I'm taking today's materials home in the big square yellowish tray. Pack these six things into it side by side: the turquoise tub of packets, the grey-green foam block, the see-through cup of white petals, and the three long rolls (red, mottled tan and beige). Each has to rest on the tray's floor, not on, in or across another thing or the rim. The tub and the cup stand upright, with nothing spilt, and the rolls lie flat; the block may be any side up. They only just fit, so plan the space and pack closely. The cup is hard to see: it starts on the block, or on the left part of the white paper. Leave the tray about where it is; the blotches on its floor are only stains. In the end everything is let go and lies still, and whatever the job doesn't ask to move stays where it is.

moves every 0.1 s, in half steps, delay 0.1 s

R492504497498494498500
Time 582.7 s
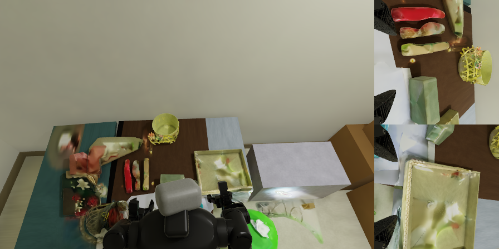C556 R550837346491583555598499518093e566784237 L435838339509559580599499489093e420762210

R482506496496488497500
R474510495492480497492
R466510495491476495492
R474506499495480495491
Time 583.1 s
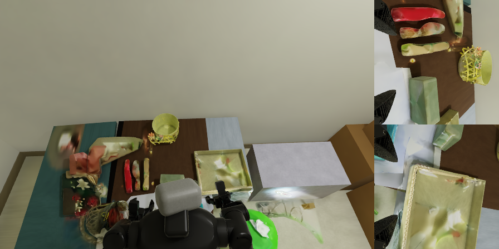C556 R546839344487586550596498527090e570785240 L435838339509559580599499489093e420762210

R478504501498484498495
R482508496494486497495
R478508495492484497500
R474510495491478495492e584490566
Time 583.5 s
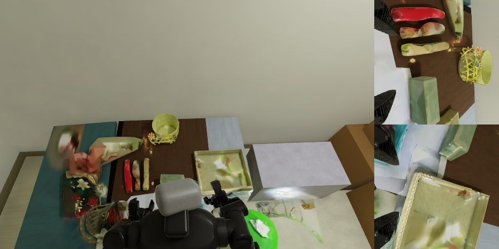C556 R541840344483587546592498539082e577786247 L435838339509559580599499489093e420762210

R471512494489474492493e604486609
R467514494483462488487e619476653
R457516492482448485490e610468686
R447518489478440483485e589460710
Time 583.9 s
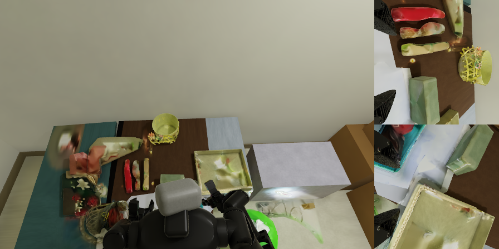C556 R532844341477591534582499558069e591783267 L435838339509559580599499489093e420762210

R453522492478438481489e553456709
R458522496482444481485e514458681
R458520498488452486490
R452520494485452488485
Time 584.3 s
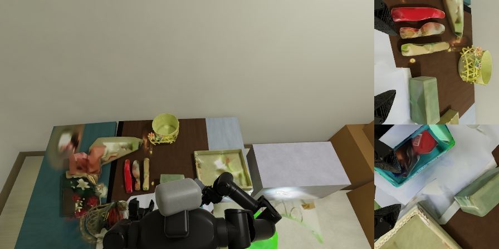C556 R522848337478597511553503585053e597776301 L435838339509559580599499489093e420762210

R448520493485452488489e454456635
R446520495485450488484
R446520495485448488488
R448518493487452488485
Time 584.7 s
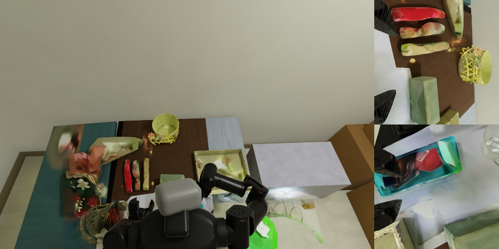C556 R511852334483598493525511596039e588769322 L435838339509559580599499489093e420762210

R452520496489456488489
R468516498493468491490e432438574
R484510502497480494494e451446552
R501506508499490494500
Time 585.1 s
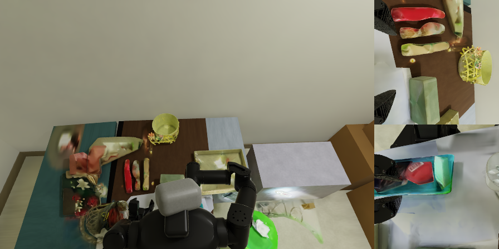C556 R502856332493598481498519598024e573760339 L435838339509559580599499489093e420762210

R501502504
hold
hold
hold
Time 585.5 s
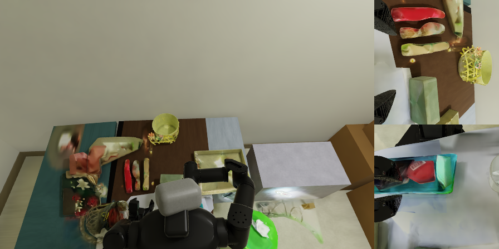C556 R502856333494598481497519598023e570758341 L435838339509559580599499489093e420762210

R500518500
R498534500
R501560496
R501580492
R507566491
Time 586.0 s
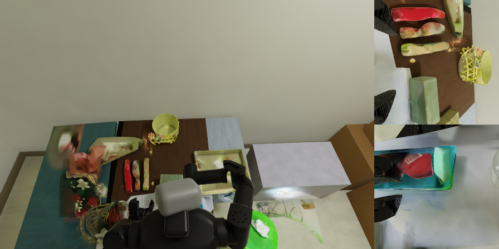C556 R501867334493598482496518598023e568760340 L435838339509559580599499489093e420762210

R505544491
R501520496500500500478
R501508494500500500478
R500502498500500500486
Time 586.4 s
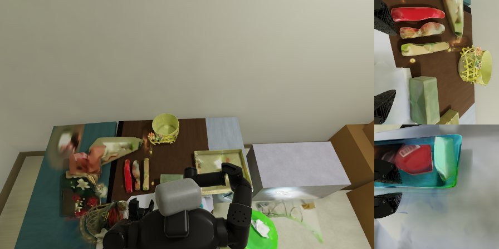C556 R501872333494598481497518598010e567762339 L435838339509559580599499489093e420762210

Re499494504
hold
hold
hold
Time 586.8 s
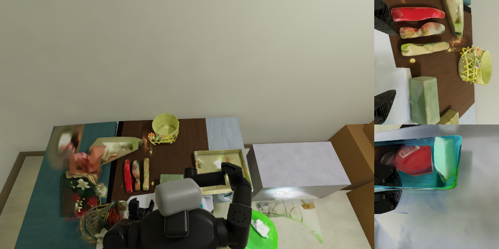C556 R501872333494598481497518598004e567761340 L435838339509559580599499489093e420762210

hold
R500484498
R500466498
R499424504
R498390512
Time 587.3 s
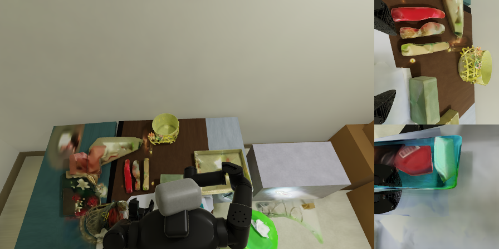C556 R503866331496598480497519598004e569758340 L435838339509559580599499489093e420762210

R524404533
R552432551
R595468571e578416506
R609488577e582420493
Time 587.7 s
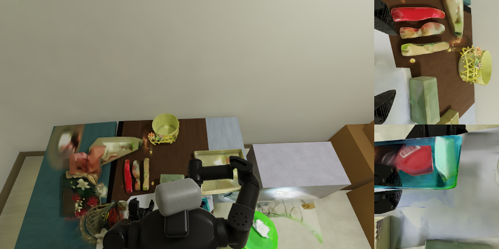C556 R511851339493598480496519598004e580748342 L435838339509559580599499489093e420762210

R628500582
R623500577
R623500577
R623498579
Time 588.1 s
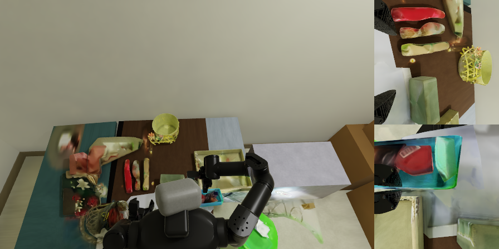C556 R536852355493598481495519598004e594736338 L435838339509559580599499489093e420762210

R623500579
R621500579e541494467
R621500579e532504472
R617502576
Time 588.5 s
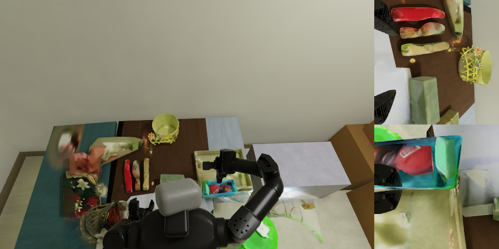C556 R558852369494598481495519598004e601733333 L435838339509559580599499489093e420762210

R613500574
R612502569
R580502549
R550502533
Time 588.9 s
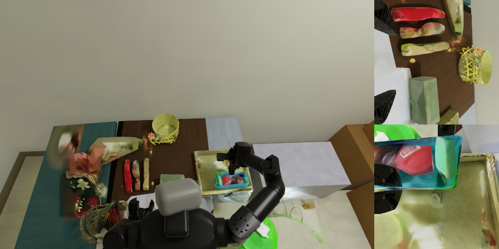C556 R582853384494598482497518598004e603734332 L435838339509559580599499489093e420762210

R516500514
R503498506
R496496501
R496496501
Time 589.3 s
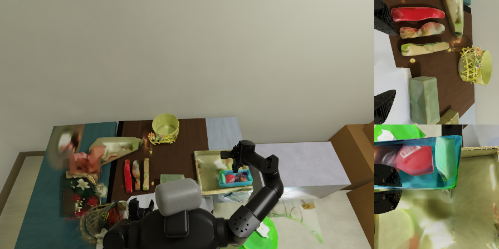C556 R584853386495598481497519598004e602735332 L435838339509559580599499489093e420762210

R496496501
R496496503
R498498502
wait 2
R497510504500498500497 L488506511498498500500
R497524504 L475512521498494500500
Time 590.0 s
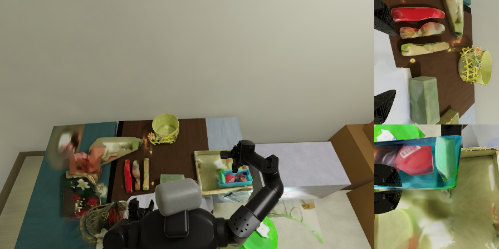C556 R584853386494598481496518598004e601736332 L435838339509560580599499490093e420763211

R498552500 L445522551498488502489e474546543
R501570496 L422536570494482501489e467564564
R501570492 L403538588494482503481
R503562494 L398540595494480501486
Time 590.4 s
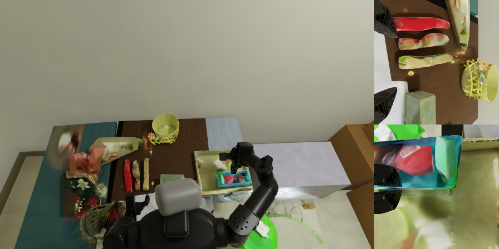C556 R583864387494598482495518598004e596743335 L421846351501564577600498501081e417774223

R503544496 L394540599496478501482
R503532496 L394540597496476501487
R502518498500500500514 L401540590494478501484e476546606
R500508498500500500514 L410536585494480499489e470534603
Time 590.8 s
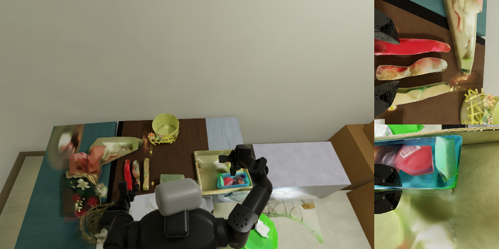C556 R583870387494598481495518598005e592748336 L403854367490567573599499515064e415786239

R500504498500500500511 L433524562496486501490
R500504498 L458516541498490502494
R500488500 L481508518
R502472502 L493502505
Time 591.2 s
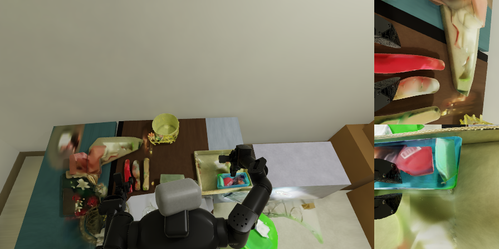C556 R583870387494598481495519598017e593746335 L391859378483569570597500524052e412791253

R499440508
R493420509500502500500 Le486494500
R452436494501506504500e539464481 Le486494500
R421464475503510506500e533482478
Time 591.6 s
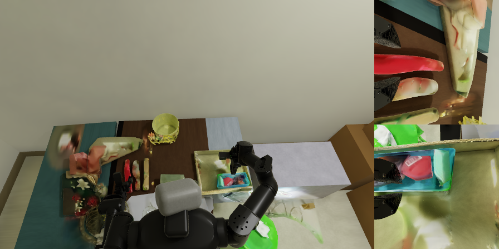C556 R580857388493598482499518598017e598740334 L391859379483569570597500524052e411791254

R387488453503510510500 L502504498
R378498445505512511500 L502504498
R376500443502512512500
R377502439502514512500
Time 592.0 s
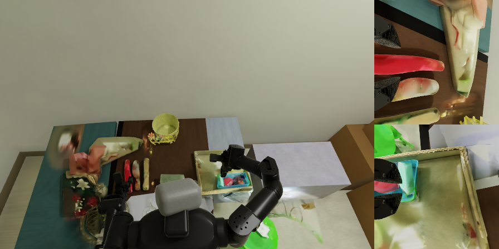C556 R556856378484598486507515599017e601740331 L391859378483569570597500524052e411790254

R381504442503514510500
R375502439503512510500e487544494
R377502441503512510505e481554493
R373502439502514512505
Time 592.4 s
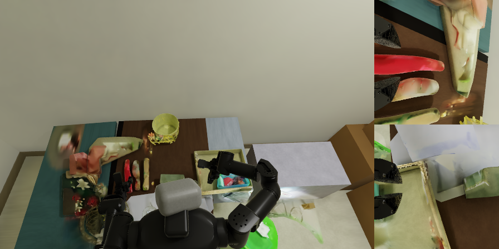C556 R532856367476597492517513598018e599746331 L391859378483569570597500524052e410790254

R375502441502514512500
R375502439500512512500 Le490496501
R379504439501512510500 Le488496500
R379504439503514510500e446584479
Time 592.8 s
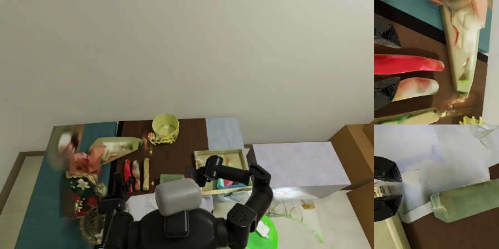C556 R507856357469595497527511596021e591758330 L391859378483569570597500524052e409790254

R377506437503514510500e439590470
R374508433500514512500
R377508437500514512500
R383512438501514510500
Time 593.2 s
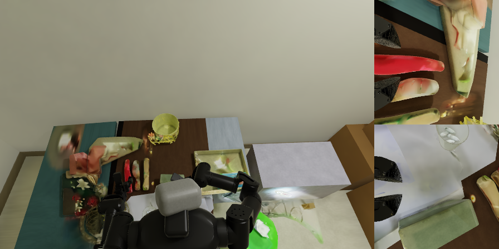C556 R485857347462593504535510593021e580772325 L391859378483569570597500524052e409790254

R381514436501514510500
R378514435498514512500
R389514439499514510500
R400514446501512508500e427544446
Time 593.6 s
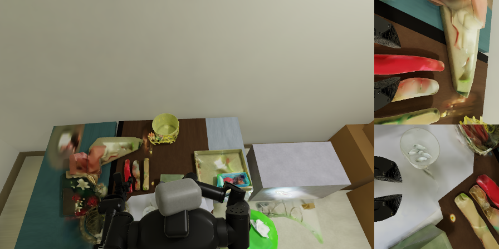C556 R458859336456589511545512588021e564785317 L391859378483569570597500524052e409790254

R431512458501508506500e447530459
R456508470499506504500
R483508488
R493504491
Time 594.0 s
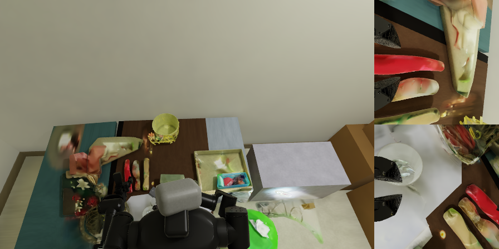C556 R447860330453587513549513586021e555789311 L391859378483569570597500524052e409790254

R501504496
R501504496
R501504496
R501504496
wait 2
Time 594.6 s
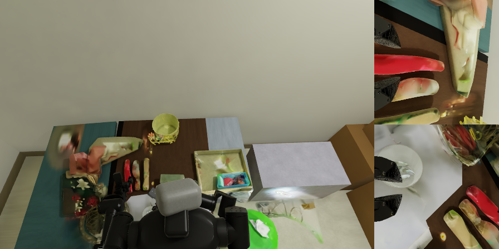C556 R447861330453587514549512586021e555789310 L391859378483569570597500524052e409790254

hold
R496514499
R492528499
R488548496
R484562498
R490552499
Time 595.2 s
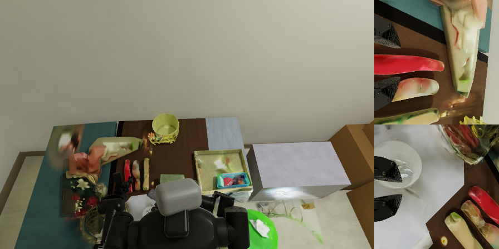C556 R444869330453587514549513586021e552790310 L391859378483569570597500524052e409790254

R494536501
R496516503500500500479
R500504502500500500479
R500498502500500500487
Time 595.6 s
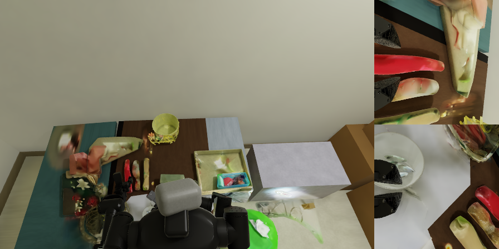C556 R443874329453587513549513586004e550790309 L391859378483569570597500524052e409790254

hold
hold
hold
hold
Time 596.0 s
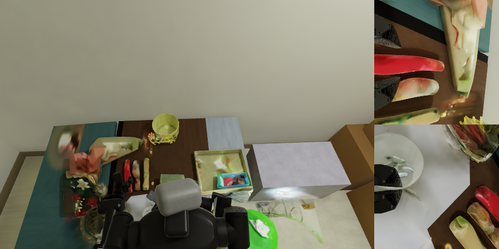C556 R443874329453587513549513586003e550790309 L391859378483569570597500524052e409790254

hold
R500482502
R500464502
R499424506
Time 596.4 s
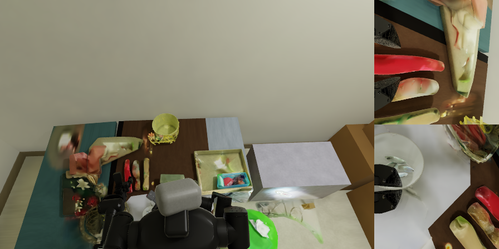C556 R444871329454588513549513586003e551789310 L391859378483569570597500524052e409790254

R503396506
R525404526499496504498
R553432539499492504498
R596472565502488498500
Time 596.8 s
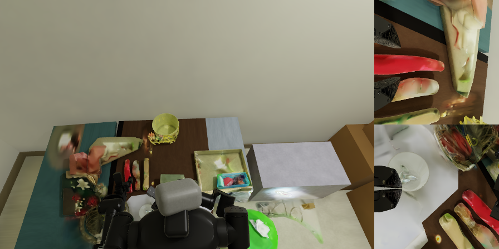C556 R450854332453588511545514588000e557786314 L391859378483569570597500524052e409790254

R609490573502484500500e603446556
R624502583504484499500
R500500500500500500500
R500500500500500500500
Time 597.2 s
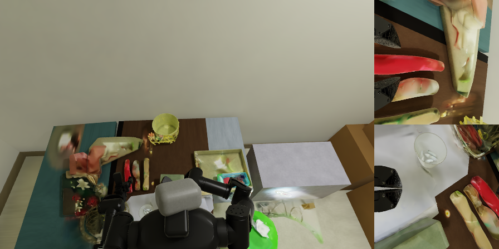C556 R467853346455589511541510591000e572779322 L391859378483569570597500524052e409790254

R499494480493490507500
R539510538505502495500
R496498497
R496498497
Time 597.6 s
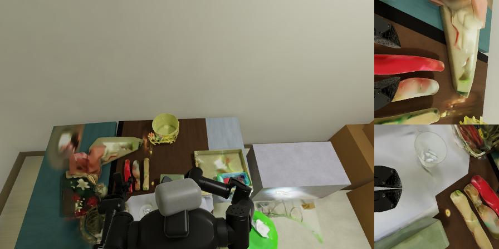C556 R467853343452587506537514592000e572779322 L391859378483569570597500524052e409790254

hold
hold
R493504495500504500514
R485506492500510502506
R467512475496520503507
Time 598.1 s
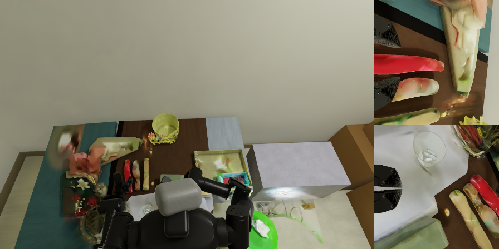C556 R466853343452587507539514591004e571780321 L391859378483569570597500524052e409790254

R454516468496528503500
R434520451491536505511
R425526446491544505509
R431526446491540505512
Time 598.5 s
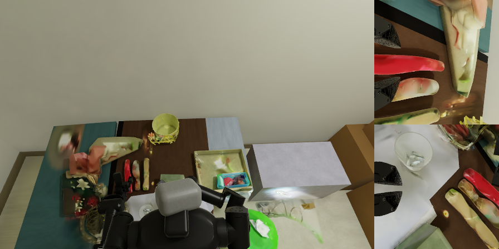C556 R454856337453586519562517577014e562789309 L391859378483569570597500524052e409790254

R444524450491532505508
R464516471494522503507
R477510479496514501500
R491504493498508500500
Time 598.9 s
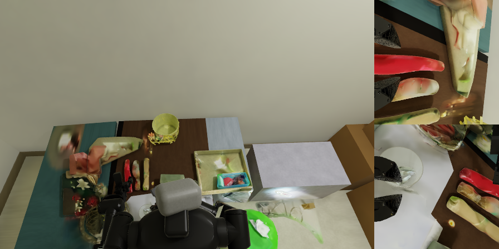C556 R445860330455586523573521564023e554794298 L391859378483569570597500524052e409790254

R499504494
Re505498507
hold
hold
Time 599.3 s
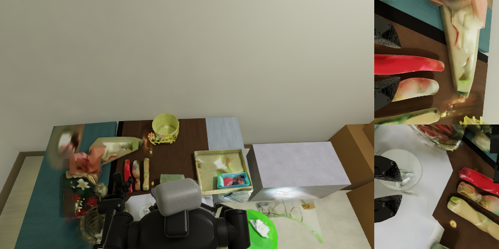C556 R445860330455586523574522564023e553794297 L391859378483569570597500524052e409790254

hold
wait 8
R496514501
R492528501
R484548500502500498500
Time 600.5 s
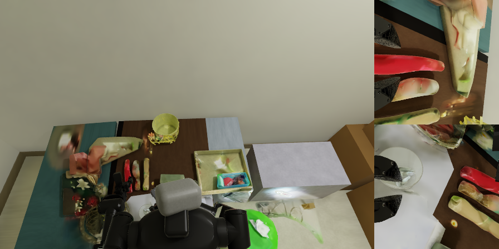C556 R445863330455587523575522563023e552794297 L391859378483569570597500524052e409790254

R476560501
R482552498
R490536501e488496515
R492514503500498500477e494496515
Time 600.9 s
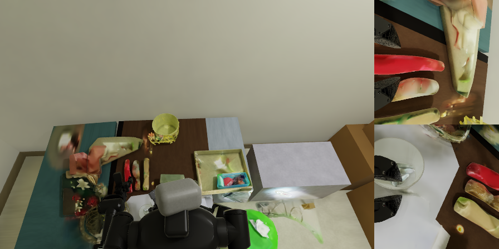C556 R441873330456587524575521563023e549794298 L391859378483569570597500524052e409790254

R496502501500498500477
R496496499500500502485
hold
hold
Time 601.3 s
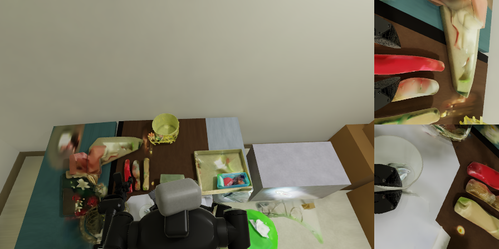C556 R441874330456587524575521563004e548794299 L391859378483569570597500524052e409790254

hold
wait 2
R498484500
R498468500
R500432502
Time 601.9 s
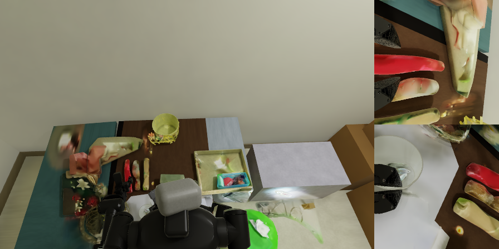C556 R440871330455586524574521563004e549794299 L391859378483569570597500524052e409790254

R504404503
R520408517502494502497
R545428528502490502497e547484543
R585466556502484498497e579474559
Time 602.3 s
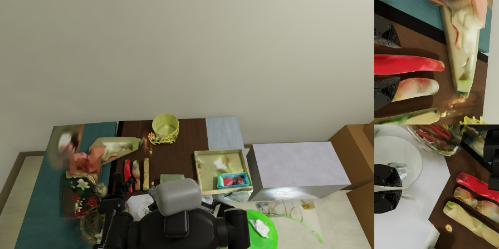C556 R445854331454586521572522566004e556792303 L391859378483569570597500524052e409790254

R604486568504478499497
R619500578504480499497
R615498572502478498497
R619498576504478499497
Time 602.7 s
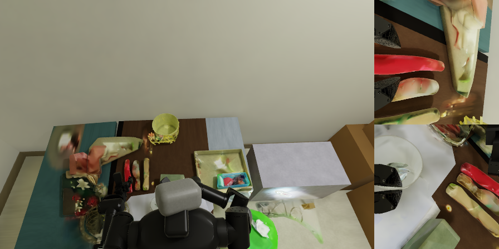C556 R464853341451586514561522576004e571785312 L391859378483569570597500524052e409790254

R617498576504478499497
R618502570503478496497e573440524
R611502563503476496497e564442517
R610500565502478498497
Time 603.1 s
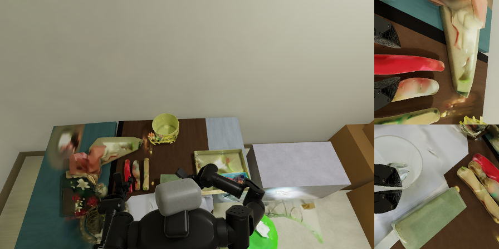C556 R490853356449586504544522587004e590771319 L391859378483569570597500524052e409790254

R612502565502480498497
R620504567503478496497
R620504567503478496497
R622506569503478496497
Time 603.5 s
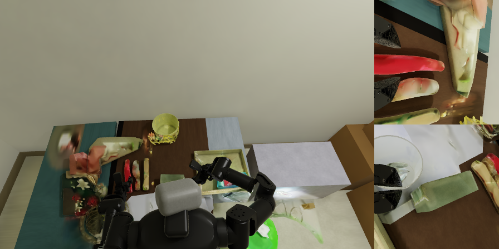C556 R512853369449586496529521593004e599760322 L391859378483569570597500524052e409790254

R622506565501478496497
R615506562501482496497e508486503
R605506558500484498497e497496504
R571504542500490500497
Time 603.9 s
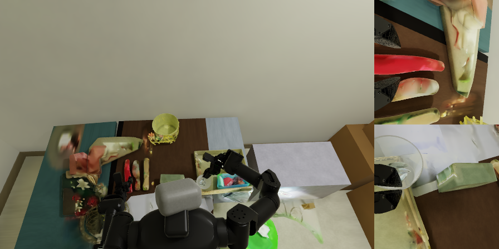C556 R532853379450586489515521597004e602755323 L391859378483569570597500524052e409790254

R547504528500494498497
R517500512
R505500507
hold
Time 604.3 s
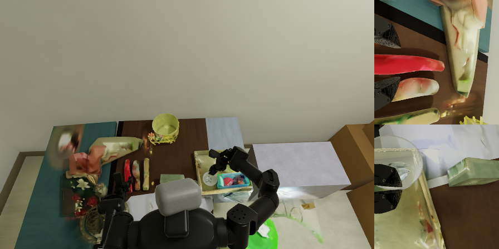C556 R540854384451586487511521597004e601755324 L391859378483569570597500524052e409790254

hold
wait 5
R500512498498502500497
R503524496494504499497
R501550494494502499497
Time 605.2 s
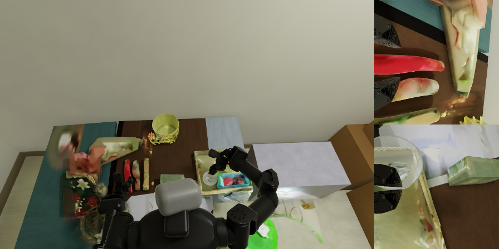C556 R540856384451586486512522597004e599757325 L391859378483569570597500524052e409790254

R499570494
R501574490
R505566493
R504548497
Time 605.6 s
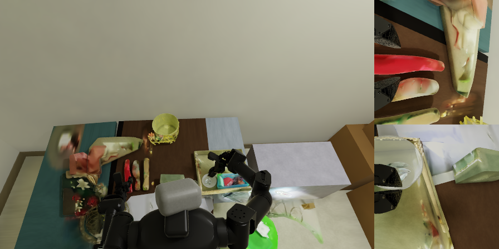C556 R540868384451586485511523597004e593762326 L391859378483569570597500524052e409790254

R503534496
R502518498500502498514
R503508496498502500514
R501502496498502500512
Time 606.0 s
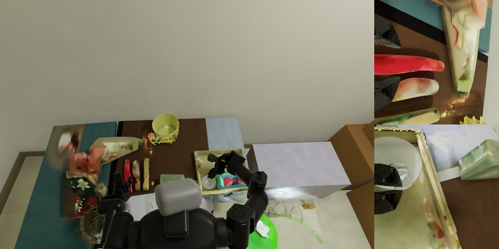C556 R540872384452586485512523596009e590764327 L391859378483569570597500524052e409790254

R500502498500500500505
hold
hold
hold
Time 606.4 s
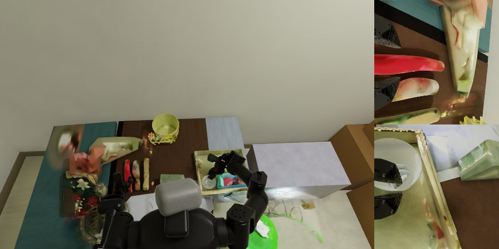C556 R540872383452586485512524596017e590764327 L391859378483569570597500524052e409790254

hold
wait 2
R506488501
R512474504
R521442511
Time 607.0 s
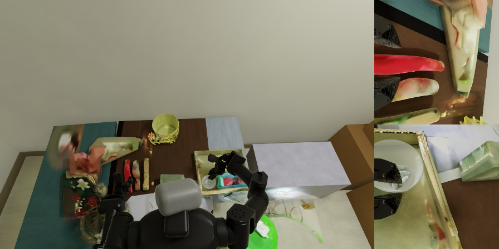C556 R542871383452586485512524596017e592762326 L391859378483569570597500524052e409790254

R522414515
R496414514505500505510
R463428505507500509510e533482482
R418450491510498513523e515504482
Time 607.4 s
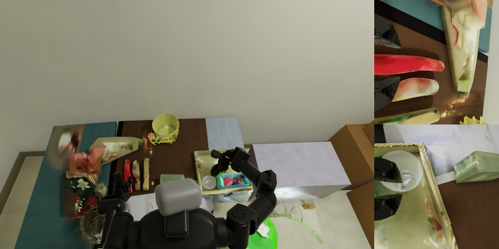C556 R542856384450586487512522597024e599758324 L391859378483569570597500524052e409790254

R391468485512496516519
R374478475510496517529
R372478477512496516521
R372480477512496516527
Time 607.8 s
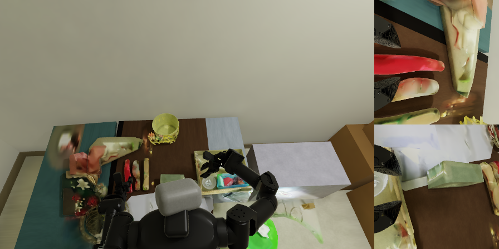C556 R519851382442581494509513599054e599760322 L391859378483569570597500524052e409790254

R372482477512496518518
R374488475512496518519e463546491
R372492475512496518512e457552490
R382500476510498515509
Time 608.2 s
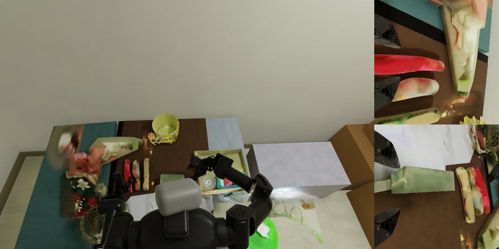C556 R493849378432574500506505600077e593767321 L391859378483569570597500524052e409790254

R396502480508498513505
R427504484505498511500
R453506488503498506500
R482506496
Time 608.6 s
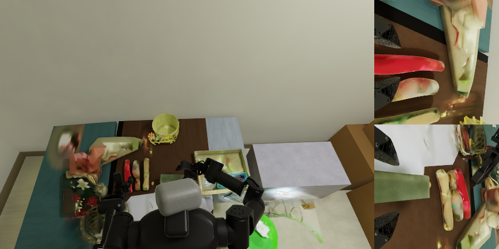C556 R478849376427569503505500600082e586773321 L391859378483569570597500524052e409790254

R491500495
hold
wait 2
R494512499
R492526499
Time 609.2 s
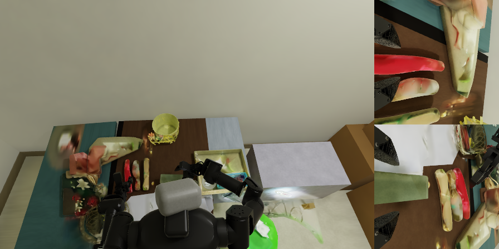C556 R476850375427568504504499600082e584774320 L391859378483569570597500524052e409790254

R490550497
R486564498
R488556496
R492538499
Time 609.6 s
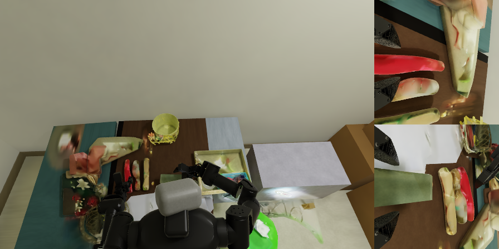C556 R474860375427568503504500600082e579777320 L391859378483569570597500524052e409790254

R498518502498500500460
R500506500498498500460
R500500500500498500460
R500500502500500500460
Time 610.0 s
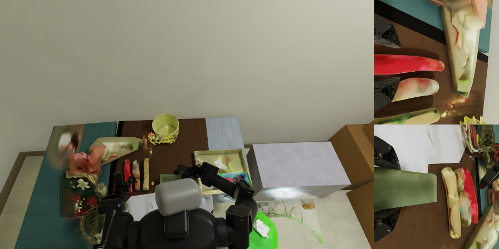C556 R473862375427568502504500600063e577778320 L391859378483569570597500524052e409790254

R500500502500500500460
R500500500500500500460
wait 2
R500484500
R500466500
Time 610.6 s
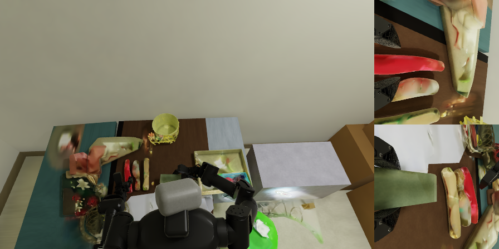C556 R473862374427568502503501600063e578777321 L391859378483569570597500524052e409790254

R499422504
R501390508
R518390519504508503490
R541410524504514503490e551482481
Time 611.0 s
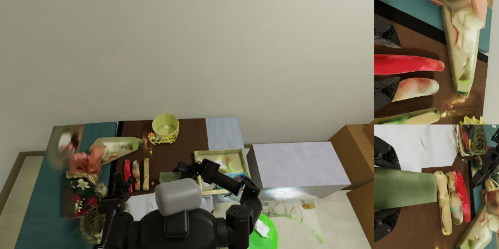C556 R475845375427568504506501600063e586773320 L391859378483569570597500524052e409790254

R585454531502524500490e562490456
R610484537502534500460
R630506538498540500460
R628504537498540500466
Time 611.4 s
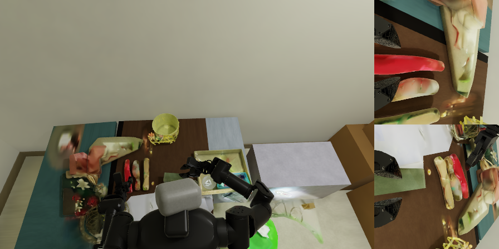C556 R495839383430568520528500596024e597770313 L391859378483569570597500524052e409790254

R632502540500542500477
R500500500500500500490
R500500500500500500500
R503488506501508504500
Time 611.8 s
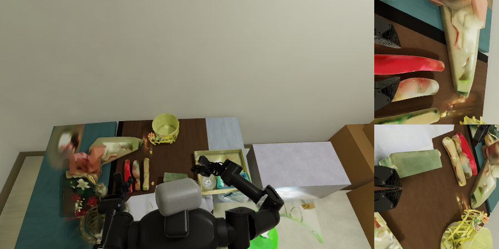C556 R503838386431567528539501592000e604768307 L391859378483569570597500524052e409790254

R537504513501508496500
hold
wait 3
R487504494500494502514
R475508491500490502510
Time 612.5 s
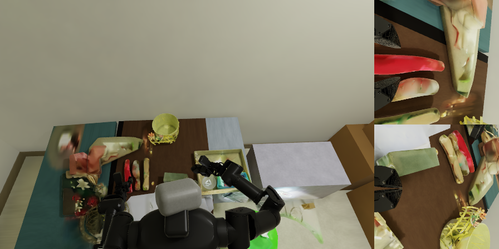C556 R508839387433568530541500591001e604768306 L391859378483569570597500524052e409790254

R445522476500480500539
R418532467500468500533
R402534461500464502540
R408536465500466500539
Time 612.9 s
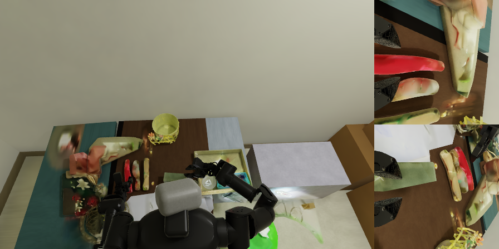C556 R493845381428568516521500598043e596772311 L391859378483569570597500524052e409790254

R435526475500476500539
R459516486500484500526
R488510496500494498513
R496502499500498498505
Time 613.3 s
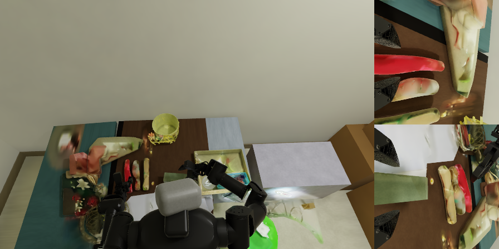C556 R483849377427568506509501600081e589775316 L391859378483569570597500524052e409790254

hold
Re497506494
Re497508494
hold
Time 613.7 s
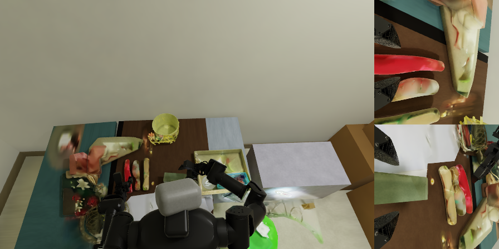C556 R483849377427568506508500600082e588775316 L391859378483569570597500524052e409790254

hold
hold
R500516502
R498532502
R492556499
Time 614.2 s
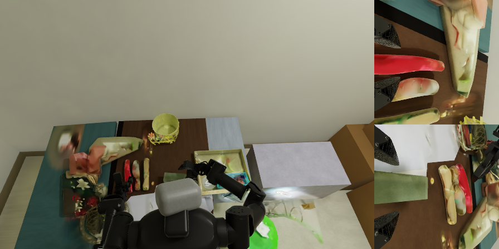C556 R483851378427568506509500600082e586777316 L391859378483569570597500524052e409790254

R486572498500502500500
R488562496
R493544495
R496520499500500500460
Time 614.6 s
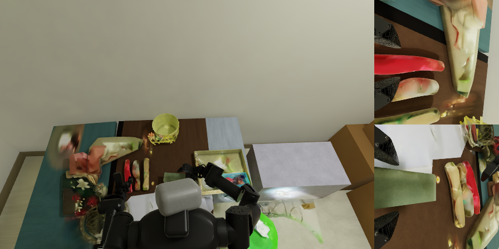C556 R480862378427568507510500600082e581780316 L391859378483569570597500524052e409790254

R498508498500500500460
R500502498500500498460
R500502498500498498460
R500502498500498500460
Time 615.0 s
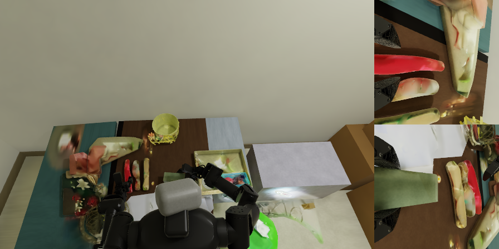C556 R480863378427568507510500600063e580780316 L391859378483569570597500524052e409790254

R502502500500500500460
R500502500
hold
R502486498
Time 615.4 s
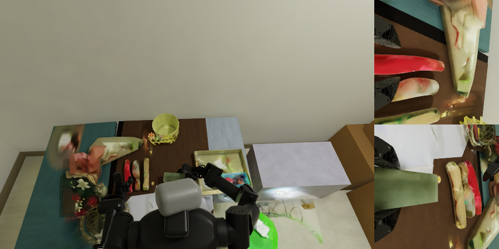C556 R480863378427568507509500600063e581780316 L391859378483569570597500524052e409790254

R502472498
R500430502
R497396506
R512388518504504503490
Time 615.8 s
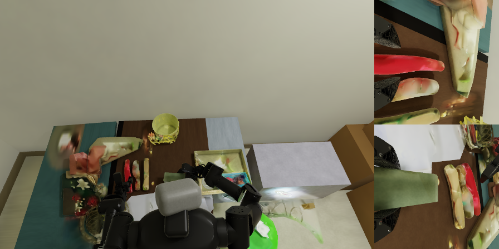C556 R481852376428569506510501600063e586778315 L391859378483569570597500524052e409790254

R531402522504510503490
R573444530502522502490e551488462
R598474537502532502490e554494445
R620502536500538500490
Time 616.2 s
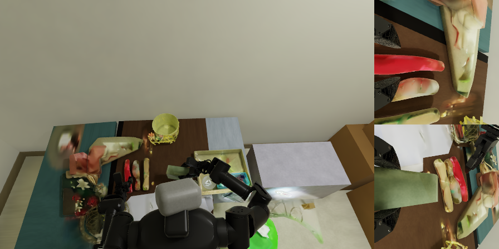C556 R494840382429568518525500597063e595773310 L391859378483569570597500524052e409790254

R622500537500538500490
R624498539500540500490
R624498539500540502490
R624498537500540502490
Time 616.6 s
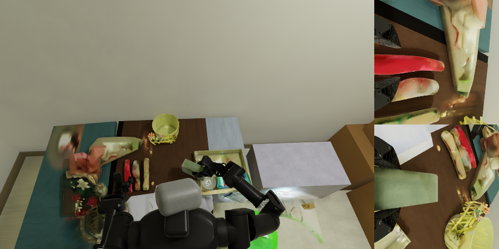C556 R519841390437568537551500586063e605770299 L391859378483569570597500524052e409790254

R626500539500542500490e525490449
R626500539500542500490e517496452
R626500539500544500490
R628500539500542500490
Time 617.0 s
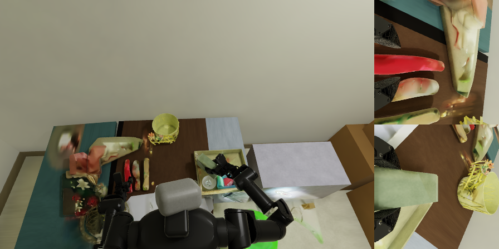C556 R545841398452568555575500566063e610768291 L391859378483569570597500524052e409790254

R626498539500542500490
R628498541502542500490
R628498539502540500490
R626498539502540500490
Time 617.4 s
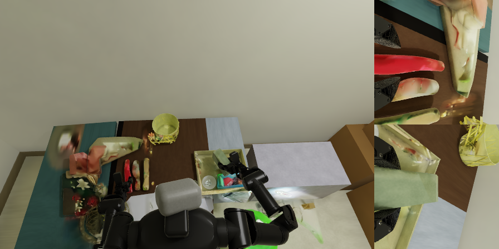C556 R571842406470569566591500541063e611768286 L391859378483569570597500524052e409790254

R626496541502540502490e484522496
R612498537500536502490e480524501
R600496534502532500490
R565490529504522501490
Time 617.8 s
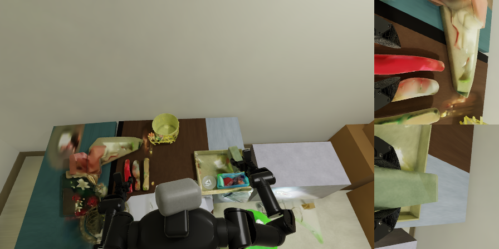C556 R595843412489569571599500516063e609770286 L391859378483569570597500524052e409790254

R541490522502514502490
R516490514502506502490
R507490509
R499492506
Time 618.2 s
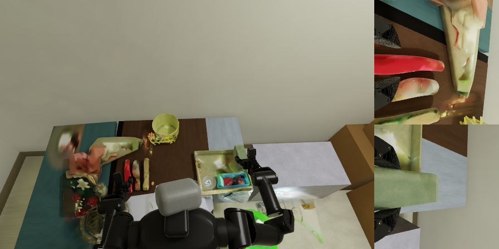C556 R600843414493569572599500510063e608771287 L391859378483569570597500524052e409790254

R499492506
R499492506
R499492506
R497494504
R497496504
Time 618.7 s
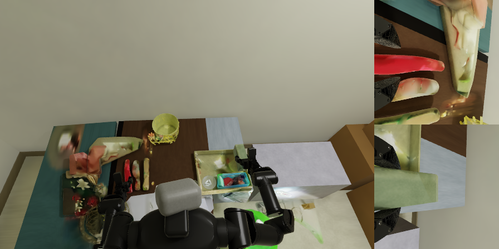C556 R600842415493568573599500510063e608771287 L391859378483569570597500524052e409790254

hold
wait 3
R500514502 L499516504
R497528504502500502490 L501534506
R496556499 L503562510
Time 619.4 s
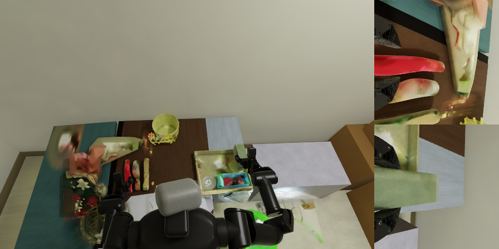C556 R600844416492567574600501510063e607772288 L391862379482569570597501524052e409790255

R498576498 L504580517
R497578496 L502568512
R497568496 L503546508
R498548498 L501518506500502498460
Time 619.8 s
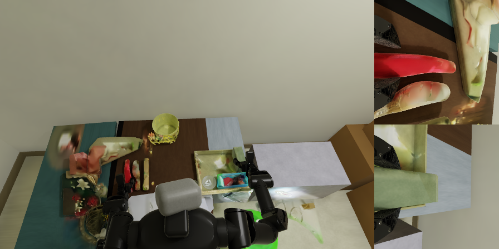C556 R600858416492567574600501510063e602776290 L390875381482569570597501524052e411792259

R500534498 L504506503500502498460
R500514500500498500514 L501500504500500500460
R500504500500498500514 L502500502500500500468
R500502500500500498512 L502500502500500500468
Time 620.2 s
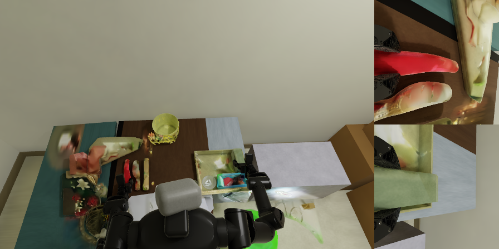C556 R599862416491567574599502510070e600778291 L390875382483569570597500523033e411792260

R500502498500500498506 L502500500500500500468
R496504497
R497504496
R499504496
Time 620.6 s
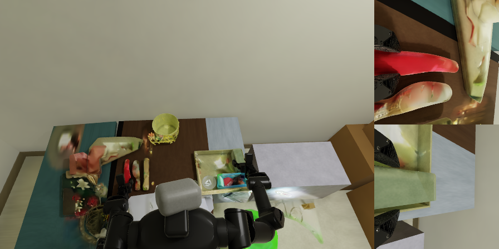C556 R600861416492567574599501510076e600778291 L391875382483569570597500523033e411792260

R500504498
L502484500
L502468500
R501482496 L496430501
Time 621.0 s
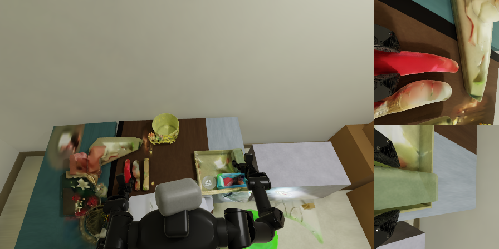C556 R600862416492567574599501510076e601778290 L392873382484570570597500523033e410792259

R501464492 L492400501
R494436487498504502500 L509398509504506503490
R482416483496506503500 L527418512503510504490
R437432490490512511500 L567458515503522508490
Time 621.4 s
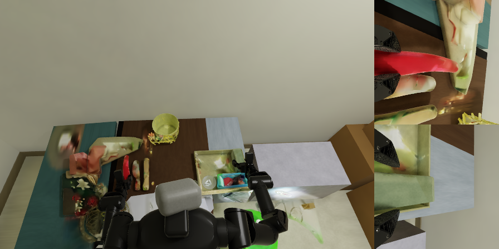C556 R597851413492569572600503508076e601777288 L395856382485569570598501520033e407790257

R406462493484520516500e453540508 L596484523505534511490
R369480497481524524500e414564527 L626502523505542511490
R364474506482530526500 L631498528504544513490
R362476508480530528500 L637498528504544513490
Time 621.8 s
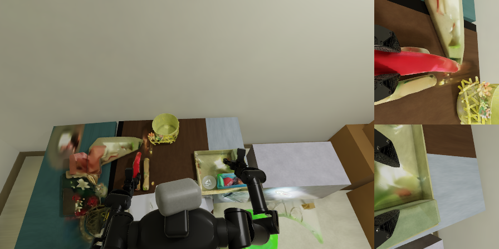C556 R574848409495579561598515488076e589784291 L417854387499567575599509494033e404789260

R360480505480530528500 L635496530506544513490
R364480506480530528496 L634500526504546513490
R361486502476530529500 L632502526504546515490
R361486502476530527495 L630500527504546515490
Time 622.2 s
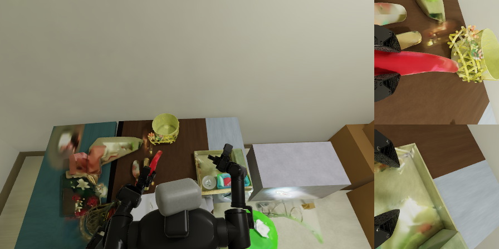C556 R546846408492587548588528463074e566792300 L444854393516564575591520463033e403789271

R359486501476530527500e423496530 L632502526504546513490
R357488497476530527500e471492524 L630502527504544513490
R362494492475526523500 L631502528504542513490
R370494491479522519500 L618498526505538511490
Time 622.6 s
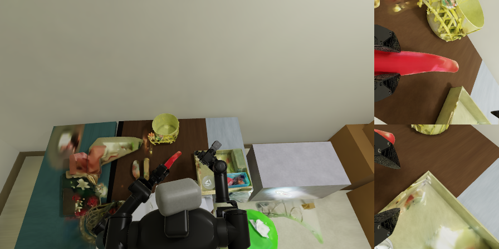C556 R518844408485593534570535437071e552791306 L470854398533565569573529438033e405789285

R384492495481520518500 L602498522505534511490
R420496493486510512500 L567500515503522508490
R450496497493506507500 L545500510501514504490
R482498500 L517502506502506502490
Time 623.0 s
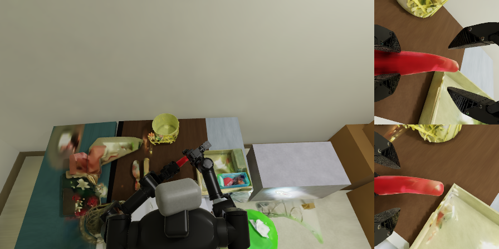C556 R501842407478594527558535427071e548789310 L486854401541565563559534427033e410789295

R494500499 L504500503
hold
hold
R500512502
R497524504
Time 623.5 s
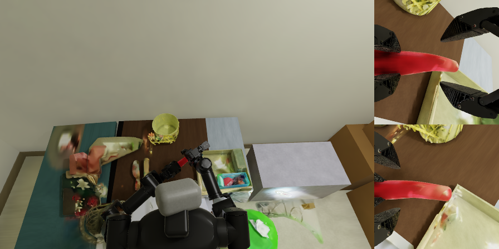C556 R499843407478594527558535427071e548789311 L487854402542565563558534426033e411788296

R491544505500502498490
R485554508500504498490e514492516
R485546504498502498492e517490520
R494532503
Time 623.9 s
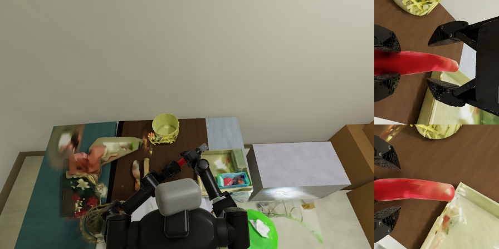C556 R497853408479594527557534425062e549788313 L487854402542565563558534426033e410788296

R496514503500498500460
R500504502500500500460
R500498502500500500460
R500500502500500500466
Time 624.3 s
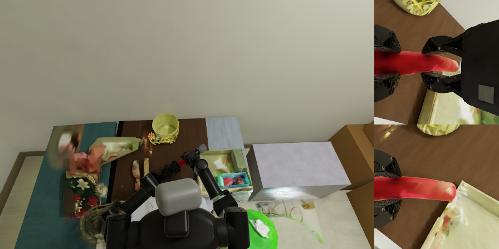C556 R496854408479594527557534425032e550787314 L486854402541565564558535426033e410788296

R502500502500500500469
R502500500500500500469
R502500500500500500469
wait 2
L502498500500500500528
L502498500500500500528
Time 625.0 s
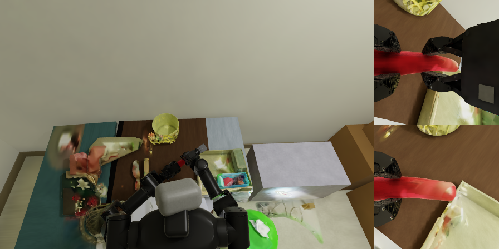C556 R496854408479594527557534425032e550787314 L486854402541565564558535426035e410788296

L500498500500500500524
L500500500500500500510
hold
hold
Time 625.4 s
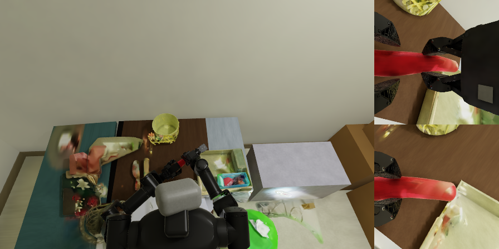C556 R497854408479594527557534425032e550787314 L487854402542565564558535426058e410788296

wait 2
R511500510 L493490491
R522500519 L486480482
R559498542502504498490e546478534 L467462459498498498509
R583498558e556468546 L451448441498494498509
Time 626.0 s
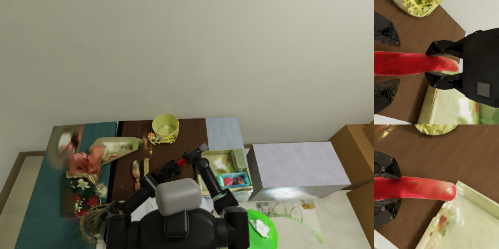C556 R500854412478594527556535425032e553786317 L484850397542565563559533426060e406788292

R615500562501514496490 L424462449499482496507
R618498552498524500490 L411482460497470490500
R628500539498534500490 L387512471496456487500
R633500528500542498490 L378526478494450485500
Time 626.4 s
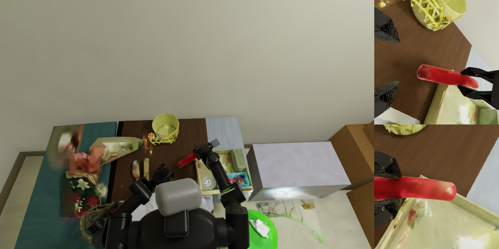C556 R525854423484594530545534417032e562782321 L466845390532564570575529440067e400787278

R629502517498546500490 L376532479492448483494
R629506513498546500490 L375528481494446483494
R615504515498540500490e528494500 L375528481494446483492
R601506512498534500490e526490505 L376532479492446483494
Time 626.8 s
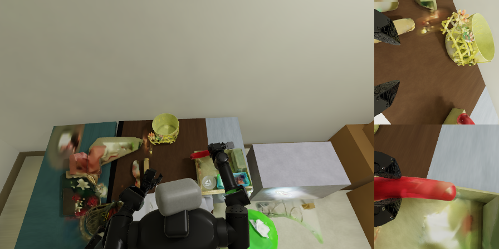C556 R547855426492594532519533408032e566782320 L444850386515564575593517467062e403789264

R567500509500522498490 L374532479492446485493e553516453
R539498507500514498490 L374530479492446485495e555516465
R520500505 L390528481494454485495
R508498503 L405524485495462489500
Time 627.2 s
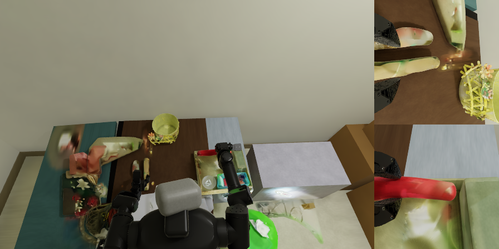C556 R560855427498595532506532406032e569781320 L418856383493568573600504506055e412791256

R504498503 L435516487497474494500
L461510491499484496500
Re512494502 L480506495498492498500
Re512494502 L492506497e490496501
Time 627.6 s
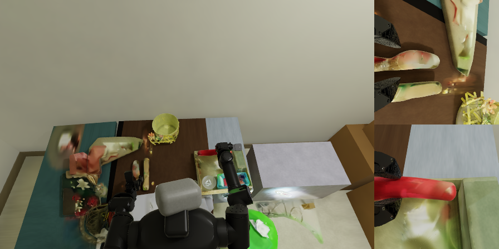C556 R560855427498595532505532406032e569781321 L408859381486569571598500519053e416792255

Le488496500
hold
hold
hold
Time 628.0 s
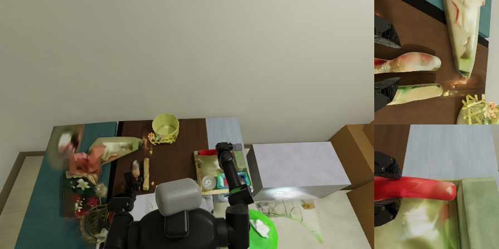C556 R560855427498595533506533406032e570780321 L408859381486570570598500520053e415792255

hold
hold
hold
hold
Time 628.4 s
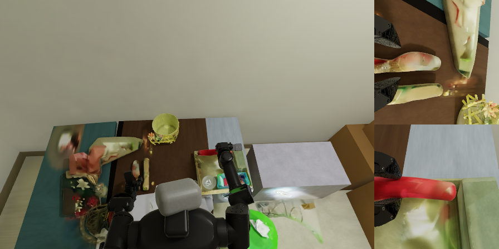C556 R560855427498595533506533406032e570780321 L408859381486570570598500519053e415792255

hold
R496512499 L499514504
R490524499498500502490 L501528508
R490550497 L500552512
R492568499 L500568518
R495570493 L500560512e495502526
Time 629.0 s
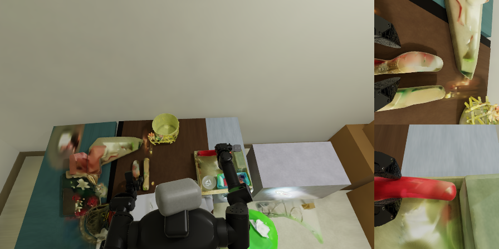C556 R559864428498594533505533406032e568779323 L407868384486569571598500520053e415793258

R495562493 L503542506e489500519
R496542497 L499518504500502500460
R497528496 L502506500500502500460
R496514497498500500515 L500500500500500500460
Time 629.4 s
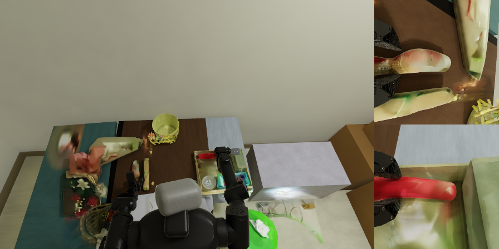C556 R559873428498595532505532405032e565777326 L408873385486569571598500519035e414793261

R494506497498498500515e499492510 L502502498500500500465
R496502499498498500513 L500500500500500500466
R502502498498500500506 L500502498500500500466
L500502498
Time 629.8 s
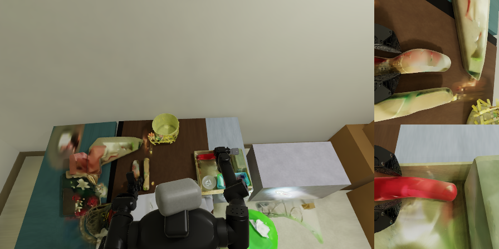C556 R559873428498595531506531405045e564776328 L408873385486569571598500519035e414793261

R501502496 L500500500
R501504496
R501504496
L500486500
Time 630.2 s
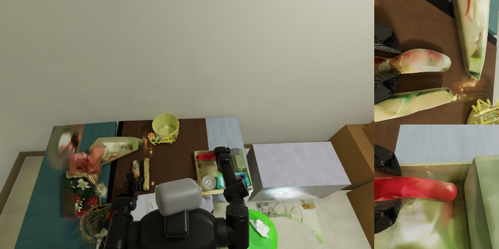C556 R559874427498595531505531405046e564776328 L408873385486569571598500519035e414793261

L500470500
R500482500 L498428502
R500464500 L496398503
R502424502 L513400512504506503490
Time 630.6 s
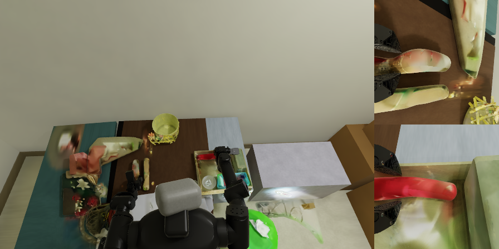C556 R559870427498595530505531405046e566777326 L409862384486570570598500519035e412792260

R500394500 L529420512503512504490
R486386502504494499500 L567458515505526509490
R471394494504490501500 L596482523507536511490
R430432477504478501507 L626498525504546513490
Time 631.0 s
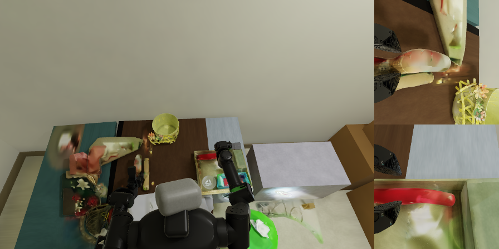C556 R555848426497595530509530405046e571780321 L420852387494568573600505503035e408791261

R400464464504470501507 L631496530506550515490
R376490449500462500511 L633498528508550515490
R369492450502460500507 L634500526506550515490
R367490450502458500510 L634500526506552517490
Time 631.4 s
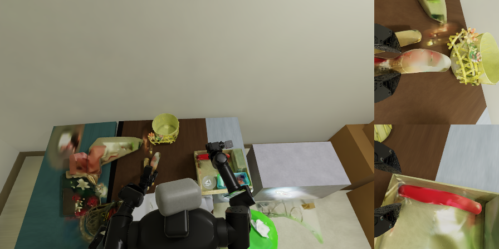C556 R533843418489594531531533411057e571782318 L447852392514565575593516468035e405790271

R366490448502458500508e488504500 L631498528506550517490
R379490456502464502510e487498508 L632500526506550515490
R390488461502466500507 L630500527506550515490
R425490476502476500506 L614500523506542513490
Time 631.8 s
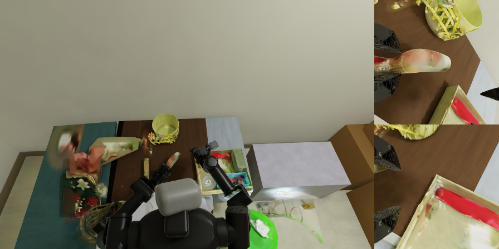C556 R509841409481594528553534422067e568783317 L474853398533565569574528438035e406789286

R448492483502484500500 L600496521507534511490
R481496493500494500500 L567498513503524508490
R490498499e514486514 L543496512501516504490
Re518486513 L517498508502506502490
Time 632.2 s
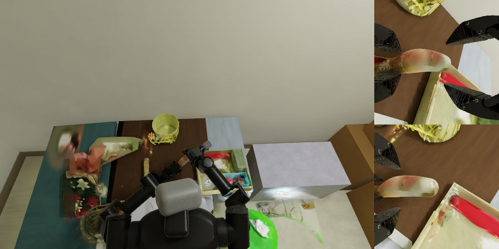C556 R502841406478594526558534426070e567783319 L488852400542565563559533427035e409788297

R502498502 L505498505
R498496500
R498498502
hold
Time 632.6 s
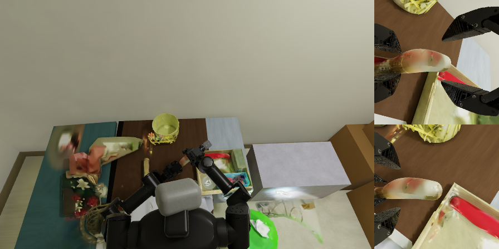C556 R502840407478594526558534426070e568782320 L489852401542565563559534426035e410788298

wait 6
R498512500
R494524499
R486546498500502498492
R480562499500502498492
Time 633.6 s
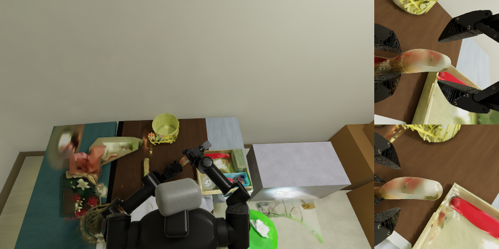C556 R501843407479594527558535426070e567782320 L489852401542565563559534427035e410788298

R482556496498500500494e485498506
R490538499e495494509
R499514504500500498460
R500504502500500498460
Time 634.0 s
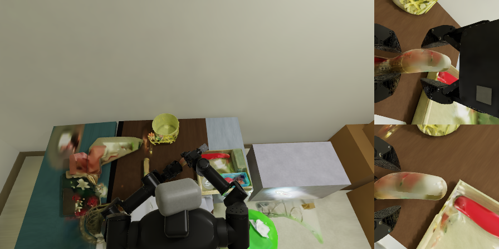C556 R498852407479594527558534426059e564782321 L489852401542565563559534427035e410788298

R498500500500500500460
R500502498500500500462
R500502498500500500462
R500502498500500500462
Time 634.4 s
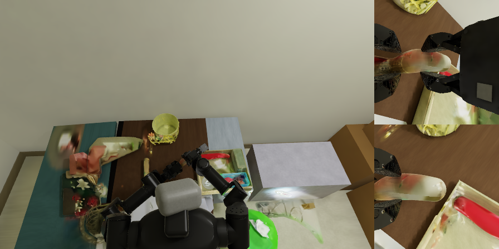C556 R498852408479594527558534426039e564782321 L489852401542565563559534427035e410788298

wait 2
L500498500500500500526
L500498500500500500526
L500498500500500500522
L500502498500500500509
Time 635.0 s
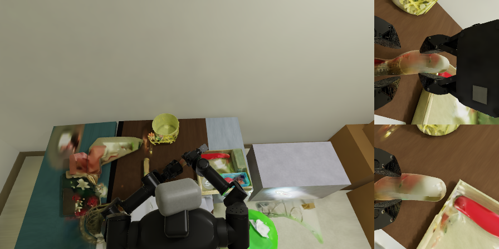C556 R498853407479594527558534426039e564782321 L489852401542565564559534427053e410788298

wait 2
L498504498
L498504498
R513498510 L492492487
R526498520 L487480478
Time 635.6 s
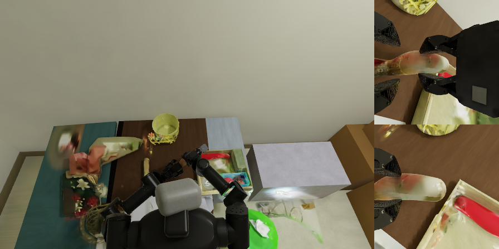C556 R499853408479594527558534426039e565781322 L489851400542565564559534427058e408787296

R559498542500504500490 L467460457498496498509
R583498558498506500490 L449444441498494498509
R614496552496516497490 L424466447497478494506
R626494537494526497490 L410492464496464487500
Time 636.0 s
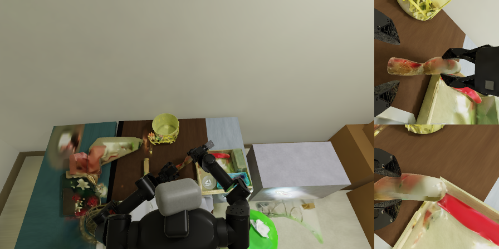C556 R514853416481594527554533423039e570778324 L479843391538564566565532431066e402786287

R630500511490536497490 L397522470492454483500
R630502493486542496490 L390532479492446481500
R626504481484544496490 L390538479490444481493
R623502482486544496490 L392538479490444481493
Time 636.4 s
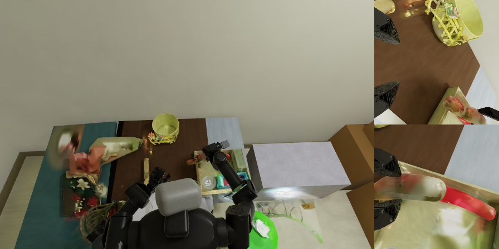C556 R542853417491597522530524408039e577777322 L457848386521564574589519458065e402789270

R607500484488538496490 L390538481490444481490
R595502486490532497490 L390538479490444481493
R564502490494522497490 L398534480492450483493
R542504491496514499490 L410532482494456485500e549512466
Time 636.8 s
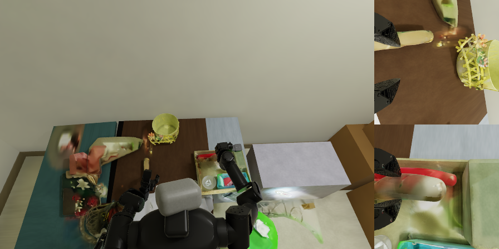C556 R561853414499599517509517402039e581777320 L436855383501567574600505494055e410791259

R515502496498506500490 L437522488495470489500e535508482
R506502497 L463514491497482494500
L480506497498492498500
L494506497
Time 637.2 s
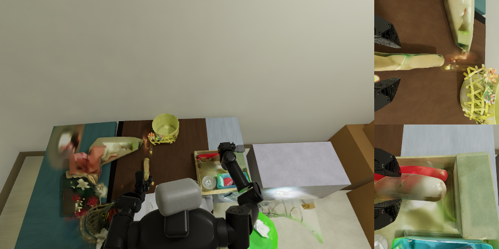C556 R563853414499599516506516402039e582776320 L427858381493569572600501509053e415793256

hold
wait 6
R502512502500498498490 L501514504
R501524504501498496490 L501526510
R500548502 L502546516
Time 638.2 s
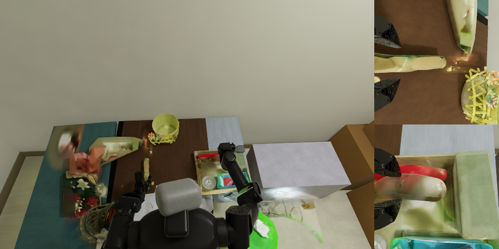C556 R564856414500599516506516401039e580777320 L426861382493569572600500509053e416793257

R497564504502498498490 L503560521500498500500
R500568500 L502554514
R500558500 L505536511e491500523
R500538502 L501514508500502500460e482496514
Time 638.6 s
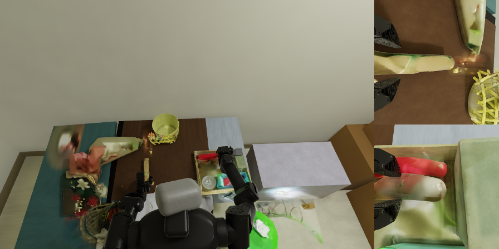C556 R564869414501599517507517402039e577778321 L426871385493569572599499511053e417794260

R500526502 L499504504500502502460
R499512504500498500514 L502498502500502500460
R500504502500498500512 L502498502500500500465
R500500500500500500510 L502498502500500500465
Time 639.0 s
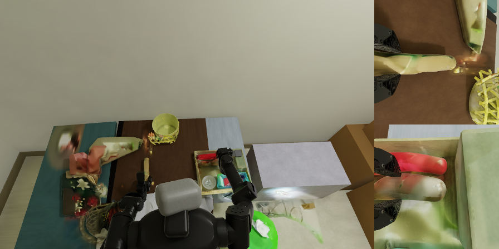C556 R564872414501599517508517402046e574778322 L426871385493570572600500510035e416794262

L502498502500500500465
hold
hold
hold
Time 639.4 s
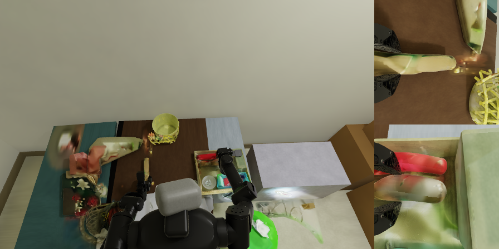C556 R564872414501599517508517402050e574778322 L426871385493570571599500510035e416794262

L502484500
L502468500
R500482500 L496430501
R500464500 L492402501
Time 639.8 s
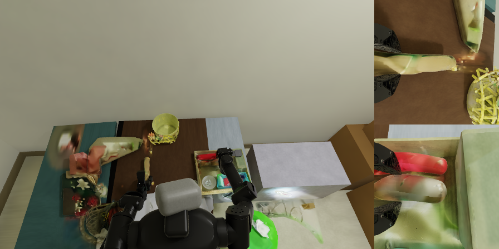C556 R563871414501599516508516402050e576777322 L427865384494571570600499510035e414793261

R502422502 L509402509505508505490
R502390502 L525422511505514507490e473492506
R481388506504494501500 L561462514505528509490
R457402502506488503500 L587484526508540513490
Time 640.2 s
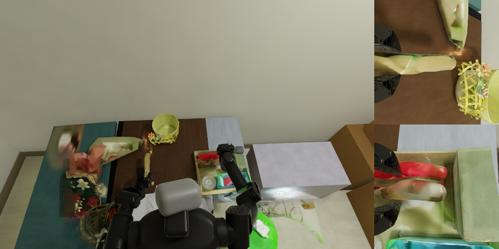C556 R562852414501599516509516402050e580777320 L433850387498568573600503499035e410792263

R414440491508476503505 L608500525508550517490
R385468487512468504505 L613502527508554519490
R362488475509462505508 L615502528508554519490
R360488477509462507506 L615502528508554519490
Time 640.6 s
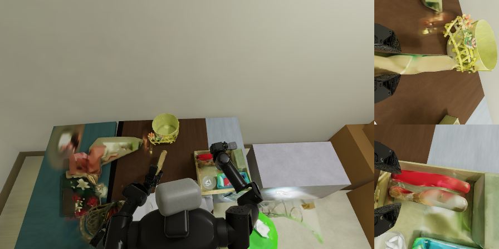C556 R541843411494597522528523407055e580778318 L456850392518565574592517464035e405790275

R362484479511462508507 L615502528508554519490
R360484479511462506505 L613502529508552519490
R371488481509466505506 L600502525508546515490
R381484484509468505500 L588500522506540513490
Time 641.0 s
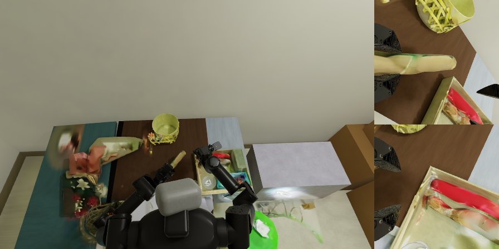C556 R513841406483595525550531419062e574780319 L479850398536564568570530435035e404787290

R420486491508478503500 L559502514503526510490
R450490495504486501500 L537498511503516506490
R480494501502494500500 L515502506502508502490
R492496503 L504502503
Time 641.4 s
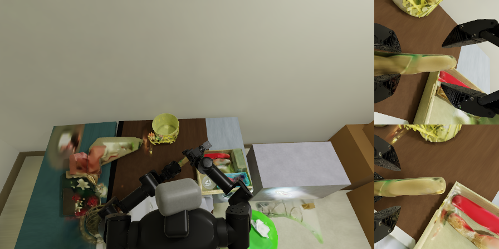C556 R501839405479594526558534426064e570781321 L487850400542565563559534427035e406786298

hold
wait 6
R498512502
R494522501500502498500
R488544498501502496494
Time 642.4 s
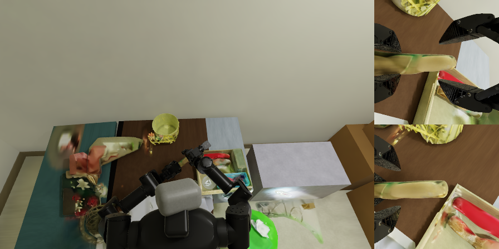C556 R500841406479594527558534426064e569781321 L487850400542565563558534426035e406786299

R478558499500502498494
R484552498498502498495
R490536499e493496509
R498518500500500500460e503494508
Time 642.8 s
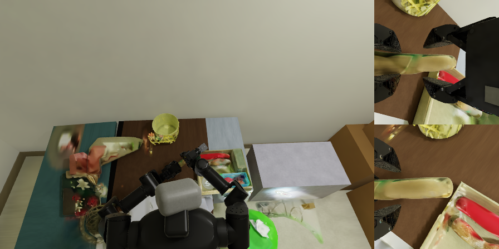C556 R497849406480594527558534426059e565782321 L487850400542565563558534426035e406786299

R504504501500500500460
R504502501500500500460
R502502500500500500467
R502502498500500500467
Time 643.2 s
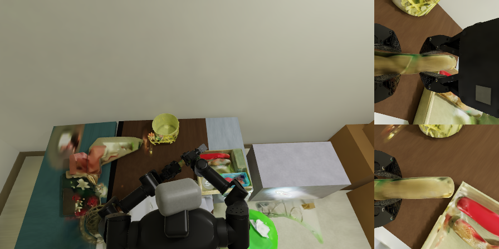C556 R496850406479594528558534426034e565781322 L487850400542565563558534426035e406786299

R504500499500500500467
R504500499
R502502498
L500500500500500500525
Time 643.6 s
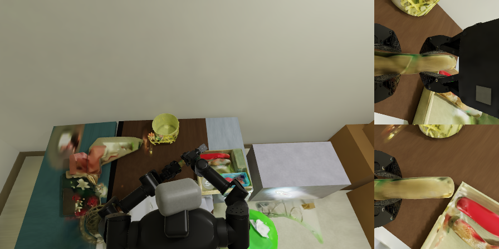C556 R496850406479594528558535426034e566781322 L488850400542565563558534426035e406786299

L500500500500500500525
L500500500500500500522
L500500500500500500510
hold
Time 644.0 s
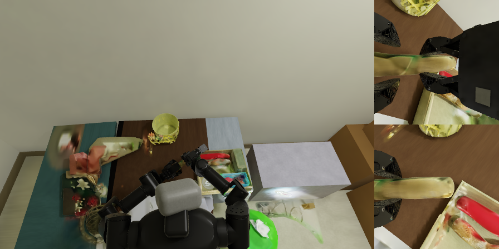C556 R497850406479594528558534426034e566781322 L488850400542565563558534426058e406786299

hold
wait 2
R513500512 L491488489
R525500522 L485478478
R563496543498504498490 L464456453500496498510
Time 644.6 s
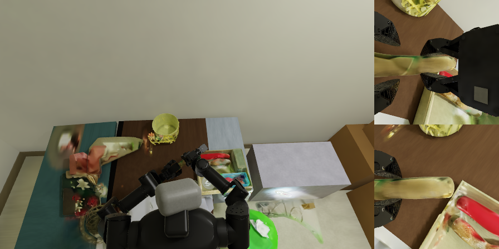C556 R499851407479594527558534426034e567780323 L486848398542565563558534426059e403785295

R589494556498506498490 L447438432498492498510
R619494544496518497490 L415450424495476489516
R631496518492528497490 L397468428494462483511
R629502483486536496490 L379492425490452481515
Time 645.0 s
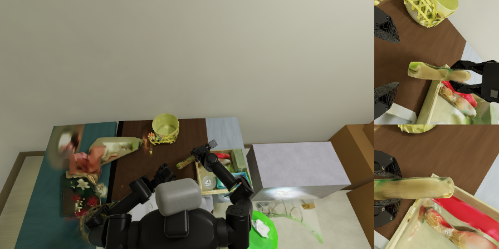C556 R517850414483595526552531421034e573777324 L473839386537564567569529434072e395783283

R624504460484540496490 L378494429489450478510
R621504452484540496490 L389500437490454481512
R623504452483540494490 L400498448494460485508e509484390
R608502460484536496490 L434500463493472489507e515490421
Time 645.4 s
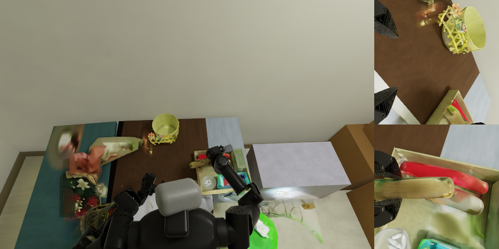C556 R544851407493598518528519406034e583778317 L451838372523565573590514459086e390779260

R593500466488532496490 L459500476495482491500
R564500476492522497490 L481496491501492496500
R540502485496514499490 L492498497
R517500494498506500490
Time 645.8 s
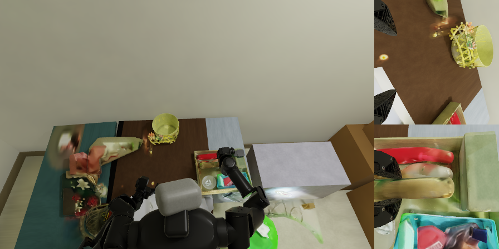C556 R562851401499599511508511401034e589777313 L443838368518565574595509469091e392778250

R506500497
hold
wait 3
R498512500
R498524500500498498490
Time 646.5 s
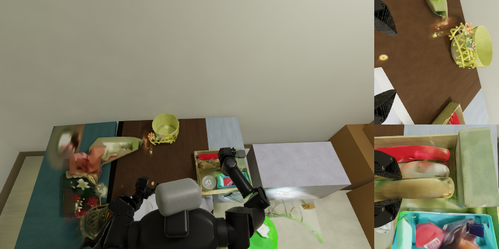C556 R563852400499599511507511401034e588778312 L443838368518565574595509469091e392778250

R498550500
R498570498
R499568496
R499560494
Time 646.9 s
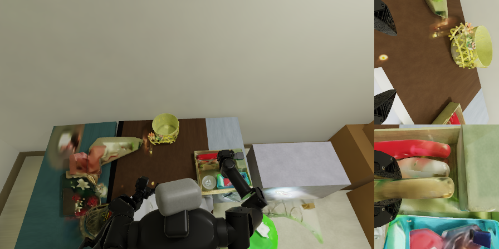C556 R563862401500599511508511401034e586779313 L443838368518565574595509469091e392778250

R499544496e493500505
R498530498
R502512502502500500514
R500504502502500500512
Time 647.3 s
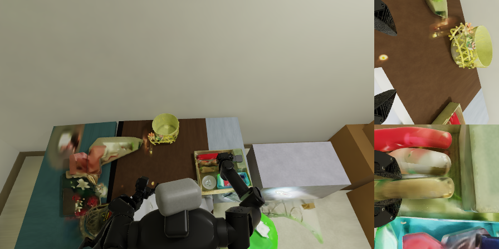C556 R563870400500599511508511401035e584779314 L443838368518565574595509469091e392778250

R498502498500498500510
hold
hold
hold
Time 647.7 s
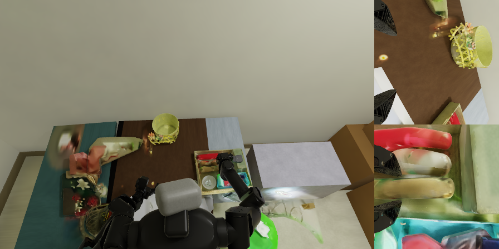C556 R562870400500599511508511401045e584779313 L443838368518565574595509469091e392778250

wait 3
R500482500
R500466500
R501424504
R502392502
R522384503506492497506
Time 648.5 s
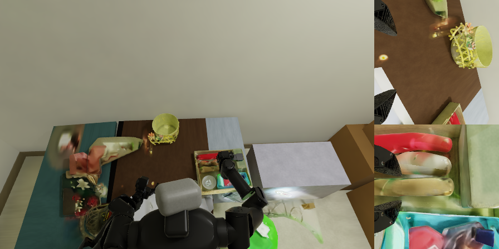C556 R562857399500600510509510401045e590776312 L443838368518565574595509469091e392778250

R541394497507482491506
R577420480511470481519
R597440471513456476516e604424449
R612452461512454471525e607404440
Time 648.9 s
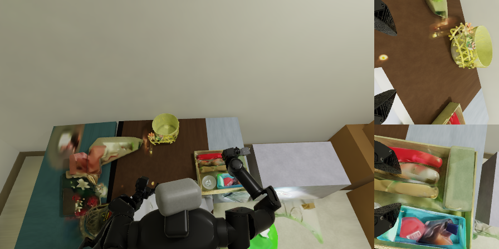C556 R576839396508598519532515406061e605766305 L443838368518565574595509469091e392778250

R612450459512452471518
R598458461511456475522
R589460468509464477515
R559474478506476485513
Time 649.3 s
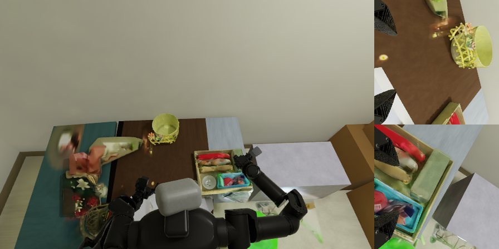C556 R596830389518593531563514423086e621747295 L443838368518565574595509469091e392778250

R538482487503486490507
R515492494501494496500
R506496501
hold
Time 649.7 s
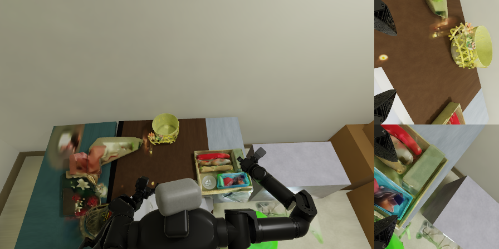C556 R601828387520592534568512427092e624738292 L443838368518565574595509469091e392778250

hold
hold
hold
hold
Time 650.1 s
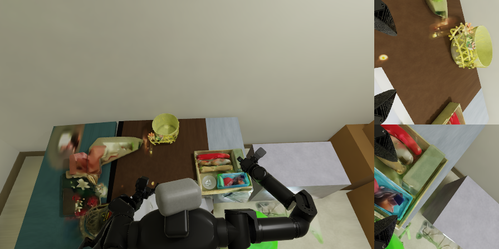C556 R601828387520592534568512427092e624738292 L443838368518565574595509469091e392778250

hold
hold
hold
hold
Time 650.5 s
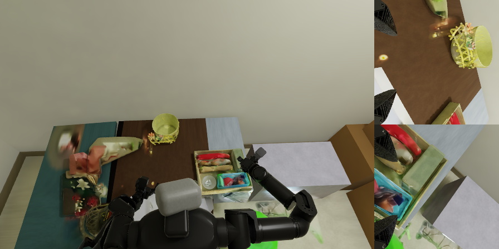C556 R601828387520592534567512427092e624738292 L443838368518565574595509469091e392778250

hold
hold
hold
hold
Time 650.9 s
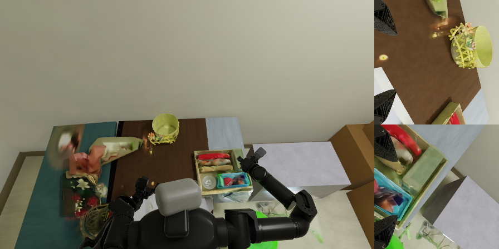C556 R601828387520592534567512427092e624738292 L443838368518565574595509469091e392778250

done
